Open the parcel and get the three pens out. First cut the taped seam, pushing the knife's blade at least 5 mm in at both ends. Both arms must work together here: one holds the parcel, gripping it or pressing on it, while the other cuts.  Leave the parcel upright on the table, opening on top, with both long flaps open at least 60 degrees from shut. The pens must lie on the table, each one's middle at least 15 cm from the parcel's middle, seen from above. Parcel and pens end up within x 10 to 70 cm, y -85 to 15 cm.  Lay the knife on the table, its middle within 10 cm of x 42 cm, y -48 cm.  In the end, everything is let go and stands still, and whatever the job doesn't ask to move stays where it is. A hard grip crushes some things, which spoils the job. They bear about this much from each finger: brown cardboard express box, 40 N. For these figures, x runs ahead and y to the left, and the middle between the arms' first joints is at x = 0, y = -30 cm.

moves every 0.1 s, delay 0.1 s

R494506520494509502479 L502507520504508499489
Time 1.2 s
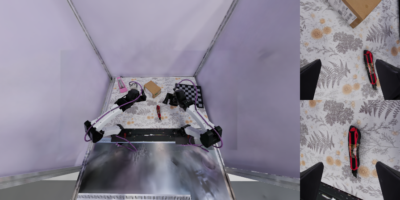C559 R540694356456569557587549509084 L480678364528554579593465490084

R488512540488518503479 L503514539507516499489
R482516558484526505464 L506519557511524498482
R480508571485531506478 L511514566514529497489
R480502572488534507464 L519505565519534495482
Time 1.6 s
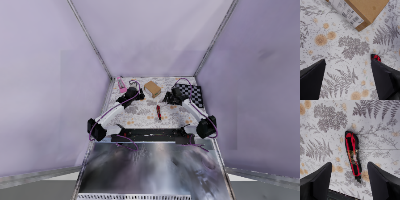C559 R538703365464579549587547488051 L477687374534555576593466484067

R479497574489535508478 L523498565522537493488
R480502571487535507464 L522495564524538493482
R482509566484535506478 L521491565525538493489
R490506543487527504488 L520483568527537492482
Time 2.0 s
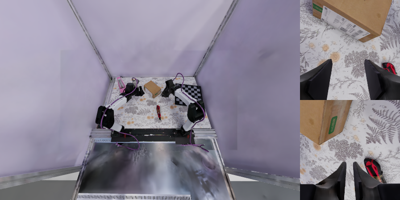C559 R530706388474584547576548457007 L479700393555550567584464458047

R498501521492518502500 L519478568528537492488
R504495502496511501500 L516481566528536492481
R504489501500507500500 L514487563526536493488
R502488504502505500500 L511493559524536494482
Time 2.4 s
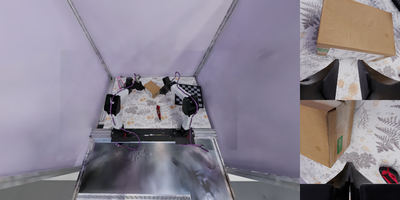C559 R528710394479588542568544441000 L483703414576537554565468431025

R502488505503504500500 L509497557523535495489
R502488505503503500500 L507501553520535495482
R501489504503502500500 L505505549517535496488
R501491502 L503503527511527497495
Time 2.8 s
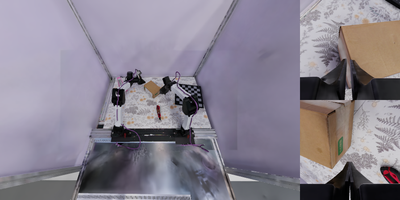C559 R529709395481588543565544438000 L487706437590524536540483410003

R500493501 L499503502504518498500
R500495500 L497502481497511498500
R500495500 L498490485499507497500
R500496500 L497486491501505497500
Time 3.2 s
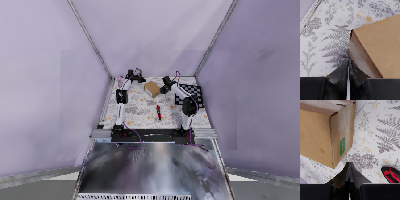C559 R529708396482588544565544438000 L488710443595522522525487404000

R499498500 L496485493502504498500
L496483495503503498500
L496483498503502498500
L497483500503501499500
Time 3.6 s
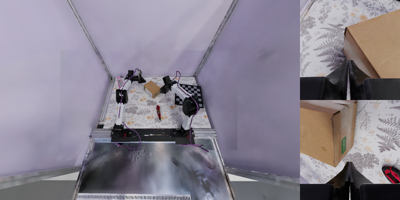C559 R529707396481588545565545439000 L488711441596521519522485404000

L499486500
L500489501
L501492501
L501495502
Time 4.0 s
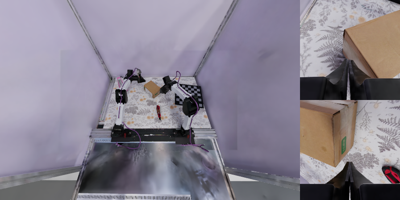C559 R529707396481588545565545439000 L487708440596520518521486403000

L501498501
L501499501
hold
L501502501
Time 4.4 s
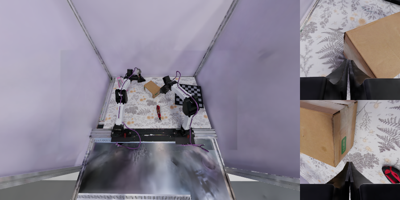C559 R529707396481588545565545439000 L487706441596519519521487403000

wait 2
L501502500
L501503500
L501503500
L501503500
L501503500
L501503500
R497512503 L501515499
R494524506 L502526498
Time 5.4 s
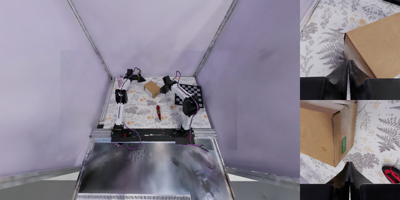C559 R529707396481587545565545439000 L487706441596519519521488403000

R492535509499499500500 L502538497499499500500
R491548509 L503541498
R491554507496498499500 L504534498502498500500
R490552505496498499500 L505527499503498500500
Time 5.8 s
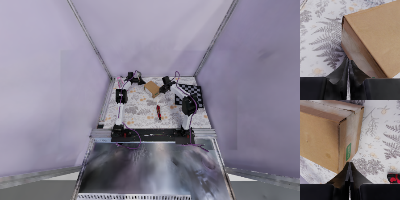C559 R527713400480587546565547440000 L487718439596520518521485403000

R488536508 L508518496503497500500
R486524509 L512507493503498500500
R483510513501499502500 L518496487501501499500
R480497519504500504500 L523487484500504498500
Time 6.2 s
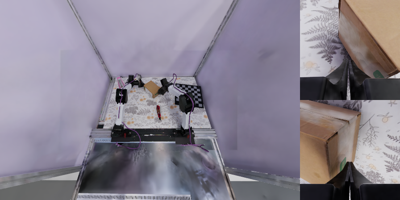C559 R524720402480587545566545440000 L488725436596520519522485404000

R480485521508500506500 L524483481498507497500
R479480522509500508500 L524484477495509496500
R474478520511498510500 L521486471494509496500
R469475519513495511500 L518486467494509495500
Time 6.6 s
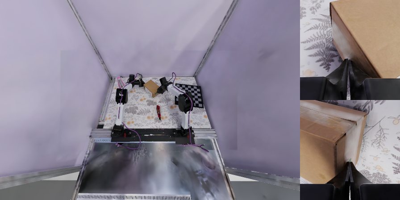C559 R522718404480586546566547441000 L490721436596520520523488403000

R466475516516491512500 L514488462492509496500
R463472514519487512500 L512490460490509496500
R461471510521484514500 L510492458488509497500
R460468507523481515500 L510495455488510497500
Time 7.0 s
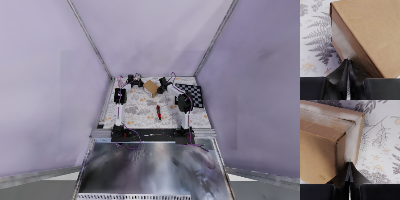C559 R521719403479586546569547445000 L486719433595521524527487404000

R458462503525479516500 L509496453487510497500
R456459500526476517500 L507497452487509497500
R455458497527475517500 L505499451486508497500
R454458496527473518500 L503499451487508497500
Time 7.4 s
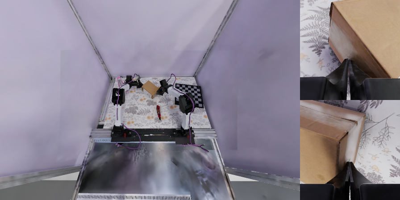C559 R519720400470582549574552458000 L483717428594524524529484405000

R454458494527473518500 L502500452487508497500
R454457493527472518500 L501501451486507497500
R455458491527471518500 L500502450486507497500
R455459489527471518500 L499503449485506497500
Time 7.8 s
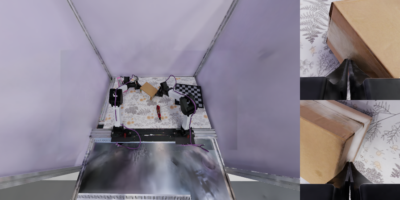C559 R515720395457575550577559478000 L477716421593526526531481407000

R456460488527470519500 L499503450485506497500
R457462486527470519500 L499504450485506496500
R458463484526470519500 L499505450484505496500
R459463483526470519500 L498507450484505496500
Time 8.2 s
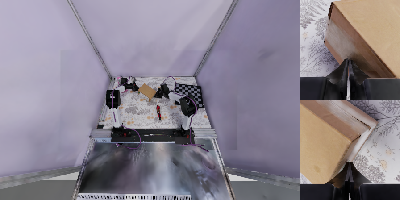C559 R510720390440565547575566503000 L470714412592530527534477409000

R460463482526470518500 L498507450484505496500
R461465480525470518500 L498507451484504495500
R462466480525470518500 L499508451483504495500
R464469480524471518500 L499508452483504495500
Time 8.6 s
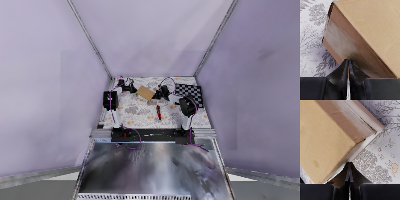C559 R506720386429557541568570522000 L465714405590532528537474411000

R466472481523472518500 L500508454483504495500
R467477480522472517500 L501509454483504494500
R469482480520473515500 L502509455483504494500
R471489479518474514500 L504508456484504493500
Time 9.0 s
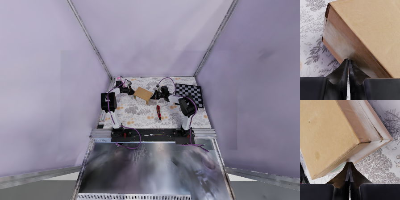C559 R501716382417544533555571543000 L459715399589535530540471413000

R474494479516476513500 L506506459484505493500
R476496480516477512500 L508505460484505492500
R479497481515479511500 L510504465485505492500
R480498483514481510500 L511504468486505492500
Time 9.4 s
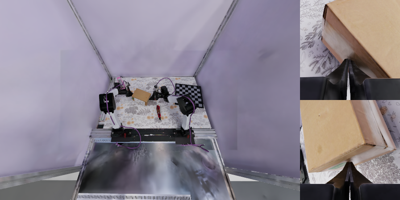C559 R497716380409535522541571558000 L455716395588538530542468415000

R484505486509487508500 L513511474489504493500
R487511488505491505500 L513518480491504494500
R491514487502494503500 L511517483492503494500
R494514486500494502500 L509514486493502494500
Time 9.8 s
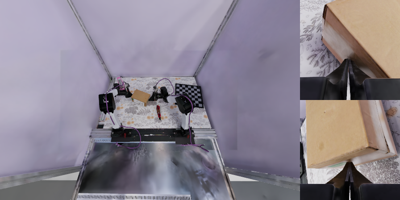C559 R495718378406531516534570563000 L453718393587540530543468416000

R498513482499495501500 L504512489493502494500
R502512481498495501500 L501512491494501495500
R504512479498495501500 L497511493494501496500
R506512480497495501500 L497511496495501496500
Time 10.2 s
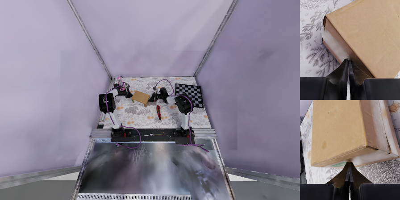C559 R495720376406531515533570563000 L453719393587540529543468416000

R506509483498495501500 L496511496495501496500
R507505485499496502540 L494510499495500496500
R509504486500496502540 L492510500495500496500
R511503485500496502540 L492510501495500496500
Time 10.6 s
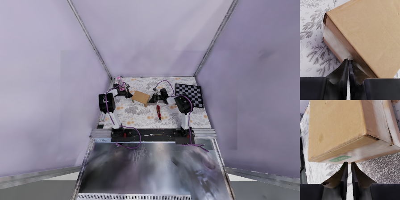C559 R496722374406532513533571562023 L452719393587540529543469415000

R509500487500496502532 L493511500495501496500
R509497489501496502528 L495511498495501495500
R508495491502497502517 L497511497494501495500
R508495492502497502500 L498511496494501495500
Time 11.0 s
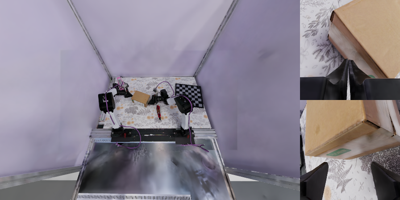C559 R497724372406532512533572561069 L450719394586541529543469415000

R508495492501497502500 L499510496495501495500
R507496493501497502500 L500509496495500495500
R507496493501498502500 L500509496495500495500
R507496493501498502500 L500509496495500495500
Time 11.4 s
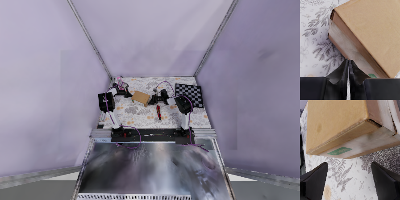C559 R497723371406532512532572562070 L450719394587541529543469415000

R506496495501498502500 L500509497495500495500
R503496498 L501506497496500496500
R501498499 L501501499
L501497500
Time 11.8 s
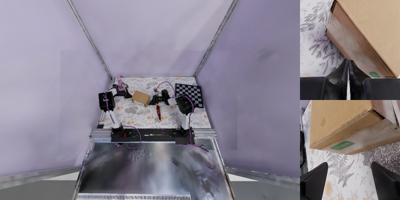C559 R499722370405531510530572563070 L450722393588539527542463417000

L501497500
L500498501
hold
hold
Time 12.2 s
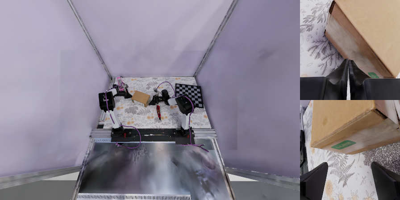C559 R499722370405530510529572563070 L450722393589538527541463417000

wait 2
R500501509499498499500 L498497505501498501500
R498501518499496499500 L498496509501496502500
R495500519499496499500 L501496507501496502500
R492504516498497499500 L504497505502497502500
R491514505495498498500 L508498500502498502500
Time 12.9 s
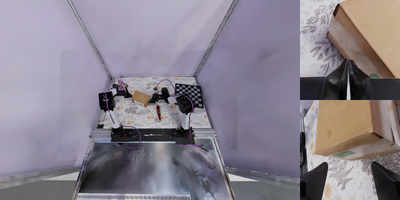C559 R498718375404528509527569567070 L450721394588537529543462418000

R489519501493499497500 L513500495
R484516504494499497500 L516501492
R480512506495499498500 L520501492
R479510506496499498500 L520501491500501502500
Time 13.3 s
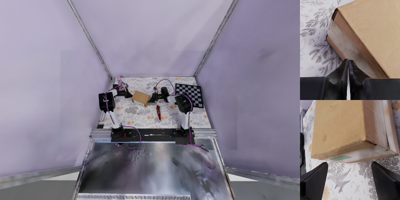C559 R497719377405528509527569567070 L452721394588536530544462418000

R480511505496500498500 L519500490498501501500
R482510505497501498500 L521500486496502499500
R481508505499501499500 L526500481494504496500
R481506505 L529499477492506495500
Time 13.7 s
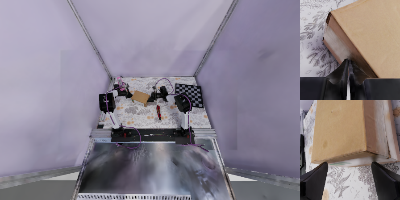C559 R495719378404529508526570566070 L453721394587537532545464418000

R480505506501501500500 L532498474491507494500
R480492505 L532483475491507494500
R481479505 L531468475491507494500
R481468504 L531455475492508494500
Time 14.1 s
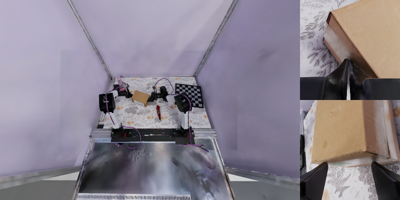C559 R495719378405529508526570566070 L453720394587537533547464419000

R482458505 L530445476492508493500
R484454507508503498500 L531447474491509492500
R486455509513504497500 L531455471490509491500
R486464509517504495500 L530469468489508491500
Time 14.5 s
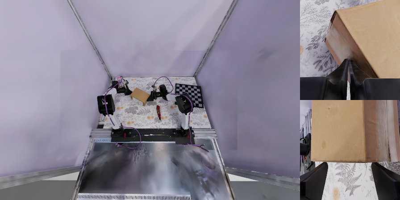C559 R493711376404529504524571566070 L453707396586537535547469418000

R486473509521504493500 L529478469489508491500
R485479510524504493500 L529485470490509490500
R485481511527504493500 L528488471490509490500
R485481513529504494500 L528489472491509490500
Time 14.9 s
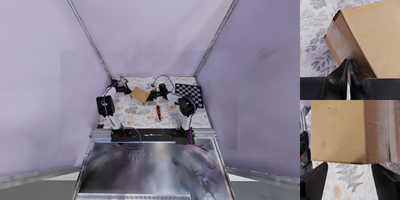C559 R493707374407535507529563572070 L453702395586538535547468418000

R485481512531504494500 L527489472491509490500
R485481511533503494500 L527490471492509490500
R485480509534503495500 L526490471492509489500
R485479509534502495500 L526490471492509489500
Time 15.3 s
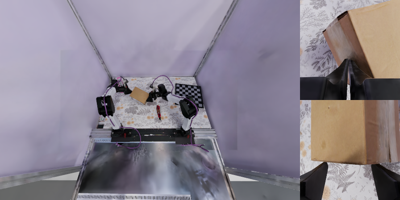C559 R493707374410541516535545582070 L453702395586538534547469417000

R485479509534502495500 L525490470493509489500
R484478509535501496500 L525491471494509489500
R484477508535501496500 L525492471495509489500
R483475508535500497500 L524493472495509489500
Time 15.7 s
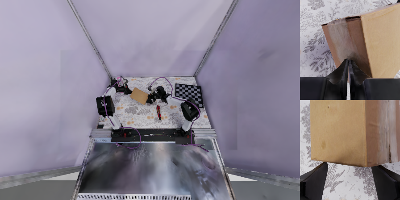C559 R493708373415547525539522589070 L454702394587537534546468417000

R481472509536500498500 L523495473495509490500
R480469509536499499500 L522495475496508490500
R479467508536499499500 L521496475496508490500
R477465506536498499500 L521496476496508491500
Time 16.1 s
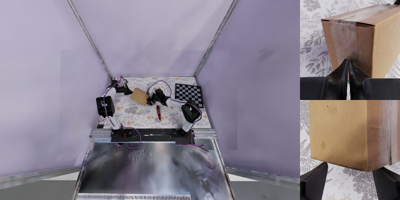C559 R494711372421550536540497592070 L455702392588535532544467416000

R476463506536497500500 L520495478497508491500
R475461505536496501500 L520495479498508491500
R474462502535496502500 L520495478498507491500
R473462501534495502500 L519495478498507491500
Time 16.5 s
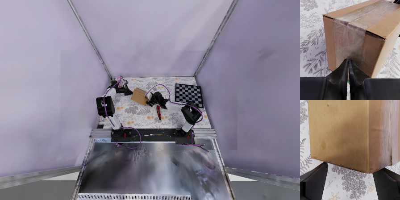C559 R495712372428550549538469587071 L455702391589534531542466416000

R472461499533494502500 L519494480499507491500
R471460499532494503500 L519492481499507491500
R471460498531493503500 L519492481499508491500
R470466497530493503500 L520499480499508490500
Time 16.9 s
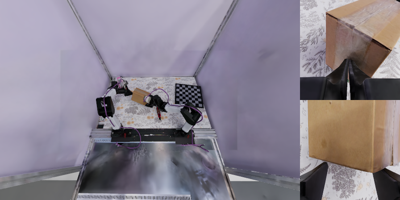C559 R495713372432546557533450580071 L455703390589533532542468415000

R470472496529493503500 L520504480499508490500
R470482495527493504500 L520514480499508490500
R469493494525492503500 L521519481498508490500
R470500495519493505500 L521522481498508490500
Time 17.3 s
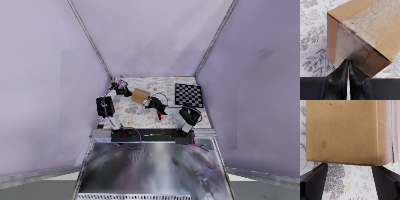C559 R495712372434538565528433569071 L455706390589533533543470415000

R471500495514492506500 L521524481496509490500
R471495493510492508500 L521521481495509490500
R470491492508492509500 L521517482495509490500
R470490492507492510500 L521514480496508490500
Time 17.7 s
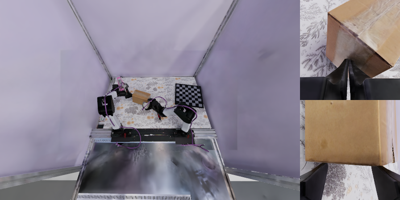C559 R495718372435535567525426563071 L455713390589532533542471414000

R471490493506492510500 L521513479495508490500
R473490493505493509500 L522511477494508490500
R474492493504493509500 L522511477492508489500
R475494493504494509500 L522514474490508489500
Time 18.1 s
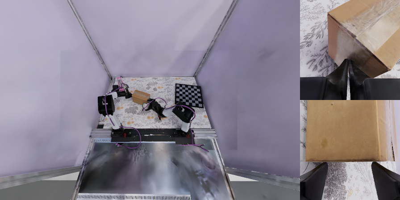C559 R494719372434533567525425561071 L454715391589531535543475413000

R476495493504494509500 L522514474489508489500
R476495493503494508500 L522514473489508490500
R478495493503494508500 L523512472488508490500
R478494493502494508500 L523511471488508490500
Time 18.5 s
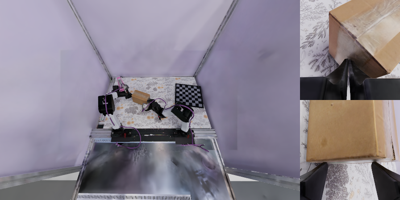C559 R493720372433532567525424560071 L454717392589530535542477413000

R478493493502494508500 L523510471488508490500
R478493493502494507500 L523510471488508490500
R478493493502494507500 L522509471488508490500
R478493493502494507500 L523509471488508490500
R478493493502494507500 L522509471488508490500
R478492493502494507500 L523509471488508490500
R478493493502495507500 L523509471488508490500
R478493493502495507500 L522509471488508490500
R478493493502494507500 L522509471488508490500
R479492494502494507500 L523509471488508490500
R478492493502495507500 L523509471488508490500
R484495496501496505500 L516506480492506493500
R490497498500498502500 L510503489496503497500
R498497497500499501500 L502505494497502498500
R506496496499499500500 L494507499497500499500
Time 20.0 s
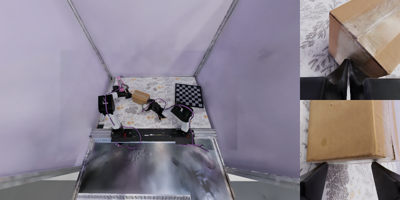C559 R493720372433531567525424560071 L454717392589530535542477412000

R516491493498499502500 L482505494496500499500
R525485490497499504500 L471502491497501499500
R530483497489505511500 L467490482496497501500
R530484503480511517500 L473480473494494503500
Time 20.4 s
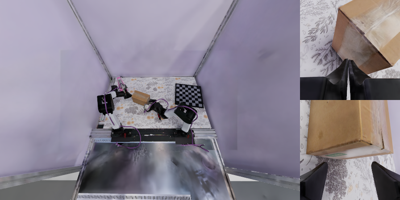C559 R498717369431530565525425561071 L448716392589530535543475413000

R527488507472516522494 L486469463490491506500
R527494506467518524494 L492457460490488509500
R527497506464518525493 L499462460488485512514
R526496507463519527500 L503475461483481513506
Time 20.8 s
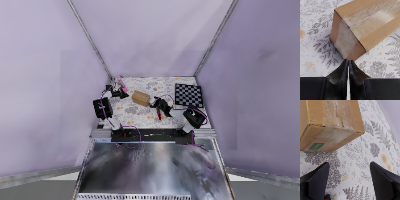C559 R507709372434528569547444568065 L443703385585534541550475417000

R524492508463519528495 L518498466479478513511
R521487508463519529500 L532513471477476513500
R520485507463518529495 L545522476478475514516
R520486507463518529500 L544521484481472515511
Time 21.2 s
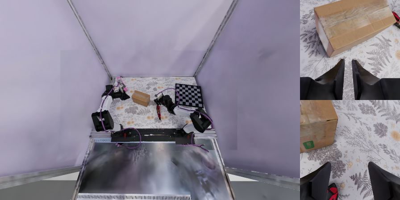C559 R517704375439534572570480569060 L451696373574548546563471428013

R521487506463518529495 L540519491484468516517
R520488505463519529500 L537518495486466517510
R520486504463519529495 L536518496487465517516
R520484504464518529500 L534516497489464517511
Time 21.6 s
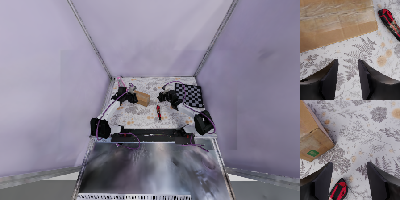C559 R525699379443540572582520554055 L470699365560566546577470443032

R520482505464518530495 L534512499491463518517
R521482505464518530500 L535508501492463518511
R520482504464518530495 L534510500493463518516
R519483504464518530500 L532512498493464518510
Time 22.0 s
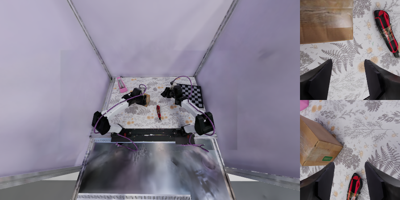C559 R534693382445545570579554528049 L487702359539580546590476464051

R510490502472513522500 L530515496495468517507
R502498499480508514500 L530517494497472515500
R495506498486503507500 L529520493499475514500
R495508500489502504500 L529520493500478513500
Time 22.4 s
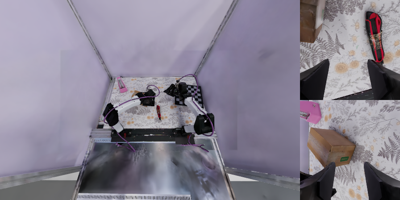C559 R539688383444548568569572506047 L502707355519589542598485486059

R495506502492501503500 L531521493501480512500
R496505504494501502500 L531521493501481512500
R497504504496501501500 L532521492501482512500
R498502502 L532522492501483513500
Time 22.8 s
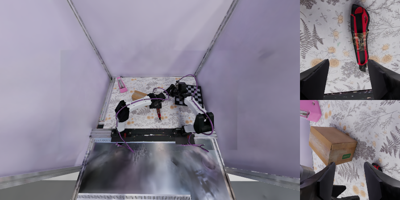C559 R539690383443551565567574500047 L516713351507593537600493501059

L516516496503486511500
R500498501 L500510500505490510500
L486504503507493509500
L487499508508495507500
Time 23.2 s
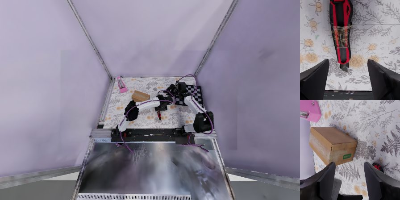C559 R539690383443551565566575498047 L526718347498595532599498510059

L490498510509497505500
L492498510509498505500
L493498509508498505500
L494499508507499504500
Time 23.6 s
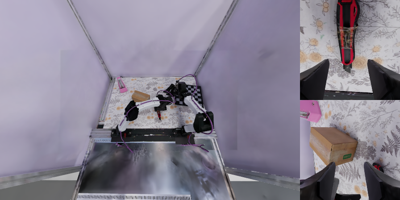C559 R538690383443551565566575498047 L524718347495594534599501513059

L495499507505499503500
L497499505504500502500
L498500502
hold
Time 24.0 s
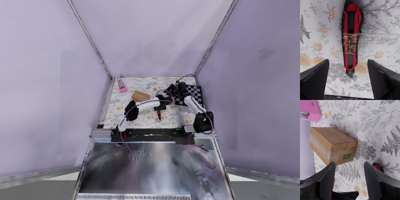C559 R538690383443551565566575498047 L522718350492592539599503515059

hold
L501501498
L500501498
hold
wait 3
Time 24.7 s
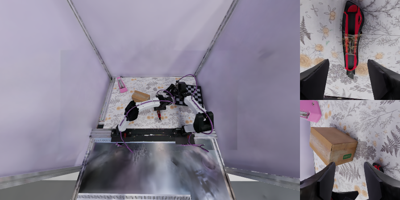C559 R538690383443551565566575498047 L522718349491591540599504514059

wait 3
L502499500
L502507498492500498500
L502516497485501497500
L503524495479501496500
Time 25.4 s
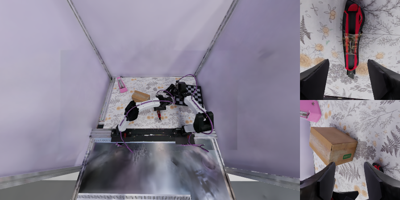C559 R538690383443551565566575499047 L522719348492593536599503514059

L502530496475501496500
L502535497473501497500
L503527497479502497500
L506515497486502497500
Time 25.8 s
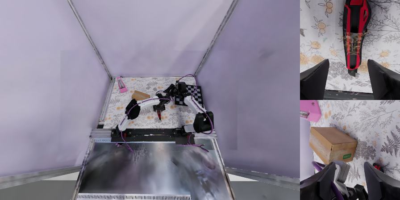C559 R538690383443551565566575499047 L521726347494598519599504514059

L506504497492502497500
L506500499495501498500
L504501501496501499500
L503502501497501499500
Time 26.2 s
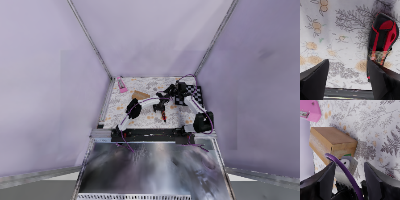C559 R538690383443551565566575499047 L522728346496599512599502512059

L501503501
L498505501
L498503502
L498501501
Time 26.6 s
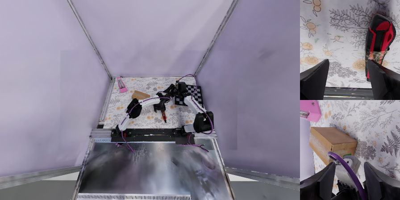C559 R538690383443551565566575499047 L524728347498599510599501511059

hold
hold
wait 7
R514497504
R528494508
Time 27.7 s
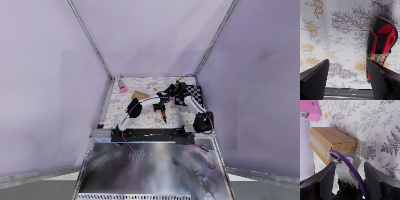C559 R538690383443551565567575499047 L523729347497600509599502512059

R533493510
R540491512 L508497496499498500500
R539490509 L516496492498497499500
R533491505498496501500 L519496491497497499500
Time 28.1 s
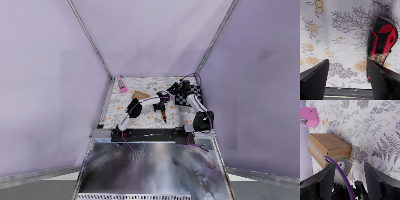C559 R549688388446551567567574498047 L524728347497600509599502512059

R521494500498496502500 L525501485495495500500
R507498495498495502500 L527507478492495502500
R499500493498496502500 L520509480493495503500
R499499494498497502500 L517513481493495502500
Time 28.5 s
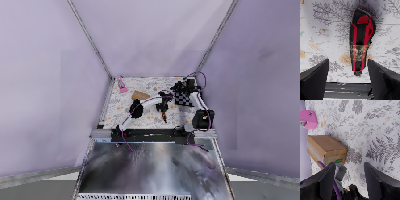C559 R555686389445551566568574499047 L533725345500600508599498516059

R500499496498498502500 L511516483494495503500
R500499496498498502500 L511515487495496502500
R501498497 L509520491496497502500
R502498499 L505522492497498502500
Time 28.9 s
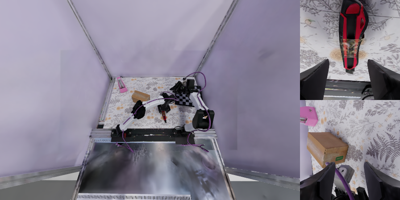C559 R555686388444552564567574499047 L535727343499600505598500519059

R502498501 L504522492497499501500
L504521492
L503523493
L504522494
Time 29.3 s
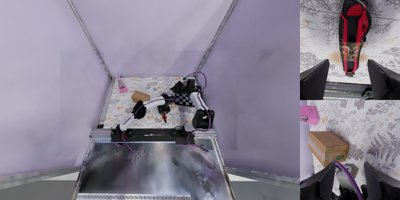C559 R555686388443552564566575499047 L535729342498600504598501519059

L503523494
L502525494
L502522494
L503518494
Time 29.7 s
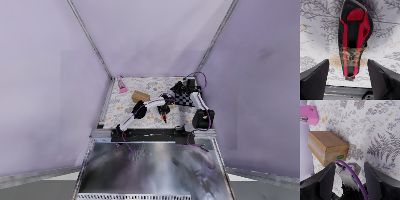C559 R555686388443552564566575499047 L535732342498600504598501520059

L503515494
L502515494
L502514493
L502514493
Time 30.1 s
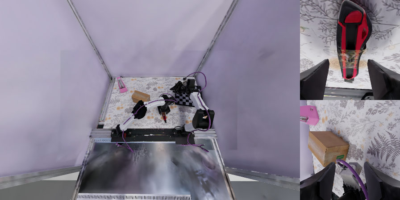C559 R555686388443552564566575499047 L536733342499600504598501520059

L501513494
L500511495
L500506498
hold
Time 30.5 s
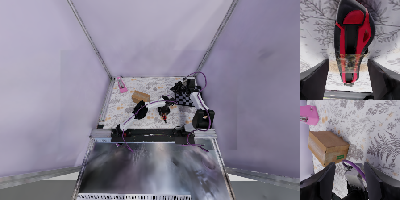C559 R555686388443552564566575499047 L536736340497600502598502520059

L500499501
L500499501
L500499501501500500460
L500499501500500500460
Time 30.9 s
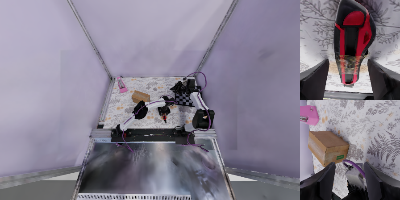C559 R555686388443552564566575499047 L536737340497600502598502520054

L499499501500500500460
L499499501500500500467
L499499501500500500466
L499499500500500501466
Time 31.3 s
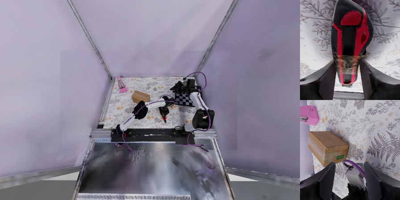C559 R555686388443552564566575499047 L536737340498600502598502520035

L497484500504501500490
L495469501507502500490
L496467501507502499490
L494453502510503499490
L494440504513504497490
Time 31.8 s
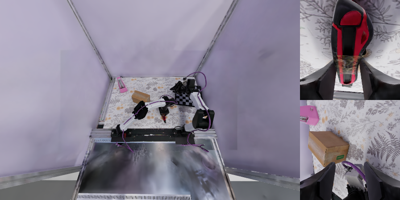C559 R555686388443552564566575499047 L535736339496600503598504519035

L495443505512503496490
L489439509515504495490
L482440513518505495490
L479449513517505496490
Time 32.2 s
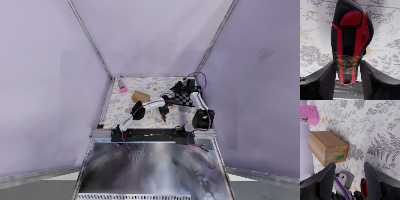C559 R555686388443552564566575499047 L534725339497599511599501517035

L472454515519505497490
L470459519520506496490
L465463522522507497490
L477467521519505496490
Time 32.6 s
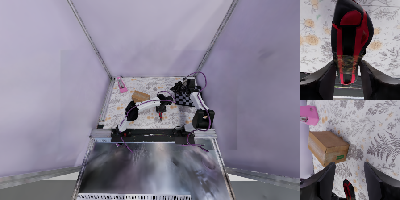C559 R555686388443552564566575499047 L522715340497597524599500512035

L479465524520505494490
L476465527522505494490
L466466528523505496490
L474466526520504496490
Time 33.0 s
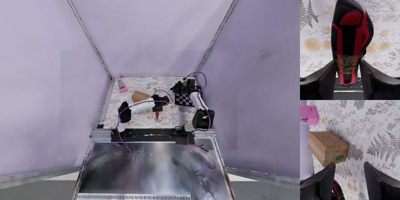C559 R555686388443552564566575499047 L516710342501594535600497506035

R491501498 L476462530522504494490
R483503495 L474464530522504495490
R476504493 L464466529524504496490
R478505492 L473467527520503496490
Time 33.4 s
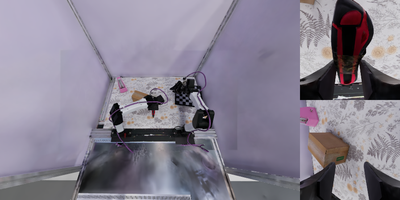C559 R554686389444552565567574499047 L507703345505588547600494500035

R477507489 L474464528522503495490
R477506488 L475463529523503495490
R471506486501500501500 L466465529524504496490
R477504488 L474467526520502497490
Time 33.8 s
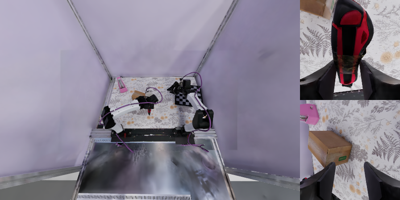C559 R546688388443552563567574499047 L498697349510581558600492494035

R478503489 L474462528522502495490
R477503490 L474462528523503496490
R471505487 L465464528524503497490
R477504488 L473465525521502497490
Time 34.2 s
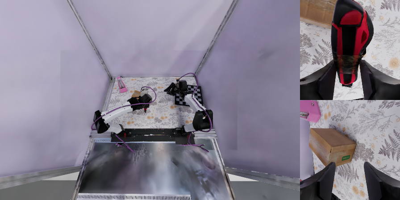C559 R539689386442552563567574500047 L488692352514573567599491489035

R479504490 L475461526522502496490
R480504491 L475462526523503496490
R473506488 L466463526524504496490
R479505488 L475465521520503496490
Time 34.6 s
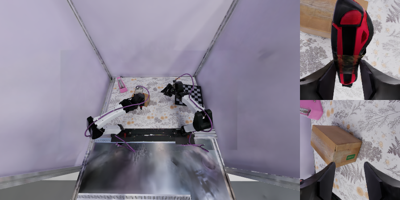C559 R531690384442551563567575501047 L478686357517562577599492485035

R480506490 L479459521521505495490
R480506491 L481459521522507495490
R474508489500502500500 L472461523523507495490
R479509489 L479464518520506495490
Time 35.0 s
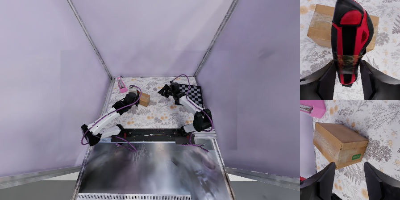C559 R523690381441550563566575502047 L468680361519551584598493482035

R481512491 L482458518522507495490
R481515493 L483457518523509496490
R474518491 L473458521524509496490
R479518491 L481460516522507496490
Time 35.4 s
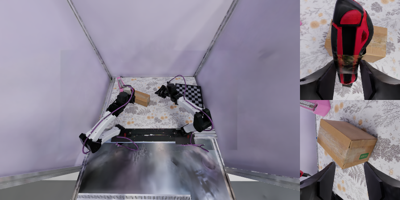C559 R516690379441549564566575503047 L459675365522540589597493479035

R478517492498501499500 L485455517525510496490
R476515492 L487454519527512497490
R474514492 L483456520527511497490
R466514489 L491459528526509498490
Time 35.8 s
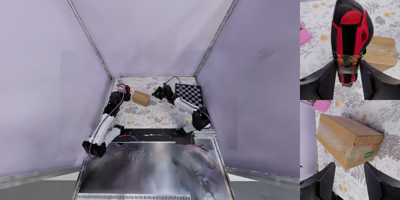C559 R508693376440551562567575503047 L449670369525529592597493476035

R464511491 L509461533525511499490
R472506495501503501500 L515465529521510500490
R477505499502503501500 L516472534520508500490
R484506502502503502500 L516476537519506500490
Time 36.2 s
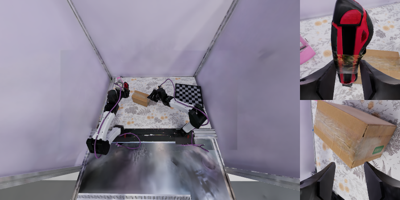C559 R498698372440553560568573503047 L449668377531519593595494469035

R488505504502503502500 L514471530520504499490
R489511502502502501500 L514473531520504499490
R492514501 L514474528520503499490
R495513501 L511473523519502499490
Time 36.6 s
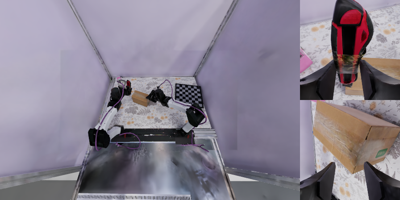C559 R495700373441552562567574503047 L452671386534515593594495466035

R497518499 L508481518517502499490
R499523497 L505483512516501499490
R500526496 L503484510515500500490
R500523495 L502482508514500500490
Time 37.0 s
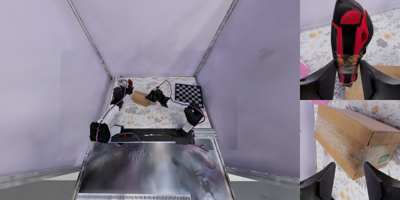C559 R493702375440549563566575504047 L454674391536511593593496465035

R500517495 L502480507514500500490
R501511494 L501480506514500500490
R501511494 L501482507513500500490
R502512493 L501484506512500500490
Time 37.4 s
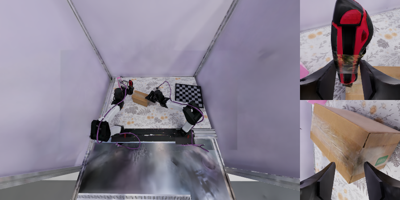C559 R493704375440549563566575504047 L455677392536510593593496464035

R502513493 L502483506512500500490
R502511494 L502483506512500500490
R501506497 L502481506512500500490
L501479505512500500490
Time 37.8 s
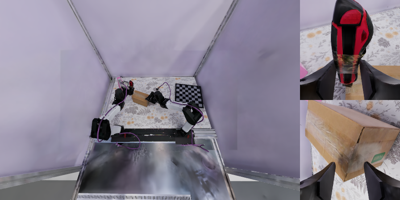C559 R493707373441551563567574503047 L455680393536510593593497464035

L500477504512499500490
L500475503512499500490
L500476503511499500490
L500476503511500500490
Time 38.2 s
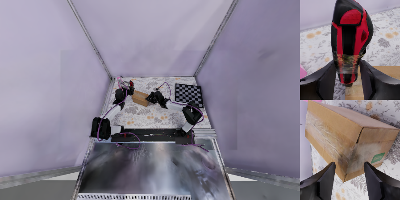C559 R493707373441551563567574503047 L456680393537509593593497464035

L499478503510499499490
L499481502509499499490
L499485502506499499490
L499490501504500500490
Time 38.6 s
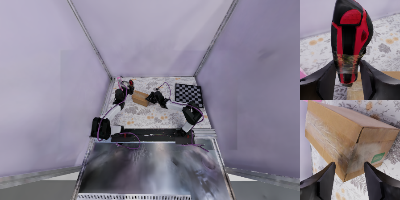C559 R493707373441551563567574503047 L456676394536502593593499464035

L500495500
L500497500
hold
hold
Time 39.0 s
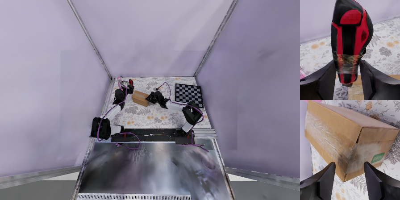C559 R493707373441551563567574503047 L456674394536500593593500464035

hold
R501501497
R501503494
R501505491
R500505494
R501506497
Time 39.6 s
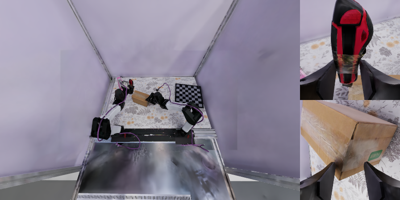C559 R493709372441551563567574503047 L456674394536500593593500464035

R502507497
R502508497
R502508497
R502509497
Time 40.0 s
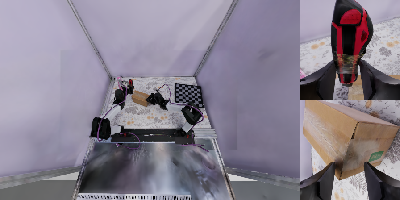C559 R493709372440549564566575504047 L456674394536500593593500464035

R502510497498500498495
R502511497498500498495
R503511497498500498495
R504512497498500497500
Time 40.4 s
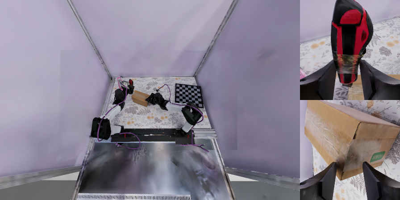C559 R493709372440547564565576504043 L456675394536500593593500464035

R504512497497500497500
R504512497497500496500 L500498500
R504514497497500496495
R504515497497500496495
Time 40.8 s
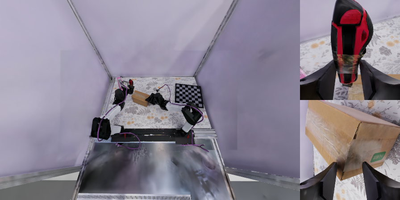C559 R492709372440547565564577505041 L456675394536501593593500464035

R504515497497500496495 L501498500
R505516497497500496495
R506516497496500495495
R506516497496500495495
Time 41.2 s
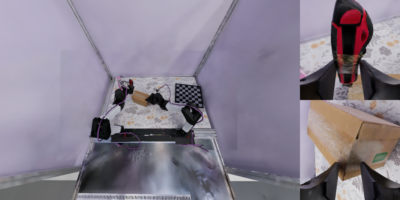C559 R492708372439546565563577505035 L456675394536500593593500464035

R506516496496500495495
R506516496496500495495
R506517496496500495508
R506517496496500495500
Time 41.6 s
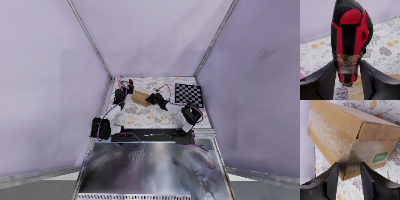C559 R492708372439545565563577505034 L456674394536500593593500464035

R506517496496500495500
R506517496496500495500
R506517496496500495500
R506517496496500495500
R506517496496500495500
R506517496496499495500
R507517496496499494500
R506516496496499494500
R507516496496499494500
R507517496496499494500
R506517496496499494500
R506517496496499494500
R507516496496499494500
R507516496496499494500
R507517496496499494500 L502503498
R506516496496499494500 L503507497
R506516496496499494500 L504510496
R507516496496499494500 L505513494
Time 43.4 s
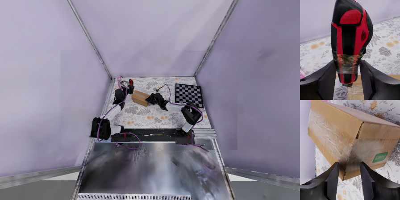C559 R492708372439545565563578505034 L456674394537500593593500463035

R507516496496499494500 L504515494
R507516496496499494500 L503518494
R507516496496499494500 L500517495
R506516496496499494500 L499516495500497500490
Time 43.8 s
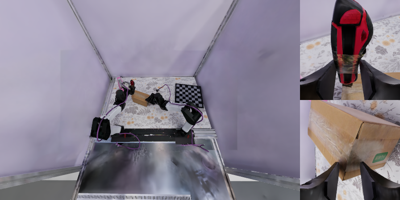C559 R492708372439545565563578505034 L459676393539500592592500461035

R506516495496499494500 L499517495500497500490
R507516496496499494500 L499517495499497500490
R506516496496499494500 L498514496499497500490
R506516496496499494500 L497512498500496500490
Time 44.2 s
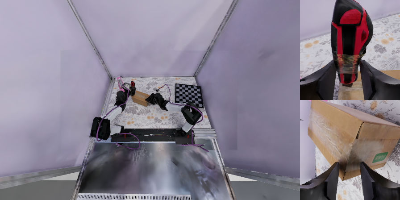C559 R492708372439545565563578505034 L460678392539500592592500461035

R506516495496499495500 L496511498500496500490
R506516495496499494500 L496511498499497500490
R506516495496499494500 L495512498499497500490
R506516495496499494500 L495512498499497500490
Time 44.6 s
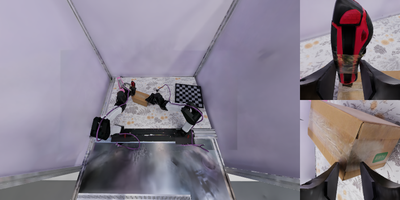C559 R492708372439545565563578505034 L460677392538499592592500462035

R507516496496500494500 L496511499
R506515496496499494500 L497506500
R507515496496499494500
R507515496496499494500
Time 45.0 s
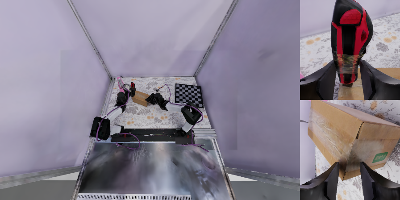C559 R492708372439545565563578505034 L459680391536500593593500464035

R506515495496499494500 L501502500
R506515495496499494500 L501504500
R506515495496499494500 L501504500
R506515496496499494500 L501503500
R506515495496499494500 L501503500
R506515495496499494500 L501502500
R506515495496499494500 L501502500
R507515496496499494500
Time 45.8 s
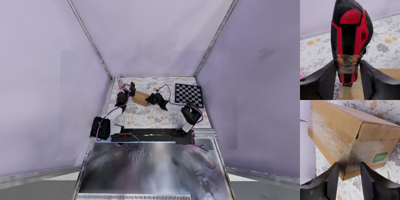C559 R492708372439545565563578505034 L459680391536499593593500464035

R507515496496500494500
R506514496496499494500
R506514495496499494500 L500504501
R507514496496500494500 L501507502498500500490
R506514495496499494500 L500506502
R506514496496499494500 L500505502
R507514496496500494500 L500504502499500500490
R506514496496499494500 L500506502
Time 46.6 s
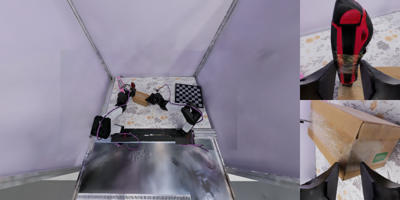C559 R492708372439545565563578505034 L459682392536502593593500464035

R506514496496499494500 L500507502498500500490
R506514496496499494500 L500509502497500501490
R506514495496499494500 L500512502496500501490
R506514495496499494500 L500515502495500501490
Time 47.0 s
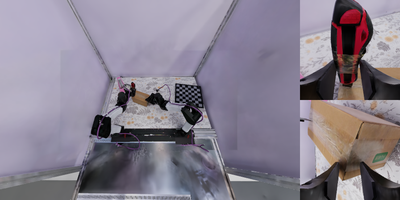C559 R492708372439545565563578505034 L459683393536501593593500464035

R506513495496499494500 L500515502495500501490
R507513496496499494500 L500514501495500501490
R507513496496500494500 L500514501495500501490
R507513496496500494500 L499517501494500502490
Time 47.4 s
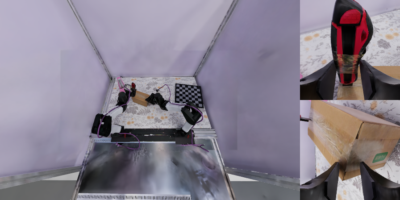C559 R492708372439545565563578505034 L460685393536503593593500464035

R506513495496499494500 L499520501493500502490
R507512496496499494500 L500500500500500500490
R506512496496499494500
R506512496496499495500
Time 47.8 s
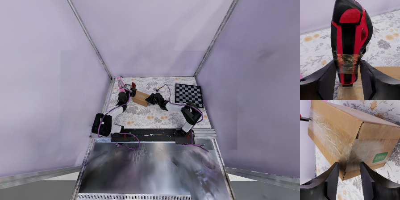C559 R492708372439545565563578505034 L460685393536503593593500464035

R506511495496499494500
R506511495496499494500 L503496497501500500490
R506511495496499494500 L507491494502500499490
R506511496496499495500 L515491491
R506511496497499495500 L520490489
R506511495497499495500 L521491488
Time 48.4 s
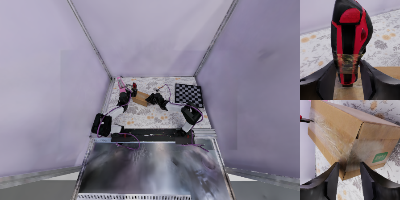C559 R492708372439545565563578505034 L464684392538502593593500462035

R506511495496499494500 L520494489
R506511495496499494500 L519495489501497500490
R506511495496499494500 L518496489501496500490
R506510495496499495500 L516492489502496499490
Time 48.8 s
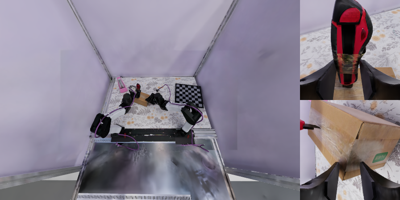C559 R492708372439545565563578505034 L473683388540501592592500460035

R506510496497499495500 L514489489503495498490
R506510496497499495500 L510482489505495498490
R506510495496499494500 L509475489508495496490
R506510495496499494500 L510472488509496496490
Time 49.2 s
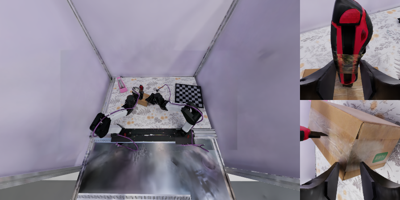C559 R492708372439545565563578505034 L481682383539500592592501461035

R506510495496499494500 L510471488510497495490
R506509496497499495500 L506475491509497496490
R506509496497499495500 L504483494507496497490
R506509496497499495500 L502489496504496498490
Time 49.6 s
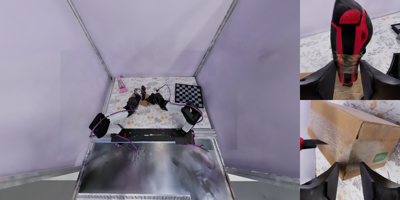C559 R492708372439545565563578505034 L485679380539495592592500461035

R506510495496499494500 L503494496503497499490
R506510495496499494500 L503498498501497500490
R506510495496499494500 L502501500
R506509496497499495500 L501504502500497501490
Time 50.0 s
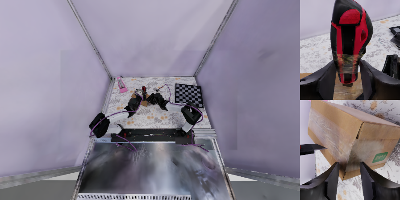C559 R492708372439545565563578505034 L487678378538493592592500462035

R506508496497499495500 L501505503499498501490
R506509496497499495500 L500504503
R506510495496499494500 L500501502
R506509495496499494500
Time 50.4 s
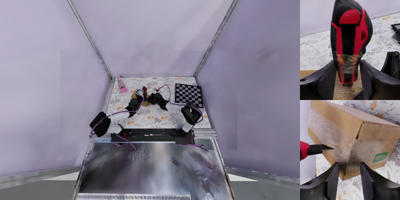C559 R492708372439545565563578505034 L488680379537496593593501463035

R506509495496499494500 L500498501
R506508496497499495500 L500497501
R506508496497499495500 L500497501
R506508496497499495500 L500497501
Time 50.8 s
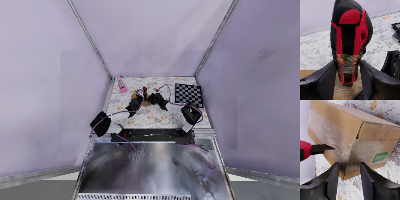C559 R492708372439545565563578505034 L488681379537496593593501463035

R506509495497499495500 L499497501
R506509495496499495500 L500497500
R506509495496499495500
R507509496496500495500
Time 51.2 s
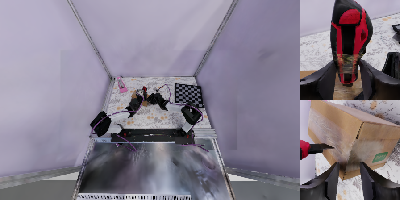C559 R492708372439545565563578505034 L488680379537495593593501463035

R506509495497499495500
R506509495497499495500
R506509495496499495500 L500503501499500501490
R507509496496500495500 L500506501498500502490
R506509496497499495500 L500506501
R506508495497499495500 L501508501498500502490
R506508495496499495500 L502510502498500502490
R506508495496499495500 L502512503497500503490
R506508496496499495500 L502512503497500502490
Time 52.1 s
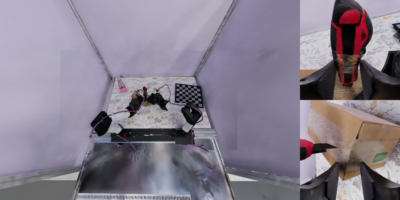C559 R492708372439545565563578505034 L488682379536497593593501464035

R506508495497499495500 L502510502498500502490
R506507495497499495500 L502510502
R506508495497499495500 L502512502497500503490
R506508496497499495500 L502515502496500503490
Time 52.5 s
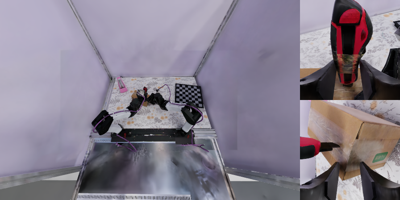C559 R492708372439545565563578505034 L489683380536497593593502464035

R506508496497499495500 L501515501496500503490
R506508495496499495500 L501516501496500504490
R506508495497499495500 L501517501496500504490
R506509495497499495500 L501517501495500504490
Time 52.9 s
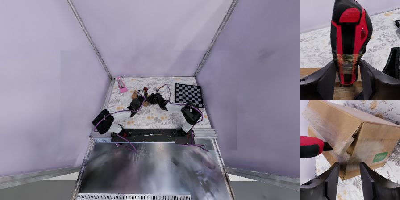C559 R492708372439545565563578505034 L489684380536498593593502464035

R506508495497499495500 L502519501495501505490
R507509496496499495500 L500500500500500500490
R506509496496499495500
R506509495496499495500
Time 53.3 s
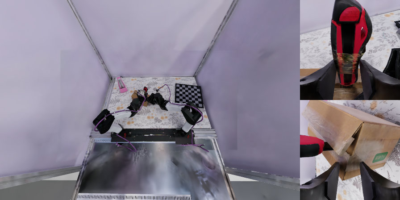C559 R492708372439545565563578505034 L489684381536497593593502464035

R505509494497499495500
R506509495497499495500 L500496499501500500490
R506509495496499495500 L500492499503500499490
R506509496496500495500 L499487499504500498490
R506509495496499495500 L498482500506500497490
R506509495497499495500 L497478501508500496490
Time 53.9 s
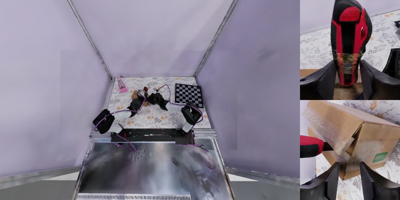C559 R492708372439545565563578505034 L489684381536497593593503464035

R506509496497500495500 L497473502510500495490
R506509495496499495500 L496470502511500495490
R507509496496499495500 L496470502511501494490
R506509496496499495500 L495472502511501495490
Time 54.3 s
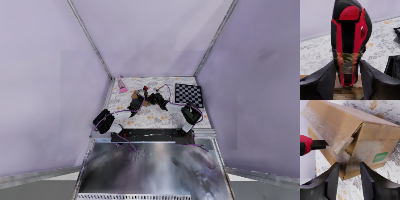C559 R492708372439545565563578505034 L489679381535489593594503465034

R506509495497499495500 L495472502511501495490
R505509494497499495500 L494469499511501496490
R506509495497499495500 L494468496511501496490
R506509495496499495500 L495474496508501497490
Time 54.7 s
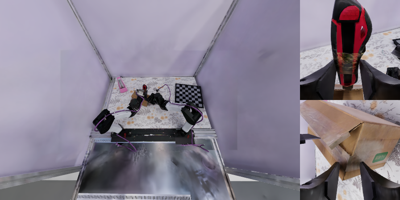C559 R492708372439545565563578505034 L489674381534481592594502465034

R506509496496499495500 L496478497506501497490
R506509495497499495500 L497485498504502498490
R506509495497499495500 L498490499503502499490
R506509495497499495500 L498491499503502499490
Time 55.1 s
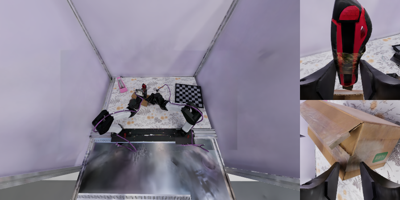C559 R492708372439545565563578505034 L488670380534477591594502466034

R507509496496500495500 L498491499503502499490
R506509496497499495500 L498492499
R506509495497499495500 L498494499
R506509495496499495500 L499498500
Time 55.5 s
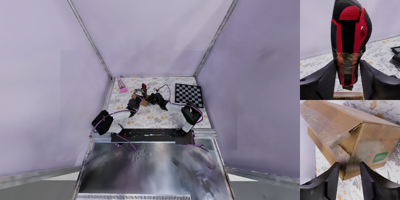C559 R492708372439545565563578505034 L488668380535474590593501464034

R506509495496499495500 L500501500
R507509496497500495500 L500503500
R506509495497499495500 L500503500
R506509495496499495500 L500503500
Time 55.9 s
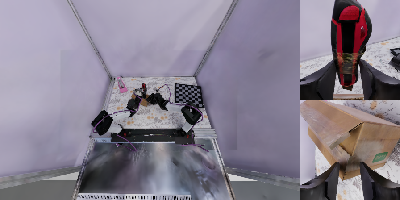C559 R492708372439545565563578505034 L488667380535473590593501464034

R507509496497500495500 L500503500
R506509496497500495500 L500503500
R506509495497499495500 L500503500
R507509496497499495500 L500503500
R507509496496500495500 L500502500
R506509496496500495500
R506509495496499495500
R506509495497499495500
R505491496497500495514
R504473496497499495514
R509461495497499495513 L500488499
R512448493 L501474497
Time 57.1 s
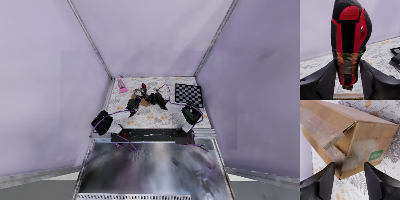C559 R493708372442552563568574500048 L487667380535474590593502464034

R529450483506492495495 L512477498492498499490
R540449477513486494495 L524479501486496496490
R552452473520478491495 L539496505477494494490
R560463467523474487495 L546520508469492494490
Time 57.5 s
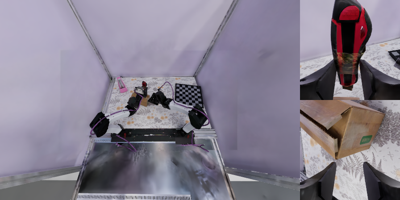C559 R502703365444559559575566505044 L491659379534477591594498465034

R560472463524470484495 L548538512463490495490
R559477461524467482495 L546545511461489496490
R559479460524466481495 L544543509462488495490
R560481459524465481495 L542539506463488494490
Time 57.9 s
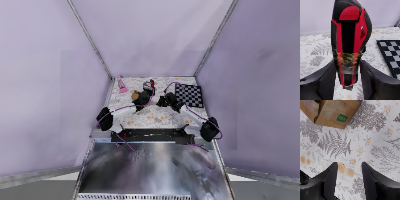C559 R523700355442560555581549532039 L508665383529503596594483472034

R560484457524465480495 L542539504463488494490
R560487456523464480495 L541541502463488494490
R559490454523463479495 L538544499462488495490
R558492453522462479495 L534547495462488496490
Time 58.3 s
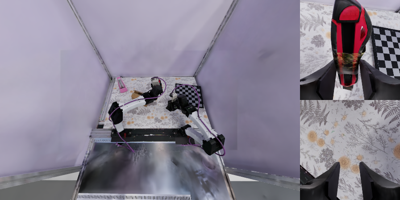C559 R544697344441564550576523560032 L524673388523531592594468488034

R535491464517469485495 L528553490462489496490
R512486476513476493495 L522558485461490496490
R493481489512481499495 L513565481461490496490
R490477498512488503495 L508568479461490496490
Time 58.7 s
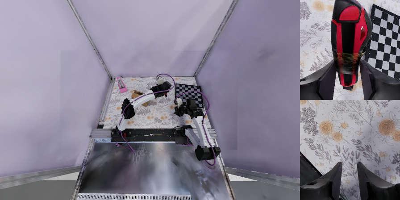C559 R558701334443571541564507576025 L537686389519558579592461507034

R491475504511492504495 L502569480461489496490
R491474506511494505495 L499567483462489495490
R492477506510496505495 L499565485462488494490
R495485504507498504495 L501563484463489494490
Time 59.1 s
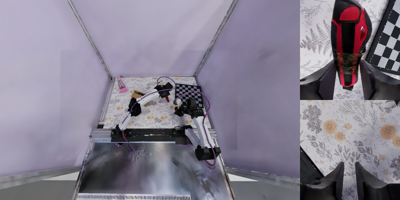C559 R557698333439569540558504582019 L541707385518581557588462527034

R497493503504500502495 L503553486469491495490
R499497504502501501495 L503544486475493496490
R500499504501501500495 L501532488484495498490
R501499504500501500495 L501522492490496499490
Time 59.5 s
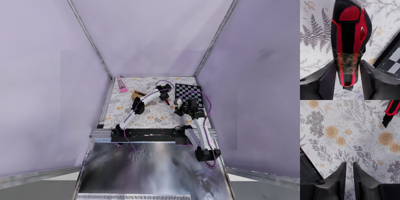C559 R556695333437565542556501583012 L543724383519592534584467543034

R501500502500501500495 L501518498495497500490
R501500501499501500495 L501523500496497501490
L499525501496497502490
L498523500496497502490
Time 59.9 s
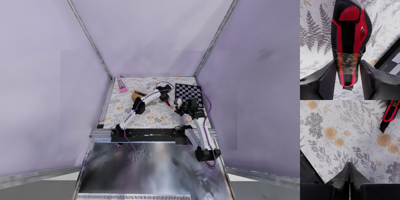C559 R556695334437565542556500583000 L545728382521593531583467545034

L496516499497497502490
L496510499497498502490
L495508498497498502514
L494506498497498502500
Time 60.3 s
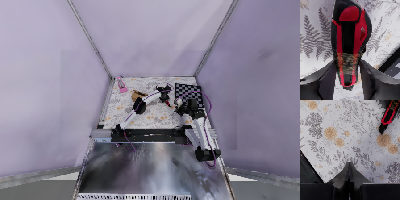C559 R556695334437564543556500583000 L545732382520593530583467545034

L494506498497498502500
L494506498497498502488
L494506498497498502486
L494506498497498503490
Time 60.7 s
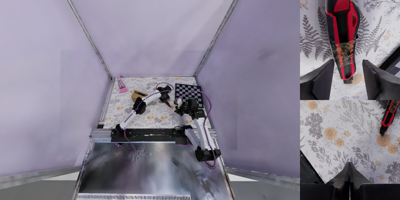C559 R556695334437564543556500583000 L546731382521593530582467546039

L494506498498498503500
L495505499
L497500499
L499498500501500500520
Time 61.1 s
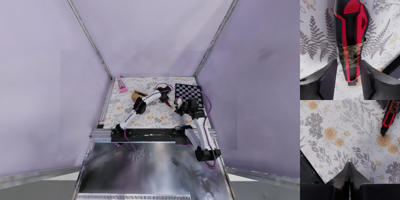C559 R556695334437564543556500583000 L544734382518594528582470548034

L499498501501500500520
L499498501501500500515
L500497501
L500497501
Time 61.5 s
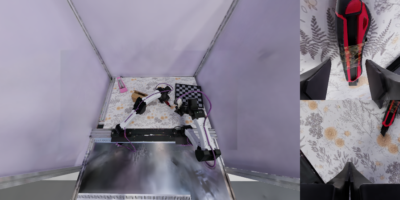C559 R556695333437565542556501583000 L544734382518594528582470548053

L500497501
L500498501
L499488501
L498479499
L495465498
L494451496
L486438493504503498495
L475437488506506498495
L455443478508512499486
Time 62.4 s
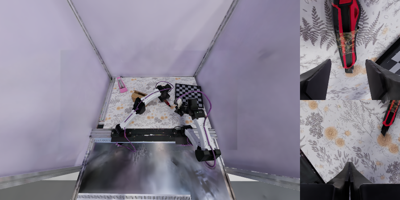C559 R556695333437565542556501583000 L542725380518594528583470548051

L451438478513516496489
L452435482517520492482
L457436485519522490488
R481499511503499498500 L459443484518523491482
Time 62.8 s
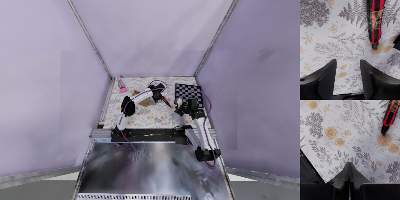C559 R556695333437565542556501583000 L522709370520593532588469536033

R462498522505497496500 L458449481516524493489
R445497532508496494500 L457451478515525494484
R442495543511500494500 L455451476515525495490
R444491552514505495500 L452457482515526495484
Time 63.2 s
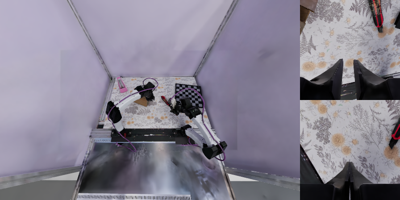C559 R542697336436569533545499589000 L503692363532585541591460512009

R442485554517506496500 L450463488515526496491
R440482553518504497500 L445479501514527497500
R438480551518503498500 L443491512513527498500
R438482549517502498500 L442501520513529498500
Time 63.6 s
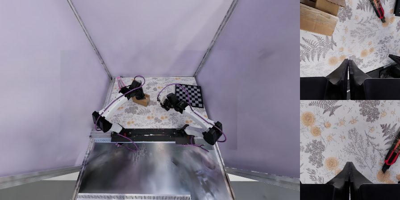C559 R526697346441572537544490589000 L485682362541579546590457494000

R439484546516501498500 L444502526514531497500
R438484544516499497500 L446501527515533495500
R438485542516499497500 L448498528517535494500
R437485541516498496500 L448501528516536494500
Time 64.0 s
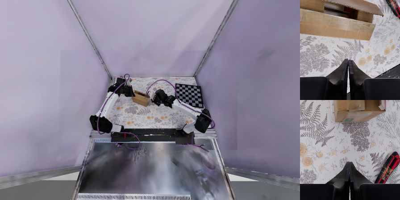C559 R507696359443571542541480589000 L460684371547575547588459477000

R438487539516497495500 L449498529517536494500
R438487538515496495500 L449493531519535493500
R440488537515496494500 L449492529520534492500
R461491524512497494500 L472491518515528492500
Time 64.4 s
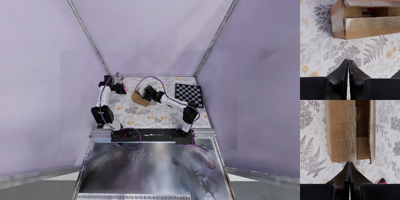C559 R486694371444568547537470588000 L438687381558570542580462454000

R482495511509498495500 L495492506511521492500
R499497500506499495500 L515489496507516492500
R502495499505500497500 L520485496506511492500
R501494499505500498500 L517485500505508493500
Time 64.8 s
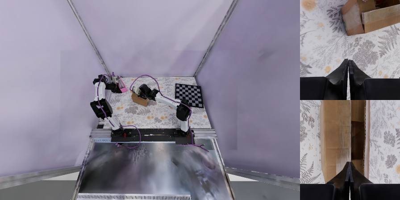C559 R479694376445568549534465587000 L429689384564567538572464441000

R500493499505500498500 L516486502505506493500
R499494498504499499500 L514487502504505493500
R499494498503499500500 L511492502502504494500
R499495499 L506495501501502496500
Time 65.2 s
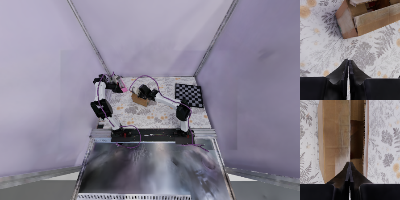C559 R479694375446568551533461586000 L432686384568563537567464435000

R500495500 L503499501
R500495500 L501503501
R500495500 L500504501
R500495500 L499505501
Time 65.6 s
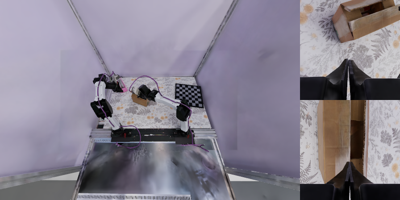C559 R479694375447567551533461586000 L433684384571560537565463434000

R500496500 L499503500
R500497500
hold
hold
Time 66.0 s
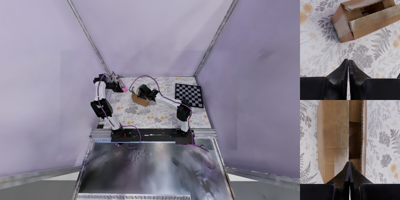C559 R479692375446566552533460585000 L433685384571560536565463434000

R500503500
R500503499
R500502500
R500502500
R500502500
R500502500
R500502500
R500502500
R498510505
R496517510499501499500
R493525515
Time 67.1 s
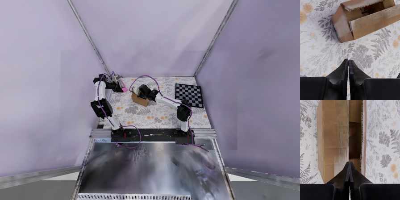C559 R479692376445566552533460585000 L433685384571560536565463434000

R491533519
R490539522496501498500
R491539525494501499500
R491533525492501502500
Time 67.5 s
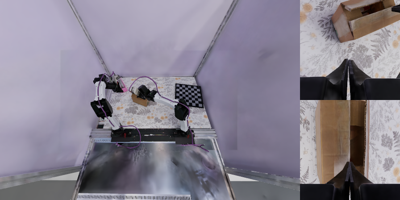C559 R477699378447567551533461586000 L433685384571560536565462434000

R488524526491501505500
R490520522486501507500
R492521517480501508500
R495516509475501509500
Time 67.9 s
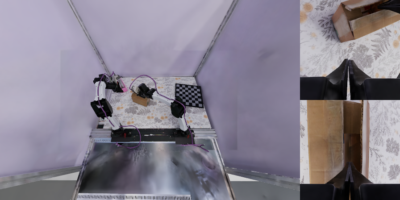C559 R474704385444568546535468588000 L433685384571561536565463434000

R497512503472501510500
R498513499469501510500
R499516496467500510500
R500519493466500509500
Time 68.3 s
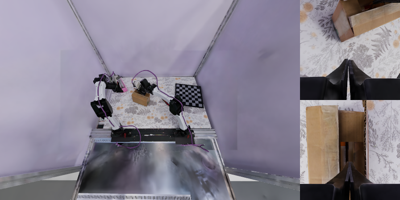C559 R472702390435569531538494592000 L433685384571561536565463434000

R501521490465500509500
R501520488465499508500
R500517488465499509500
R500514488465499510500
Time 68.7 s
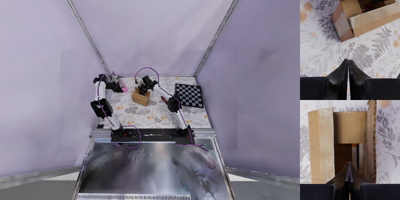C559 R472704390429568516537518591000 L433685384571561536565463434000

R501513486465499510500
R499510480472499507500
R496507476479499504500
R495501474486499502500
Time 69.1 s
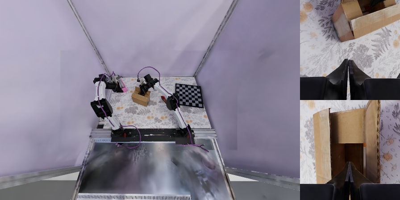C559 R472706389423563500535542584000 L433685384571561536565463434000

R495497475489500500500
R495490476491499500500
R494484476492499500500
R493479475493498500500
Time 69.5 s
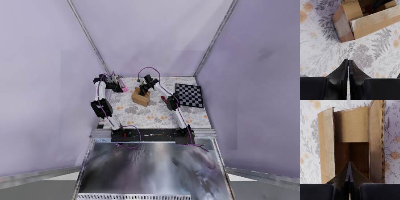C559 R472705387422563498536546581000 L433685384571561536565463434000

R492473474494498500500
R491471472495498501500
R491472472496499501500
R492478471496499500500
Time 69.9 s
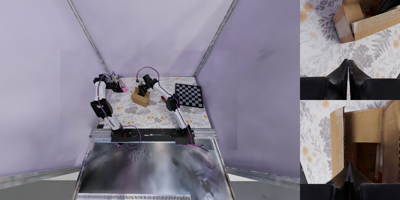C559 R470702382422563496535548580000 L433685384571561536565463434000

R492481469497500500500
R492488468497500500500
R492493470
R492494480
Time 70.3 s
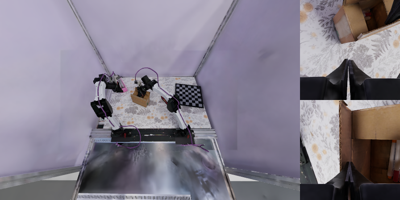C559 R467699374423563493534550579000 L433685384571561536565463434000

R493495486502502502500
R501493503507503503500
R508490516512503503500
R511486528516503505500
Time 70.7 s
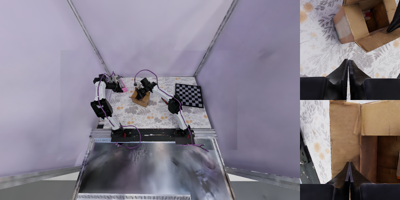C559 R467700370423564494535550580000 L433685384571561536565463434000

R513485533519503505500
R514491533523504506500
R511496530526505506500
R505499524530504507500
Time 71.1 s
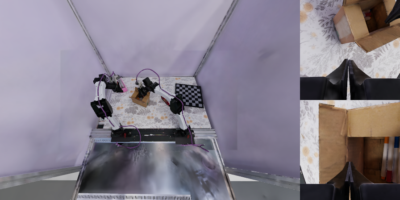C559 R470700376421561504535539585000 L433685384571561536565463434000

R497497523533504508500
R493495525535504510500
R491494524535504510500
R487493520529503509500
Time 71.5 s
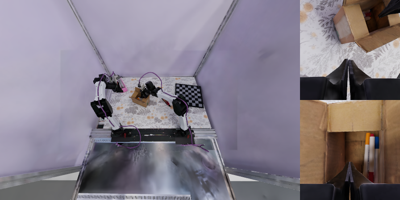C559 R474707380420556521537520591000 L433685384571561536565463434000

R486492518522502508500
R486489516516502507500
R489493513511502505500
R491501508507501502500
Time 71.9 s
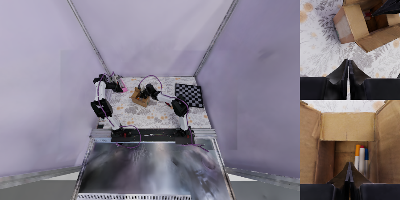C559 R471706384416545532538504592000 L433685384571561536565463434000

R492508505504501501500
R492514503
R493518503
R494521502
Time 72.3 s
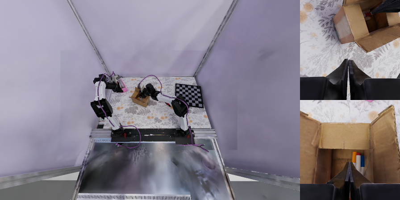C559 R469704385415541534538502592000 L433685384571561536565463434000

R495522501
R496522500499500497500
R497520500499500497500
R497519500499500497500
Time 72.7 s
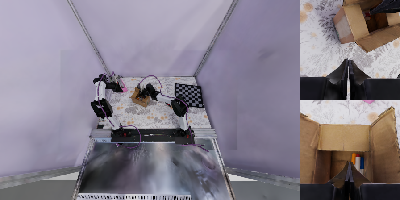C559 R469705385415541534538501592000 L433685384571561536565463434000

R497519500499500497500
R498517500499500497500
R499511500
R500502500
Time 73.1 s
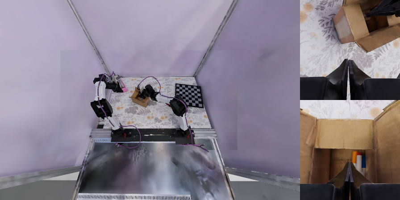C559 R468709385416543534538502593000 L433685384571561536565463434000

R500497501
R500497501
R500497500
R500497500
R500497500
R500497500
R500497500
R500498500
R500497500
R500497500
R500497500
R500498500
R500498500
R500498500
R500498500
R500498500
R500498500
R495502499500502501500
R490507497500505502500
R484506500500505502500
R480507503499504501500
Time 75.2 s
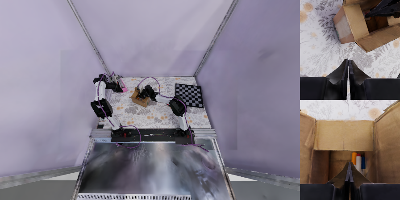C559 R467709385417542536539500592000 L433685384571561536565463434000

R483502507498503500500
R486496511498503500500
R491489509497503500500
R492485506496502499500
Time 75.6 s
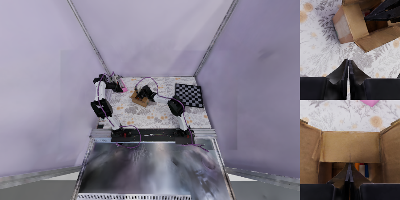C559 R462707386416540538540498592000 L433685384571561536565463434000

R491486505496502499500
R490487504496501498500
R488492504495501498500
R486496505494501497500
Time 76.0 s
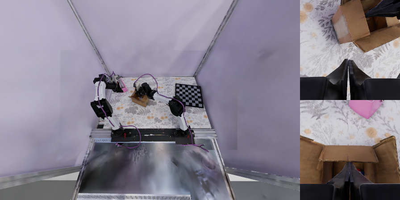C559 R459698388416538539541497591000 L433685384571561536565463434000

R482502507494501497500
R479507509493502496500
R476514509493502496500
R475518510493502496500
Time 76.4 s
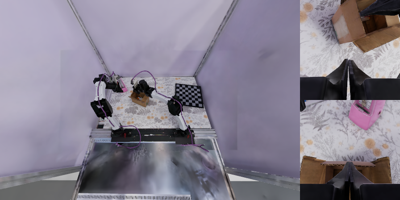C559 R453692391415536539541497591000 L433685384571561536565463434000

R479520508493502495500
R483519507493502495500
R502507498494502496500
R519497490494502496500
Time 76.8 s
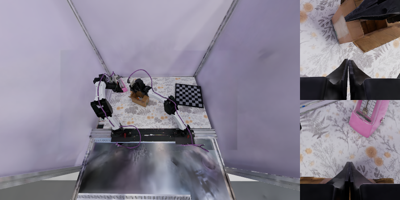C559 R446693394416538538541498591000 L433685384571561536565463434000

R521496489495501497500
R530486486494501500500
R535475485495501503500
R535475485495501504500
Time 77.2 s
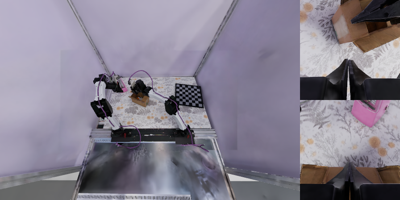C559 R451697390418545536541500591000 L433685384571561536565463434000

R538473488494502507500 L511501500497501499500
R539476490493501509500 L522502500495503499500
R543486486490501509500 L532503500493505498500
R531488490491500508500 L525503500494504499500
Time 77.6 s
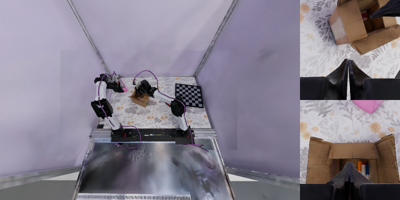C559 R463694384418545535542506590000 L437685384572561533564461434000

R530487489491500509500 L527505502492503499500
R530486486491499510500 L531506503491503499500
R539490480489499509500 L539508504489505498500
R531487486492499508500 L532507505491504499500
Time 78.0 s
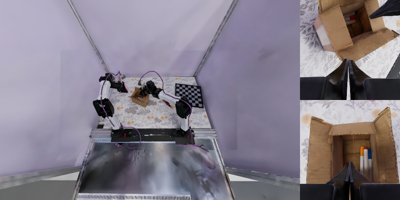C559 R474694380417545532543515589000 L447685382575561525559455433000

R530484487492499509500 L532507507491504499500
R531486485491499509500 L532506507490503499500
R539494479488499508500 L538507507489504499500
R531493485490499507500 L531507505491504499500
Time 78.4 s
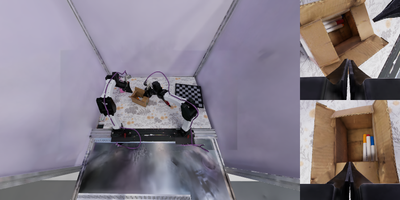C559 R484693376415543530543524587000 L458686383577561515554448433000

R530492485491499508500 L528513502492502499500
R531493482490498508500 L524518502494501500500
R536499479488498508500 L524521503495500499500
R534504481483498509511 L525533501496500500500
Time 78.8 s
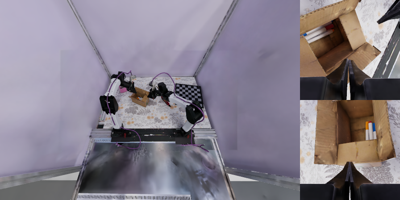C559 R495693372413541528542533585000 L468689382579561507550443435000

R528508483480498511511 L524542501
R516508487483497510510 L515533504
R508517489480497510517 L507526509503498500500
R501521493478496512517 L502522513506498500500
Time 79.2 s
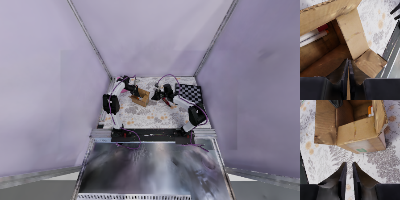C559 R503696369411538523540547579014 L475700379579562502549439438000

R498530496475497514528 L500527511505499500500
R498542498470497513517 L499531508504499500500
R499544497469498513528 L499521509504500501500
R498535498471497514517 L499514508503500501500
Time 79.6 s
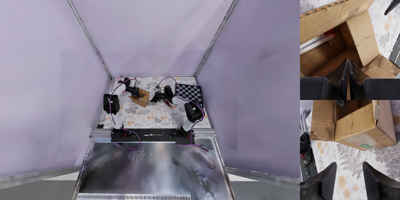C559 R503705368407533515534566567046 L475707380579561503550440438000

R499520498479498512512 L499507509
R498515500483498510511 L499507508
R497512500485498509511 L499507506
R496515500486497508508 L499507506
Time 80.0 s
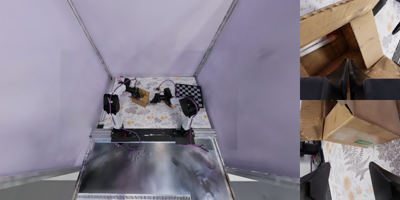C559 R502713369404526510527580554066 L475708380579561504549441437000

R499515499487498505500 L499507506
R498512500490498503500 L499506504
R497507501494498503500 L499503503
R496508502495498502500 L499500502
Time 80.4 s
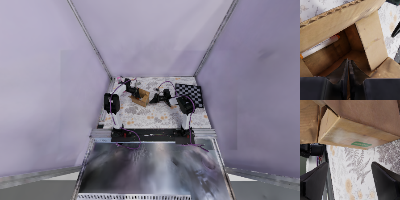C559 R500716369403522508523585548070 L475710381579562504550441437000

R494511502495498501500 L500498502
R494510503495498501500 L500497502
R492507505496498501500 L500498501
R493505504497498501500 L500497501
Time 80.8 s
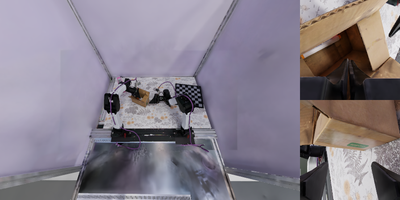C559 R500718370403522508523586546070 L475711381578562504550441437000

R494504502497498501500 L500497501
R496504501496498501500 L500498501
R497504501496499500500 L500498501
R497505500496499500500
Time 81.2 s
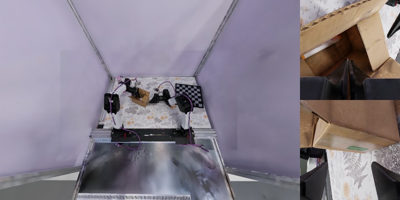C559 R499718371403521508522586546070 L475710382578562505550442436000

R497504500496498500500
R497504500496498500500
R498503499497499500500
R500502497
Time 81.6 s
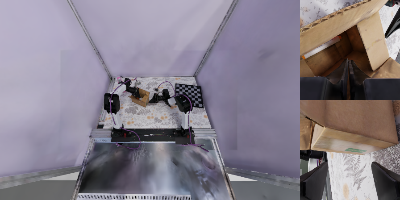C559 R498719372402521507522586545070 L475710382578562505550442436000

R500501496
R501501497
R501501498
R501501498
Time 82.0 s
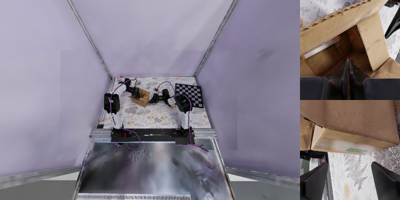C559 R498719371402521506521587544070 L475710382578562505550442436000

R501501498
R501501499
hold
hold
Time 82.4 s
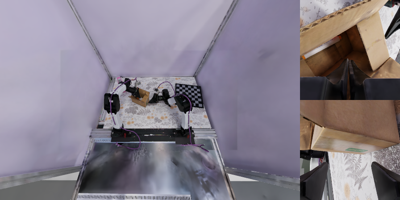C559 R498719371402521506522587544070 L475710382578562505550442436000

R504486495501501499500 L496484500
R508472490502502499500 L493469500
R507461490511502495495 L488457501500501499500
R505451495522502492495 L484453499499502499500
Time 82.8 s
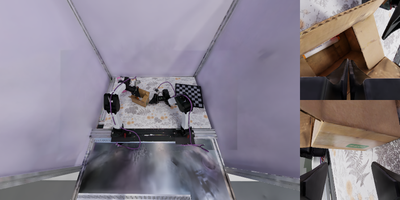C559 R499718369403523505523588541070 L475705383578562506550443435000

R502452501530502489495 L471458495500500500500
R501461504532503486495 L461463493502499500500
R501466508533503484495 L449474492504497500500
R502468509534504483495 L442476493507496500500
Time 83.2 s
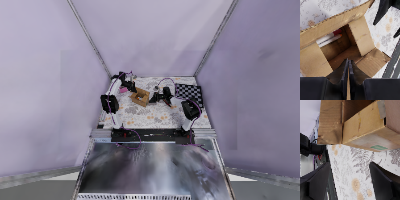C559 R499703366404528510528574561063 L465691386577562511552448432000

R498470512535504483495 L439480493510496500500
R493472515535504483495 L439482493512497501500
R481481522533504484495 L439485492514497501500
R472489528531504485495 L439486493515498500500
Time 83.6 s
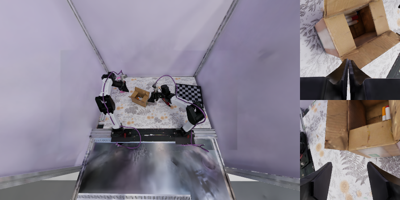C559 R495695366409536519536549579056 L444688387574563522559454433000

R462497534529505486495 L461488493512500499500
R456507540528505486495 L483488494509502498500
R455515541527506486495 L504490495505504497500
R456514541527506487495 L512491495503504496500
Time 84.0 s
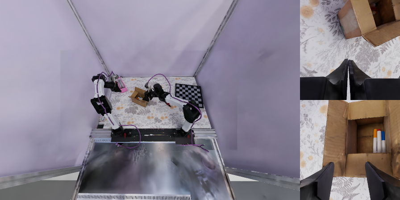C559 R480696372413542527539521590049 L427687387571563532563464431000

R466513537522506491495 L511491496502503496500
R473511535517506495495 L511491496502502496500
R482512530512506499495 L510492496501502496500
R485511528510505501495 L507493497
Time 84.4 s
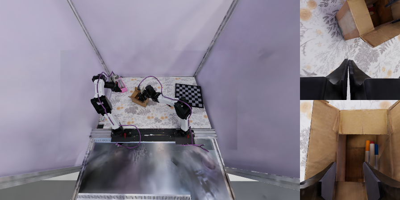C559 R470703376417546533540508591043 L429687387572561531561463430000

R487514523508504501495 L504495497
R485513520508503501495 L501498498
R487500518508503503495
R490494514508503503495
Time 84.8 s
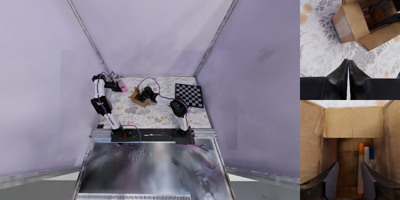C559 R468711380419547535542505591037 L430685386574559531559462429000

R493491511507502503495
R494490511506502502495
R495490511506502502495
R495490512506502502495
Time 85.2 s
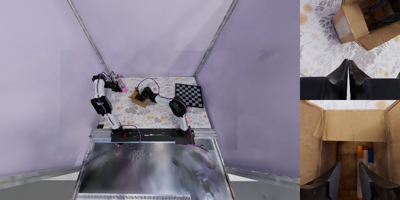C559 R467711381419546536542504591030 L430685386574559531559462429000

R496491511506502502495
R497491508505502502495
R498494505503501501495
R499497502501501501495
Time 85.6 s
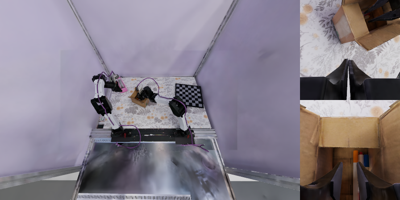C559 R466710383419543539543501590023 L430685386574559531559462429000

R499498501500500500495
R500501499500500500495
R500502499499500500495
R501503498499500499495
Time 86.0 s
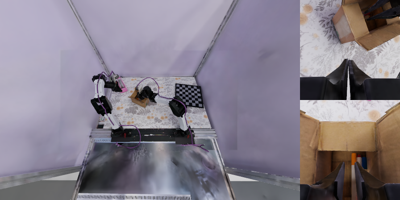C559 R465708384418542540544500590017 L430685386574559531559462429000

R501503498499500499495
R501503499499500499495
R501503499499500500495
R501502499499500500495
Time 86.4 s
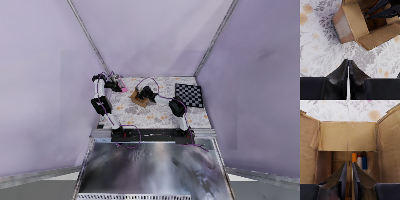C559 R465708384418542540544500590009 L430685386574559531559462429000

R501502499499500500495
R501502499
R501502499
R501502499
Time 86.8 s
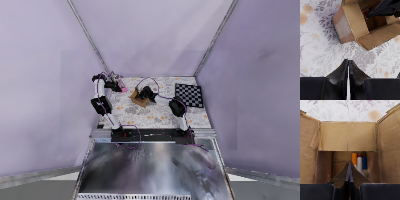C559 R465708384418542540544500590000 L430685386574559531559462429000

R501502499
R501502499
R501502499
R499508500
R496513500499502499500
R493516502
R490516503
R486507506
R483498510
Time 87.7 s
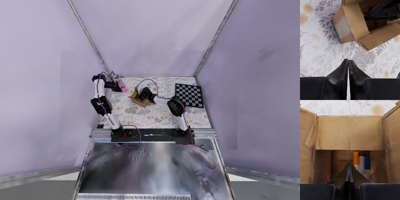C559 R464714384419544539544500590000 L430685386574559531559462429000

R484492511
R486486509
R489480506
R491478505
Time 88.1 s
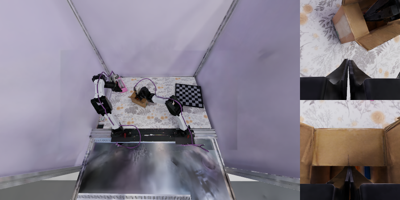C559 R459713386419543540544500590000 L430685386574559531559462429000

R492478505
R493480504
R492481504
R492482504
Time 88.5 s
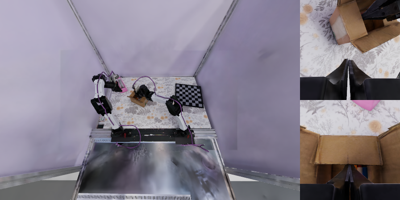C559 R457707388419542540544500590000 L430685386574559531559462429000

R489482505
R487483506498502499500
R484486508498502499500
R482490508497502499500
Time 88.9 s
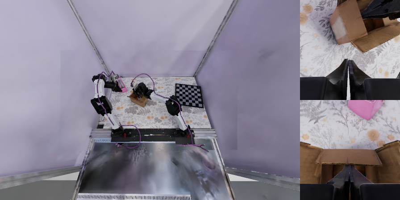C559 R453701390418541541544499590000 L430685386574560531560462429000

R482495508497502498500
R484500507497502498500
R487501506497501498500
R493501503498501498500
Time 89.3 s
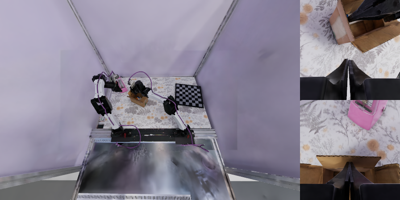C559 R446699393419541541545500589000 L430685386574560531560462429000

R495500502
R495499502
R492496503
R491497504
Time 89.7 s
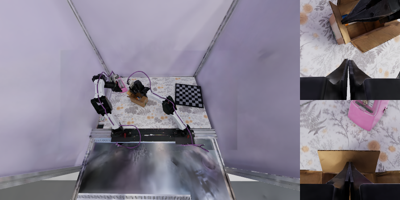C559 R445700394419543540545500589000 L430685386574560531560462429000

R492499503
R494499502
R497499501
R499498499
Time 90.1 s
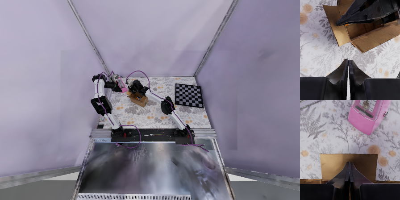C559 R442700396419542540545500590000 L430685386574560531560462429000

R500497499
R500497499
R500497499
R500497499
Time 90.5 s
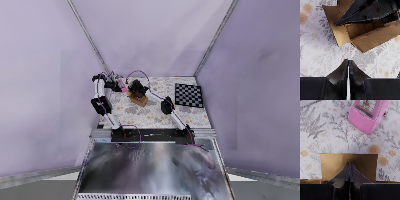C559 R442700396419543540545500589000 L430685386574560531560462429000

R500498500
hold
hold
hold
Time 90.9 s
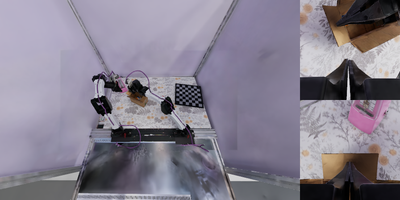C559 R442700395420544541546501589000 L430685386574560531560462429000

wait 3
R510490495500501500500
R520481490
R522479489500502501500
R531466485500502503500
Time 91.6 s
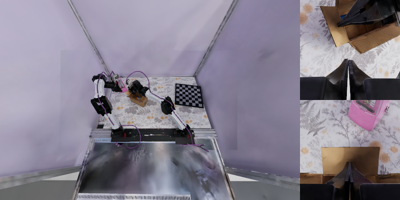C559 R444702394421546540546501589000 L430685386574560531560462429000

R535459484500502505500
R533459486501502506500
R535457487500501509500
R538460488498501512500
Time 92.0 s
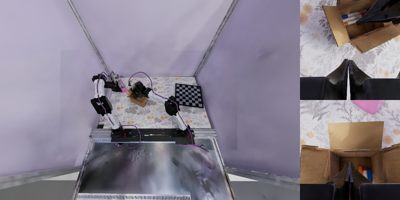C559 R452700387422549539547504588000 L430685386574560531560462429000

R545471485495501512500
R546474483493501512500 L513501500497502500500
R544474480493500513500 L525501500494503500500
R542473478493499514500 L536502500491505499500
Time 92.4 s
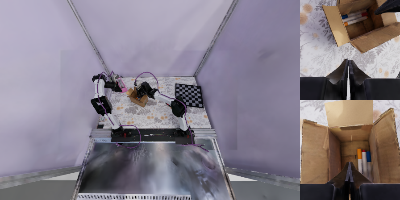C559 R466698383422549539550513586000 L431685386574560530559462429000

R529474483496498512500 L528501500493504499500
R529475483496498512500 L529502501492503499500
R531478482495497511500 L531502503490503499500
R540486475492497510500 L539501504489504499500
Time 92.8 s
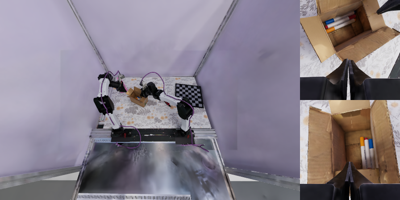C559 R475695378419545536550523584000 L442686384577561520554456428000

R532483481495498509500 L532500505491503500500
R532482481495498510500 L533502502490503500500
R532484478494497511500 L532503502489503499500
R536491476492497510500 L533504503489504499500
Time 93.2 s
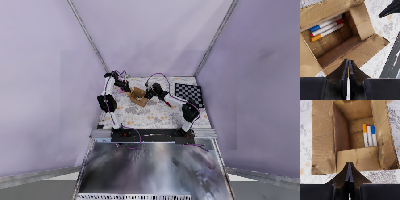C559 R485694373417544533549532581000 L454687384578562509549449429000

R534496479489498512512 L536514501491503499500
R527500481487497514512 L535523497494501500500
R517501484489497512511 L524520498497499500500
R509510487486496513517 L518522502
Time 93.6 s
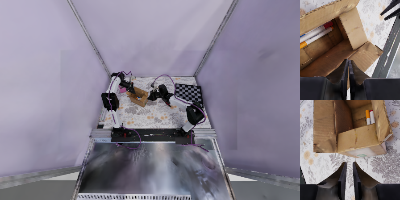C559 R495697369414542529548546575012 L465694382578562497545440435000

R503513491484496515516 L514520507507498499500
R501522493481496517527 L510523507507498499500
R501534495477497516516 L505523509507498499500
R501537494476497516527 L503521513508499499500
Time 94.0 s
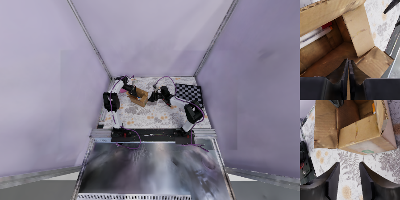C559 R496704368409535522541565564043 L469705380578562496546437437000

R501530493477497516517 L502519512508499499500
R501515493485497514512 L501512511507499500500
R500508495488497513512 L501505510506499500500
R499505496491497512511 L501499510506499500500
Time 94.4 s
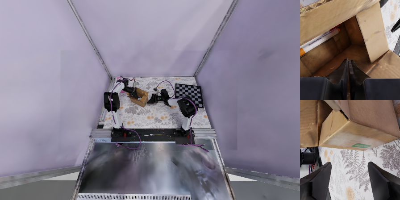C559 R495714368406530517534580549061 L469711381578562498546439436000

R500508496492497510508 L501497508505499500500
R503509496493497507500 L501497506503500500500
R502506496496497505500 L501497505
R501502497499497504500 L501496505
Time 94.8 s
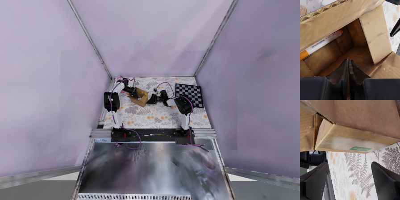C559 R493717369404525514528586542070 L469711382579562499547440435000

R500502499500498503500 L501496505
R499503500501498502500 L501496504
R497502500501498502500 L501496504
R496501501502498502500 L501496504
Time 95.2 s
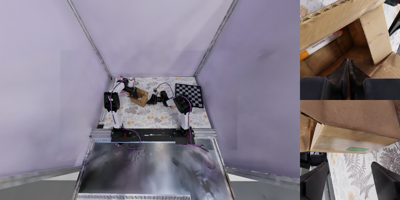C559 R493720369404524513527587540070 L469711382578562500547440435000

R497499501502498502500 L501496504
R499498500502498502500 L500497503
R499496499502498502500
R500496498502498502500
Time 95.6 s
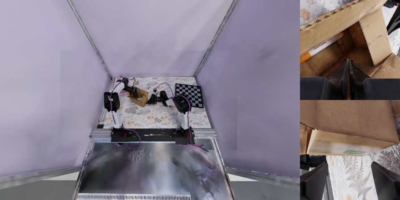C559 R492721370404523514527588540070 L469710383578562501547442433000

R500496498502498502500
R500497497502498502500
R500498497
R501499497
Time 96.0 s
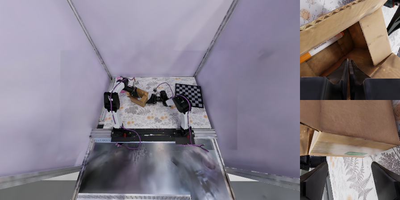C559 R492720371403522514526587542070 L469710383578562501547442433000

R501500496
R501501497
R501502498
R501502498
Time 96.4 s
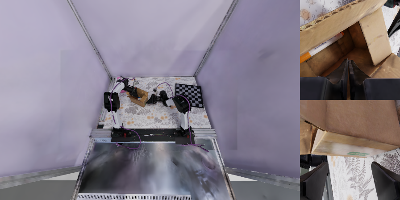C559 R491719370403521513524587543070 L469710383578562501547442433000

R501502498
R501502499
R501502499
R501502499
R501502499
R501502499
R501502499
R501502499
hold
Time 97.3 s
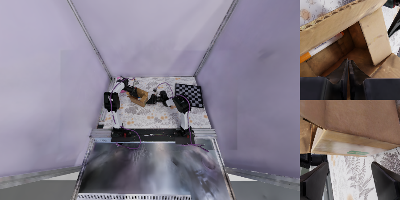C559 R492719370403521512524587543070 L469710383578562501547442433000

hold
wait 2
L506502495
L512504492500499499500
L517507488
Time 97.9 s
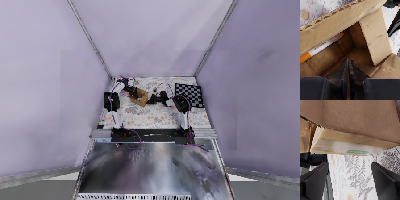C559 R492720370403521512524587542070 L469710383578562501547442434000

L521507486
L522503489
L521501492503499499500
L519498494503498500500
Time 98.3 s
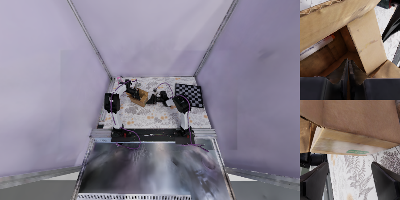C559 R492720370403521512524587542070 L475712378579562499546440434000

L518497494
L513490496
L509484497
L506479498
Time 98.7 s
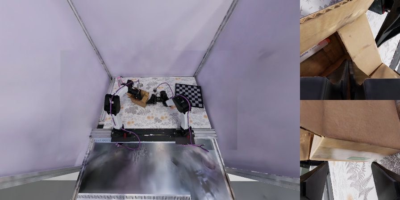C559 R492720370403521512524587542070 L480711376579562500546441434000

L505476498
L508473497
L510472496
L514475493
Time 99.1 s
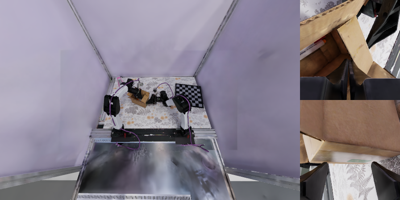C559 R492720370403521512524587542070 L482706375579562501547442434000

L516478491
L519483489
L522487488
L524491489
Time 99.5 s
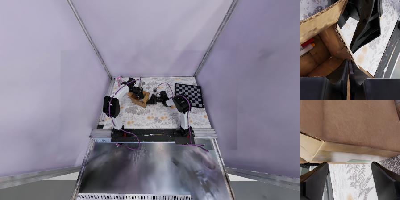C559 R492720370403521512524587542070 L487701372579562500546441434000

L525496490
L512494496
L500490503
L483481513
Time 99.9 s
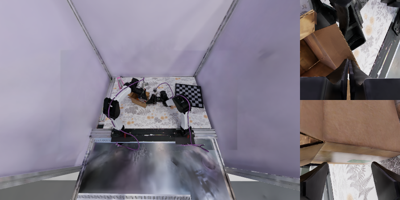C559 R492720370403521512524587542070 L494698368578562499546441433000

L471472519
L460475523504498499500
L455487519504499498500
L459500510502501498500
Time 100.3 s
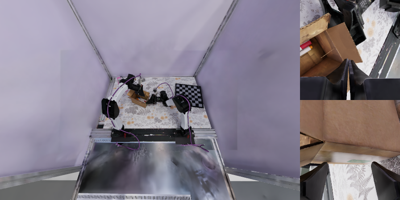C559 R492720370403521512524587542070 L486689374578562507549445432000

L461505508502503497500
L462502510505503495500
L460501513508503494500
L470501510506503494500
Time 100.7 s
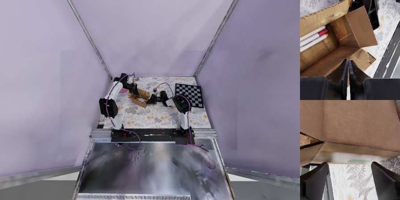C559 R492720370403521512524587542070 L472689377578562510551448431000

L470500511507503494500
L469500512507503494500
L462500514508502493500
L469500511507501494500
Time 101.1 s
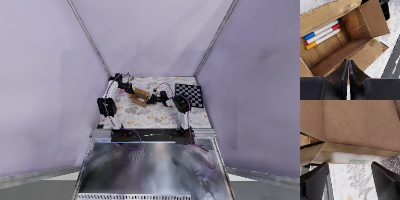C559 R492720370403521512524587542070 L461689381579560514550452428000

L470500511507502494500
L470499510507503493500
L463499514508502493500
L469501511506501493500
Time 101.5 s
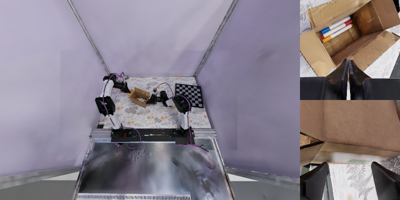C559 R492720370403521512524587542070 L449689385579558519550457425000

L470503509507501493500
L471502509508502492500
L466501513509501492500
L468514516508502490500
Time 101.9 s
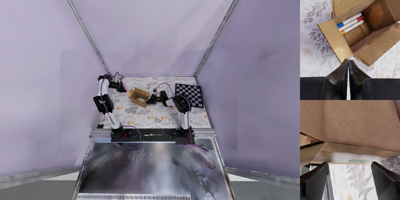C559 R492720370403521512524587542070 L438689388580555524549462422000

L476527514507504489500
L490525509505505489500
L501529508505506489500
L508530508505506489500
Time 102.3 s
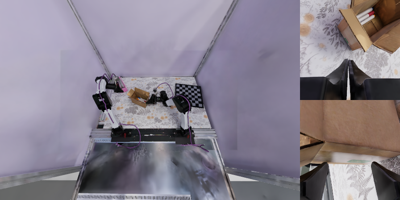C559 R492720370403521512524587542070 L430697392584550524545463419000

L511535508505506489500
L519540506502505490500
L525541504501503491500
L522528504502502493500
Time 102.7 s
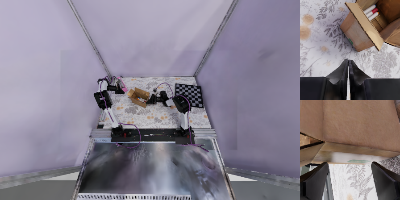C559 R492720370403521512524587542070 L431706393587545521539463415000

L524520505503501494500
L522513506503499494500
L523513503501498494500
L518505502501498495500
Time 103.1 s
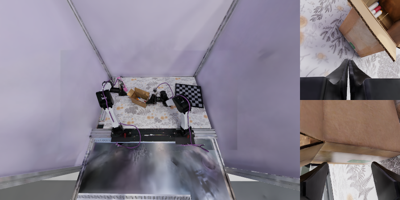C559 R492720370403521512524587542070 L437715393588543518536463414000

L516497504503498495500
L514494504504498495500
L514495502502498495500
L514497500502499495500
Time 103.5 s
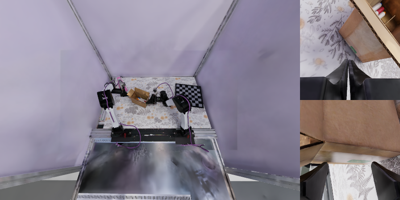C559 R492720370403521512524587542070 L441718394588543519537463414000

L515497500501499495500
L514497499501499495500
L514497499501499495500
L512495499502500495500
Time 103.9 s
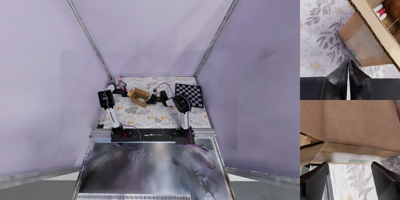C559 R492720370403521512524587542070 L443720394588543519537463415000

L509493499502500495500
L507492499502500495500
L506492498501499495500
L506492498501499495500
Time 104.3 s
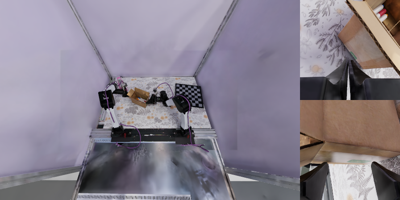C559 R492720370403521512524587542070 L444721394588544520537464415000

L506492497501500495500
L506492498501500495500
L504494499501500496500
L503497499
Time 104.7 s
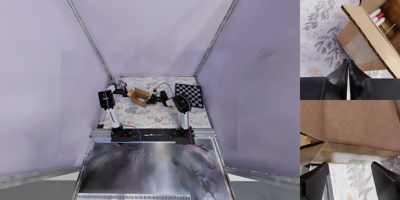C559 R492720370403521512524587542070 L445719394589540521536463414000

L502499499
hold
hold
hold
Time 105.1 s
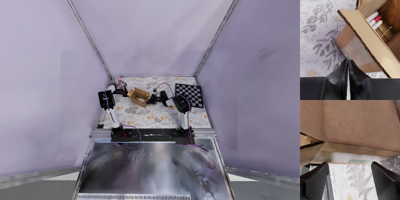C559 R492720370403521512524587542070 L446718394590538521536463414000

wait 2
R503500503500496499500 L501501497499497501500
R504500507501493499500 L503501492499494502500
R502499507501493499500 L506501492499494502500
R499498507501494500500 L506499499501496502500
R498501503500495500500 L506500505502498503500
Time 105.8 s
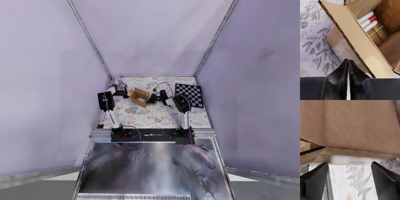C559 R492719371403522509524587543070 L448718390589538523539461417000

R497501502500496500500 L507506503
R495501503500497500500 L510507498
R493500504 L512506497500498503500
R490498507502498500500 L513503494498499501500
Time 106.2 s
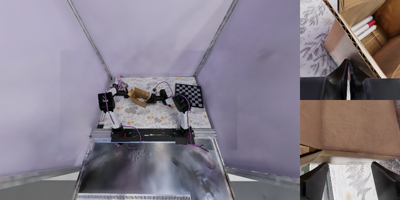C559 R491720371403522507523587543070 L451718390589538525540462416000

R489496511503500500500 L519502490494501498500
R488494514505502501500 L523501485490503495500
R487492515507503501500 L528500478487505492500
R487491517508504501500 L531498473484506490500
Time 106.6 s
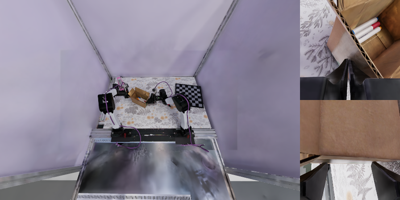C559 R491720371402522504522588542070 L452718391588539528542467416000

R486489519509504502500 L534497469482507489500
R486473518509504501500 L534482470483507489500
R487458518508504501500 L533466471483507489500
R487445517509504501500 L532454471483507489500
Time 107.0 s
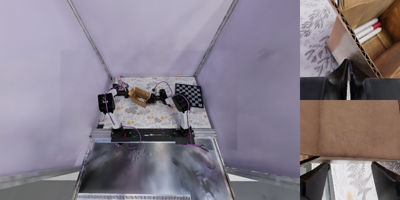C559 R491720370403522503521588541070 L452717391587540529543467416000

R488434517510506502500 L531444471483507488500
R489433517515507500500 L530446470483507487500
R489440515519506498500 L529454468483507487500
R488451514523506495500 L528467467483507486500
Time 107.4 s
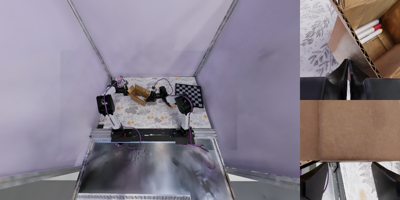C559 R491708370403522502521588542070 L452705392587540529543469415000

R487460514527506494500 L527475468483507486500
R487466514530506494500 L526481468484507486500
R486468514533505494500 L525483469485506486500
R486468515536505495500 L524483470487506486500
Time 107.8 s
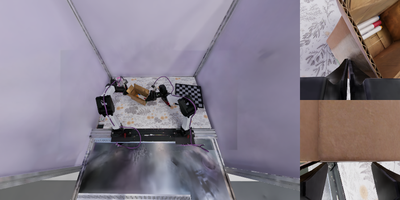C559 R491704368404529504527582551070 L452702390587541528543467416000

R485466516538505495500 L522484471488506485500
R486464517539505495500 L522486470487506485500
R486463518540505496500 L521489469486506485500
R487462517540504496500 L521490468486506484500
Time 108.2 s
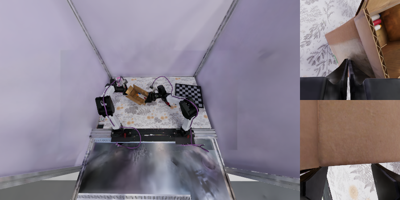C559 R490705366408539510535565567070 L452700390587541529543469415000

R487460516541503497500 L521490468487505484500
R486459515541502498500 L521490467487505483500
R486457514542501498500 L521489468487505483500
R485457513542501499500 L522488471488506483500
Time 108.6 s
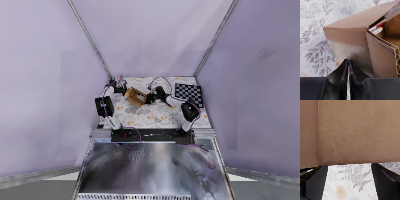C559 R489705365412545517540548578070 L451701388587541529543470415000

R484457512542501499500 L522488472489506483500
R483456510542500500500 L521489471489506483500
R482455509541499500500 L520489471488505483500
R481453509541499501500 L520488471489505483500
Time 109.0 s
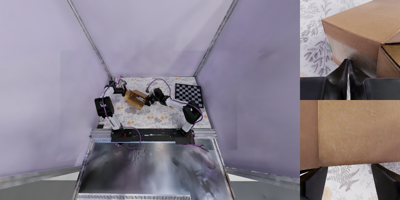C559 R489706365418550528544522587070 L450701386587539529542470414000

R480451509541498502500 L519488473489505483500
R479449508541497503500 L519489473490505484500
R477447507541496504500 L518489475490504484500
R476447505540496504500 L518490476491504484500
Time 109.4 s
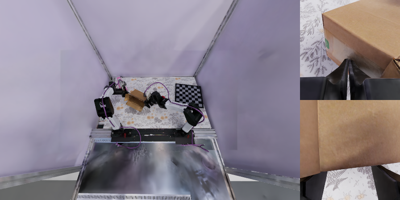C559 R489707363425553539543495590070 L450701384588537529541469414000

R475447504539495505500 L517489477492504484500
R474446503538495506500 L518487480493504484500
R473447502537494506500 L518486480494504484500
R473447500536493506500 L518486481494504485500
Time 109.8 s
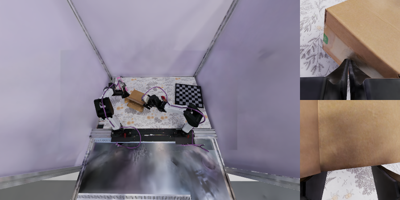C559 R490708363430551550539468587070 L450702382588537529541468415000

R472447499535493506500 L518485482495505484500
R472449497534492506500 L518485483495505484500
R471451495533491506500 L518486483495505484500
R470453493531490506500 L518487482494504484500
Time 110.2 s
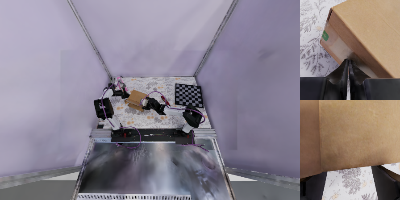C559 R490708363435546560533446577070 L450702381589535529540470414000

R469456492530490505500 L517488482494504485500
R468462492528490506500 L517492483494504485500
R468468493525490507500 L517496485495504485500
R468472493521489508500 L518499485494504486500
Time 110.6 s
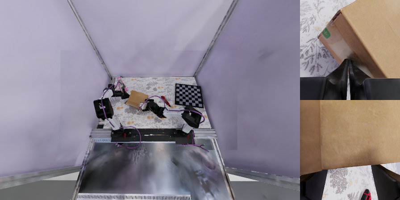C559 R490707363437539568526428565070 L449703380589534530540470414000

R468473492518489509500 L518498485494504486500
R467471491516489510500 L518496487494504486500
R467472490515488511500 L518496487494504486500
R467473489514488511500 L518497486493504485500
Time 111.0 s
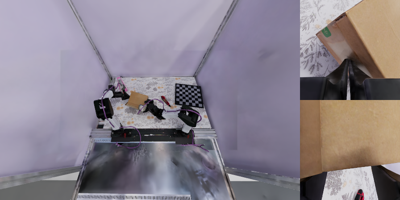C559 R490709364439535572521420557070 L449705380589534530540471413000

R467475488513487511500 L518498486492504485500
R467473488511488511500 L518496486492504485500
R467472487509487512500 L518496486491504486500
R467471486507487512500 L518495485490504486500
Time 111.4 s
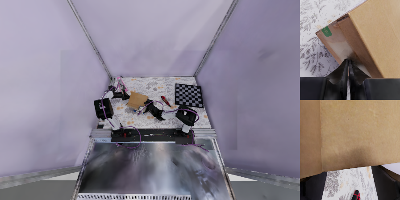C559 R490710364440531574519416551070 L449706380589532531540473412000

R468471486506487512500 L518495484490504486500
R468471486506487512500 L518495484490504486500
R467471486506487512500 L518495484489504486500
R467471486505487512500 L518494485489504486500
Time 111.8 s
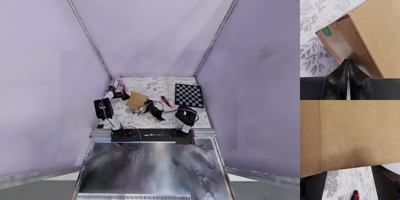C559 R490711364440530574519415550070 L449707380590532531540474412000

R467471486505487513500 L517494485489504486500
R468471485505487513500 L517494485489504486500
R467471485505487513500 L517494485489504486500
R468471486505487513500 L517494485489504486500
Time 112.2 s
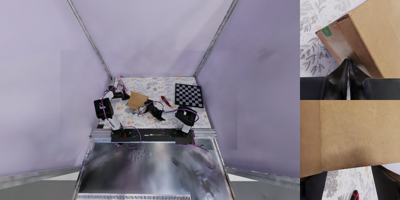C559 R490711364440530574519415550070 L450707380590532531540474412000

R467471486505487512500 L517494485489504486500
R467471486505487512500 L517494485489504486500
R467471486505487512500 L517494485489504487500
R467471486505487512500 L517495485489504486500
R467471486505487512500 L517494485489504486500
R467471486505487512500 L517495485489504486500
R467465486501488515500 L517489485489504487500
R468459486496488517500 L517484485489504487500
R468454488492488519500 L518480486488504487500
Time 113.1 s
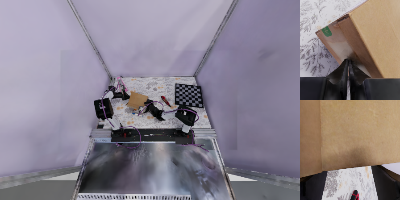C559 R491711364440530574519416550070 L450706380590532531540473412000

R469448489488488522500 L518476488489505487500
R469446493486488523500 L519474491490505488500
R470446496485488525500 L520475492490505488500
R471450498484489525500 L522481492490505489500
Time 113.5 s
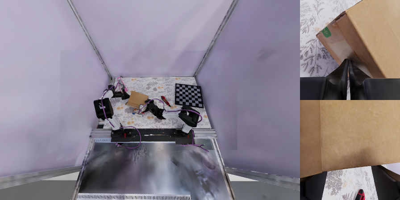C559 R491708364438535570524423560070 L450703380590531530539471413000

R472451499483490526500 L524484492489505490500
R473451501483490527500 L525486493489505490500
R474450502483491528500 L526487494488505490500
R475450503483491528500 L526489494488506491500
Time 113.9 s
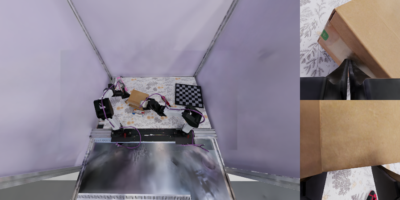C559 R491707365435543563531439573070 L450701382590531530539471413000

R475448505483492528500 L526491494487506491500
R477448506483492528500 L527493493486506491500
R479450507483493527500 L527497493484506491500
R481451509483494527500 L528500493483506492500
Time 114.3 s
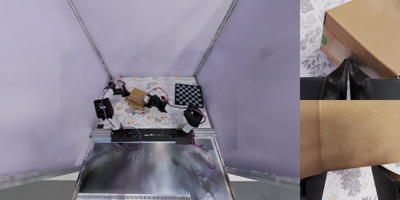C559 R492706367430547553537461584070 L452698385590530531539473412000

R482450511483495527500 L528501494483506492500
R482450514484496526500 L527502494483506493500
R482450517484496526500 L526503494483506493500
R482452521485497526500 L526505495483505494500
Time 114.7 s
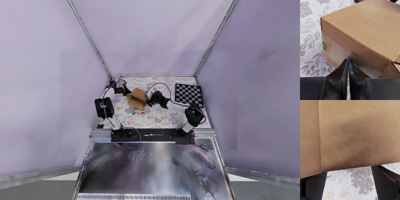C559 R494706368424551541541487590070 L455696387591529529537471412000

R483454523485498526500 L526506495483505495500
R484455525486499525500 L526507495482505495500
R485455526487500524500 L527507495482506495500
R487456528487501523500 L527507495482506495500
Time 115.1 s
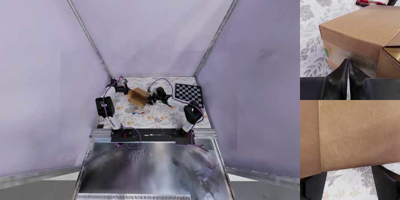C559 R495706370418550529541516590070 L456695391591530528537470412000

R489458529488501522500 L527508493482506495500
R490459530488502522500 L528508492481505495500
R492460532488503521500 L528509491481505495500
R492461532489503520500 L528509491481506496500
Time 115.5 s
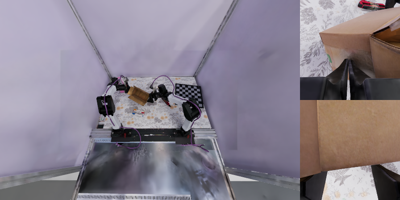C559 R496705372413546518539541582070 L458695394591531528537469412000

R493461533490504519500 L529509491481506495500
R493463533490504518500 L529509490481506495500
R494466532491504518500 L529510487480506495500
R495468533491504517500 L530509487480507495500
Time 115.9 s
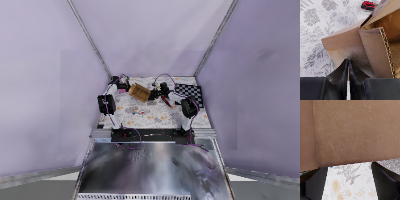C559 R497704375409540510535563570070 L459695398590533528538469413000

R495470533492505516500 L531507488481507494500
R495477532493505515500 L531513486481507494500
R495485531493505514500 L531519483480507494500
R495498530494505512500 L531528483481507494500
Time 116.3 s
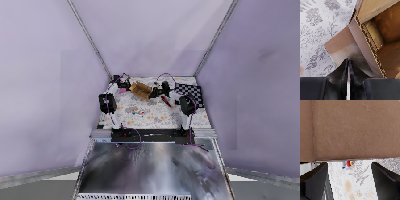C559 R499704378405531505528578556070 L460697400589535528539467414000

R495510530493505511500 L532535484482508493500
R495517528498506508500 L532539483483508493500
R496519525502506505500 L531541480483508492500
R495514522505506503500 L531534477483508492500
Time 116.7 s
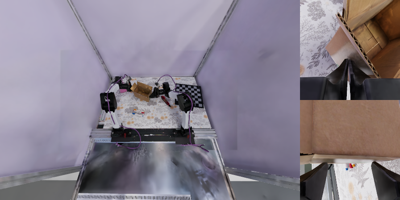C559 R500710382403523502521587545070 L460705403589537527540466415000

R495511519507506502500 L531529476485508492500
R495509519508506501500 L531525476486509492500
R495508517508506501500 L531524475485509492500
R495508517507506501500 L531524475484509492500
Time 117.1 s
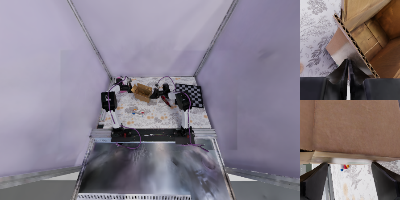C559 R500715383402522502520588544070 L460711403589537527541465416000

R495507516507506501500 L531523474485509492500
R495506516507506500500 L530522473485509492500
R495504516507506500500 L530520473485509492500
R495503516507506500500 L530520474485509492500
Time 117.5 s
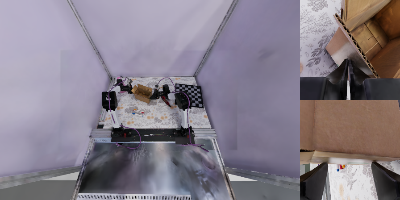C559 R500718383402521502520588544070 L461714403589537527541465416000

R495505516507506500500 L530521473485509492500
R495503516507506500500 L530520473485509492500
R495501516507505500500 L529519473485509492500
R495500515506505500500 L529518472484508492500
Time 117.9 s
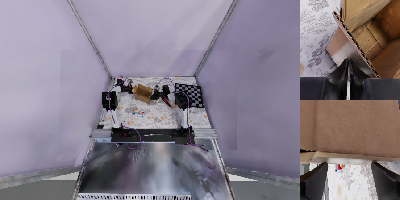C559 R500720383402521503520587544070 L461715404589537527540466415000

R495500515507505500500 L529518472484508492500
R495500515507505500500 L529518472483508492500
R495500514507505499500 L529517471483509492500
R495500514506505499500 L528517471483509492500
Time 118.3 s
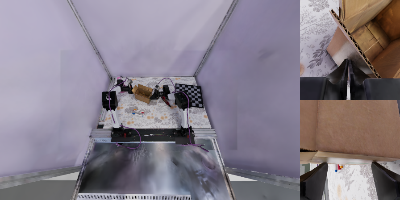C559 R500720384402520503520588544070 L461715404589537528541466415000

R495500514506505499500 L528517471483509492500
R495500514506505499500 L528517471483509492500
R495500514506505499500 L528517471483509492500
R495500514506505499500 L528517471483509492500
R495500514506505499500 L528517471483509492500
R495500514506505499500 L528517471483509492500
R498499510505504499500 L519512480488506495500
R500499505503502500500 L510508489493503498500
R505498502501501500500 L500509496495502500500
R508497498500500500500 L492510502496500502500
R515495495500501499500 L481509500495500502500
R521492494 L471508500494500502500
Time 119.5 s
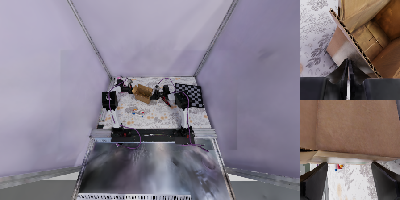C559 R501721383402521503520588543070 L461715403589538526540465415000

R526484493503502499500 L464501493495498503500
R527473494506502499500 L459495486495496504500
R524459493511500498506 L463485473494494507500
R520451492514499496506 L470471465494493510500
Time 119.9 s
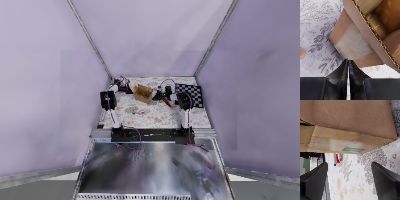C559 R508720382403523506524587542071 L453714401588540526542461418000

R519448490515498494508 L472459464495492513538
R519450489514499493505 L470458465494491515538
R520453490514499492507 L465463471492490515540
R520453492514499492505 L462467474489489516540
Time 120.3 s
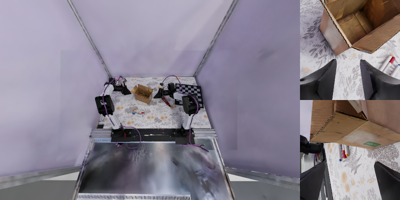C559 R512705379404526509527580554080 L448698390583546531549463421038

R515465495511499494500 L468480485491491513540
R510477496507499496500 L477491490494494510528
R506490497503500498500 L484503494495497508508
R505494498 L486508499496498507500
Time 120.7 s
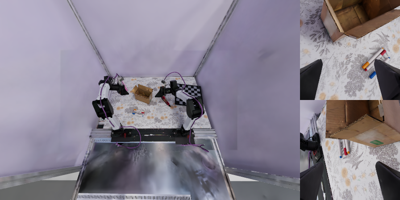C559 R516697378405530511530572562084 L442690385578554533557462427083

R504493500 L486507502498498506500
R504492499 L487506504499498506500
R503492500 L488506505499498505500
R502491500 L491505504499499504500
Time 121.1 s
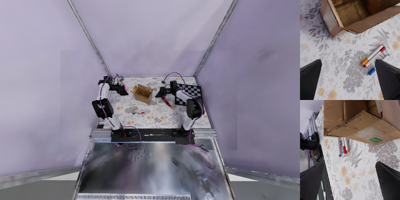C559 R516697377406531511531573561084 L440690384576557533559463428083

R501491501 L495506503
R500493501 L498506502
R499496501 L500504500
R499498501
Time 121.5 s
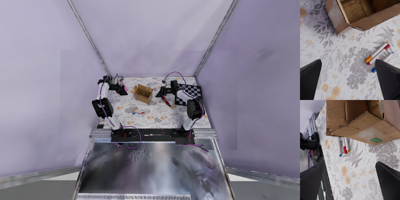C559 R517695377406531512531571563084 L439692385574559533560464429083

hold
hold
hold
hold
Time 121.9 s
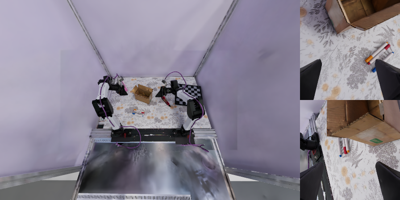C559 R517695378406531512531571563084 L438692385574559532560464429083

hold
hold
hold
hold
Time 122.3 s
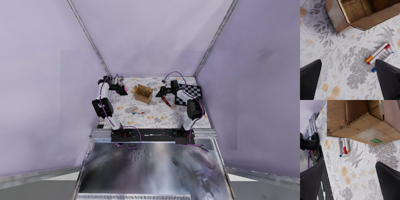C559 R517695378406531512531571563084 L438692385574559532560464429083

hold
hold
hold
hold
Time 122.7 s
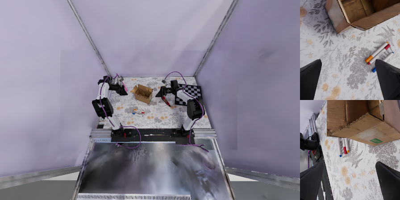C559 R517695378406531512531571563084 L438692385574559532560464429083

hold
hold
hold
hold
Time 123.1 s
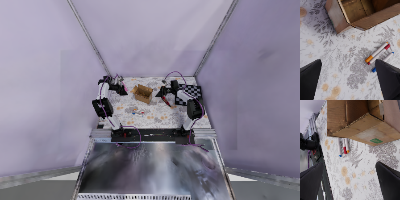C559 R517695378406531512531571563084 L438692385574559532560464429083

done
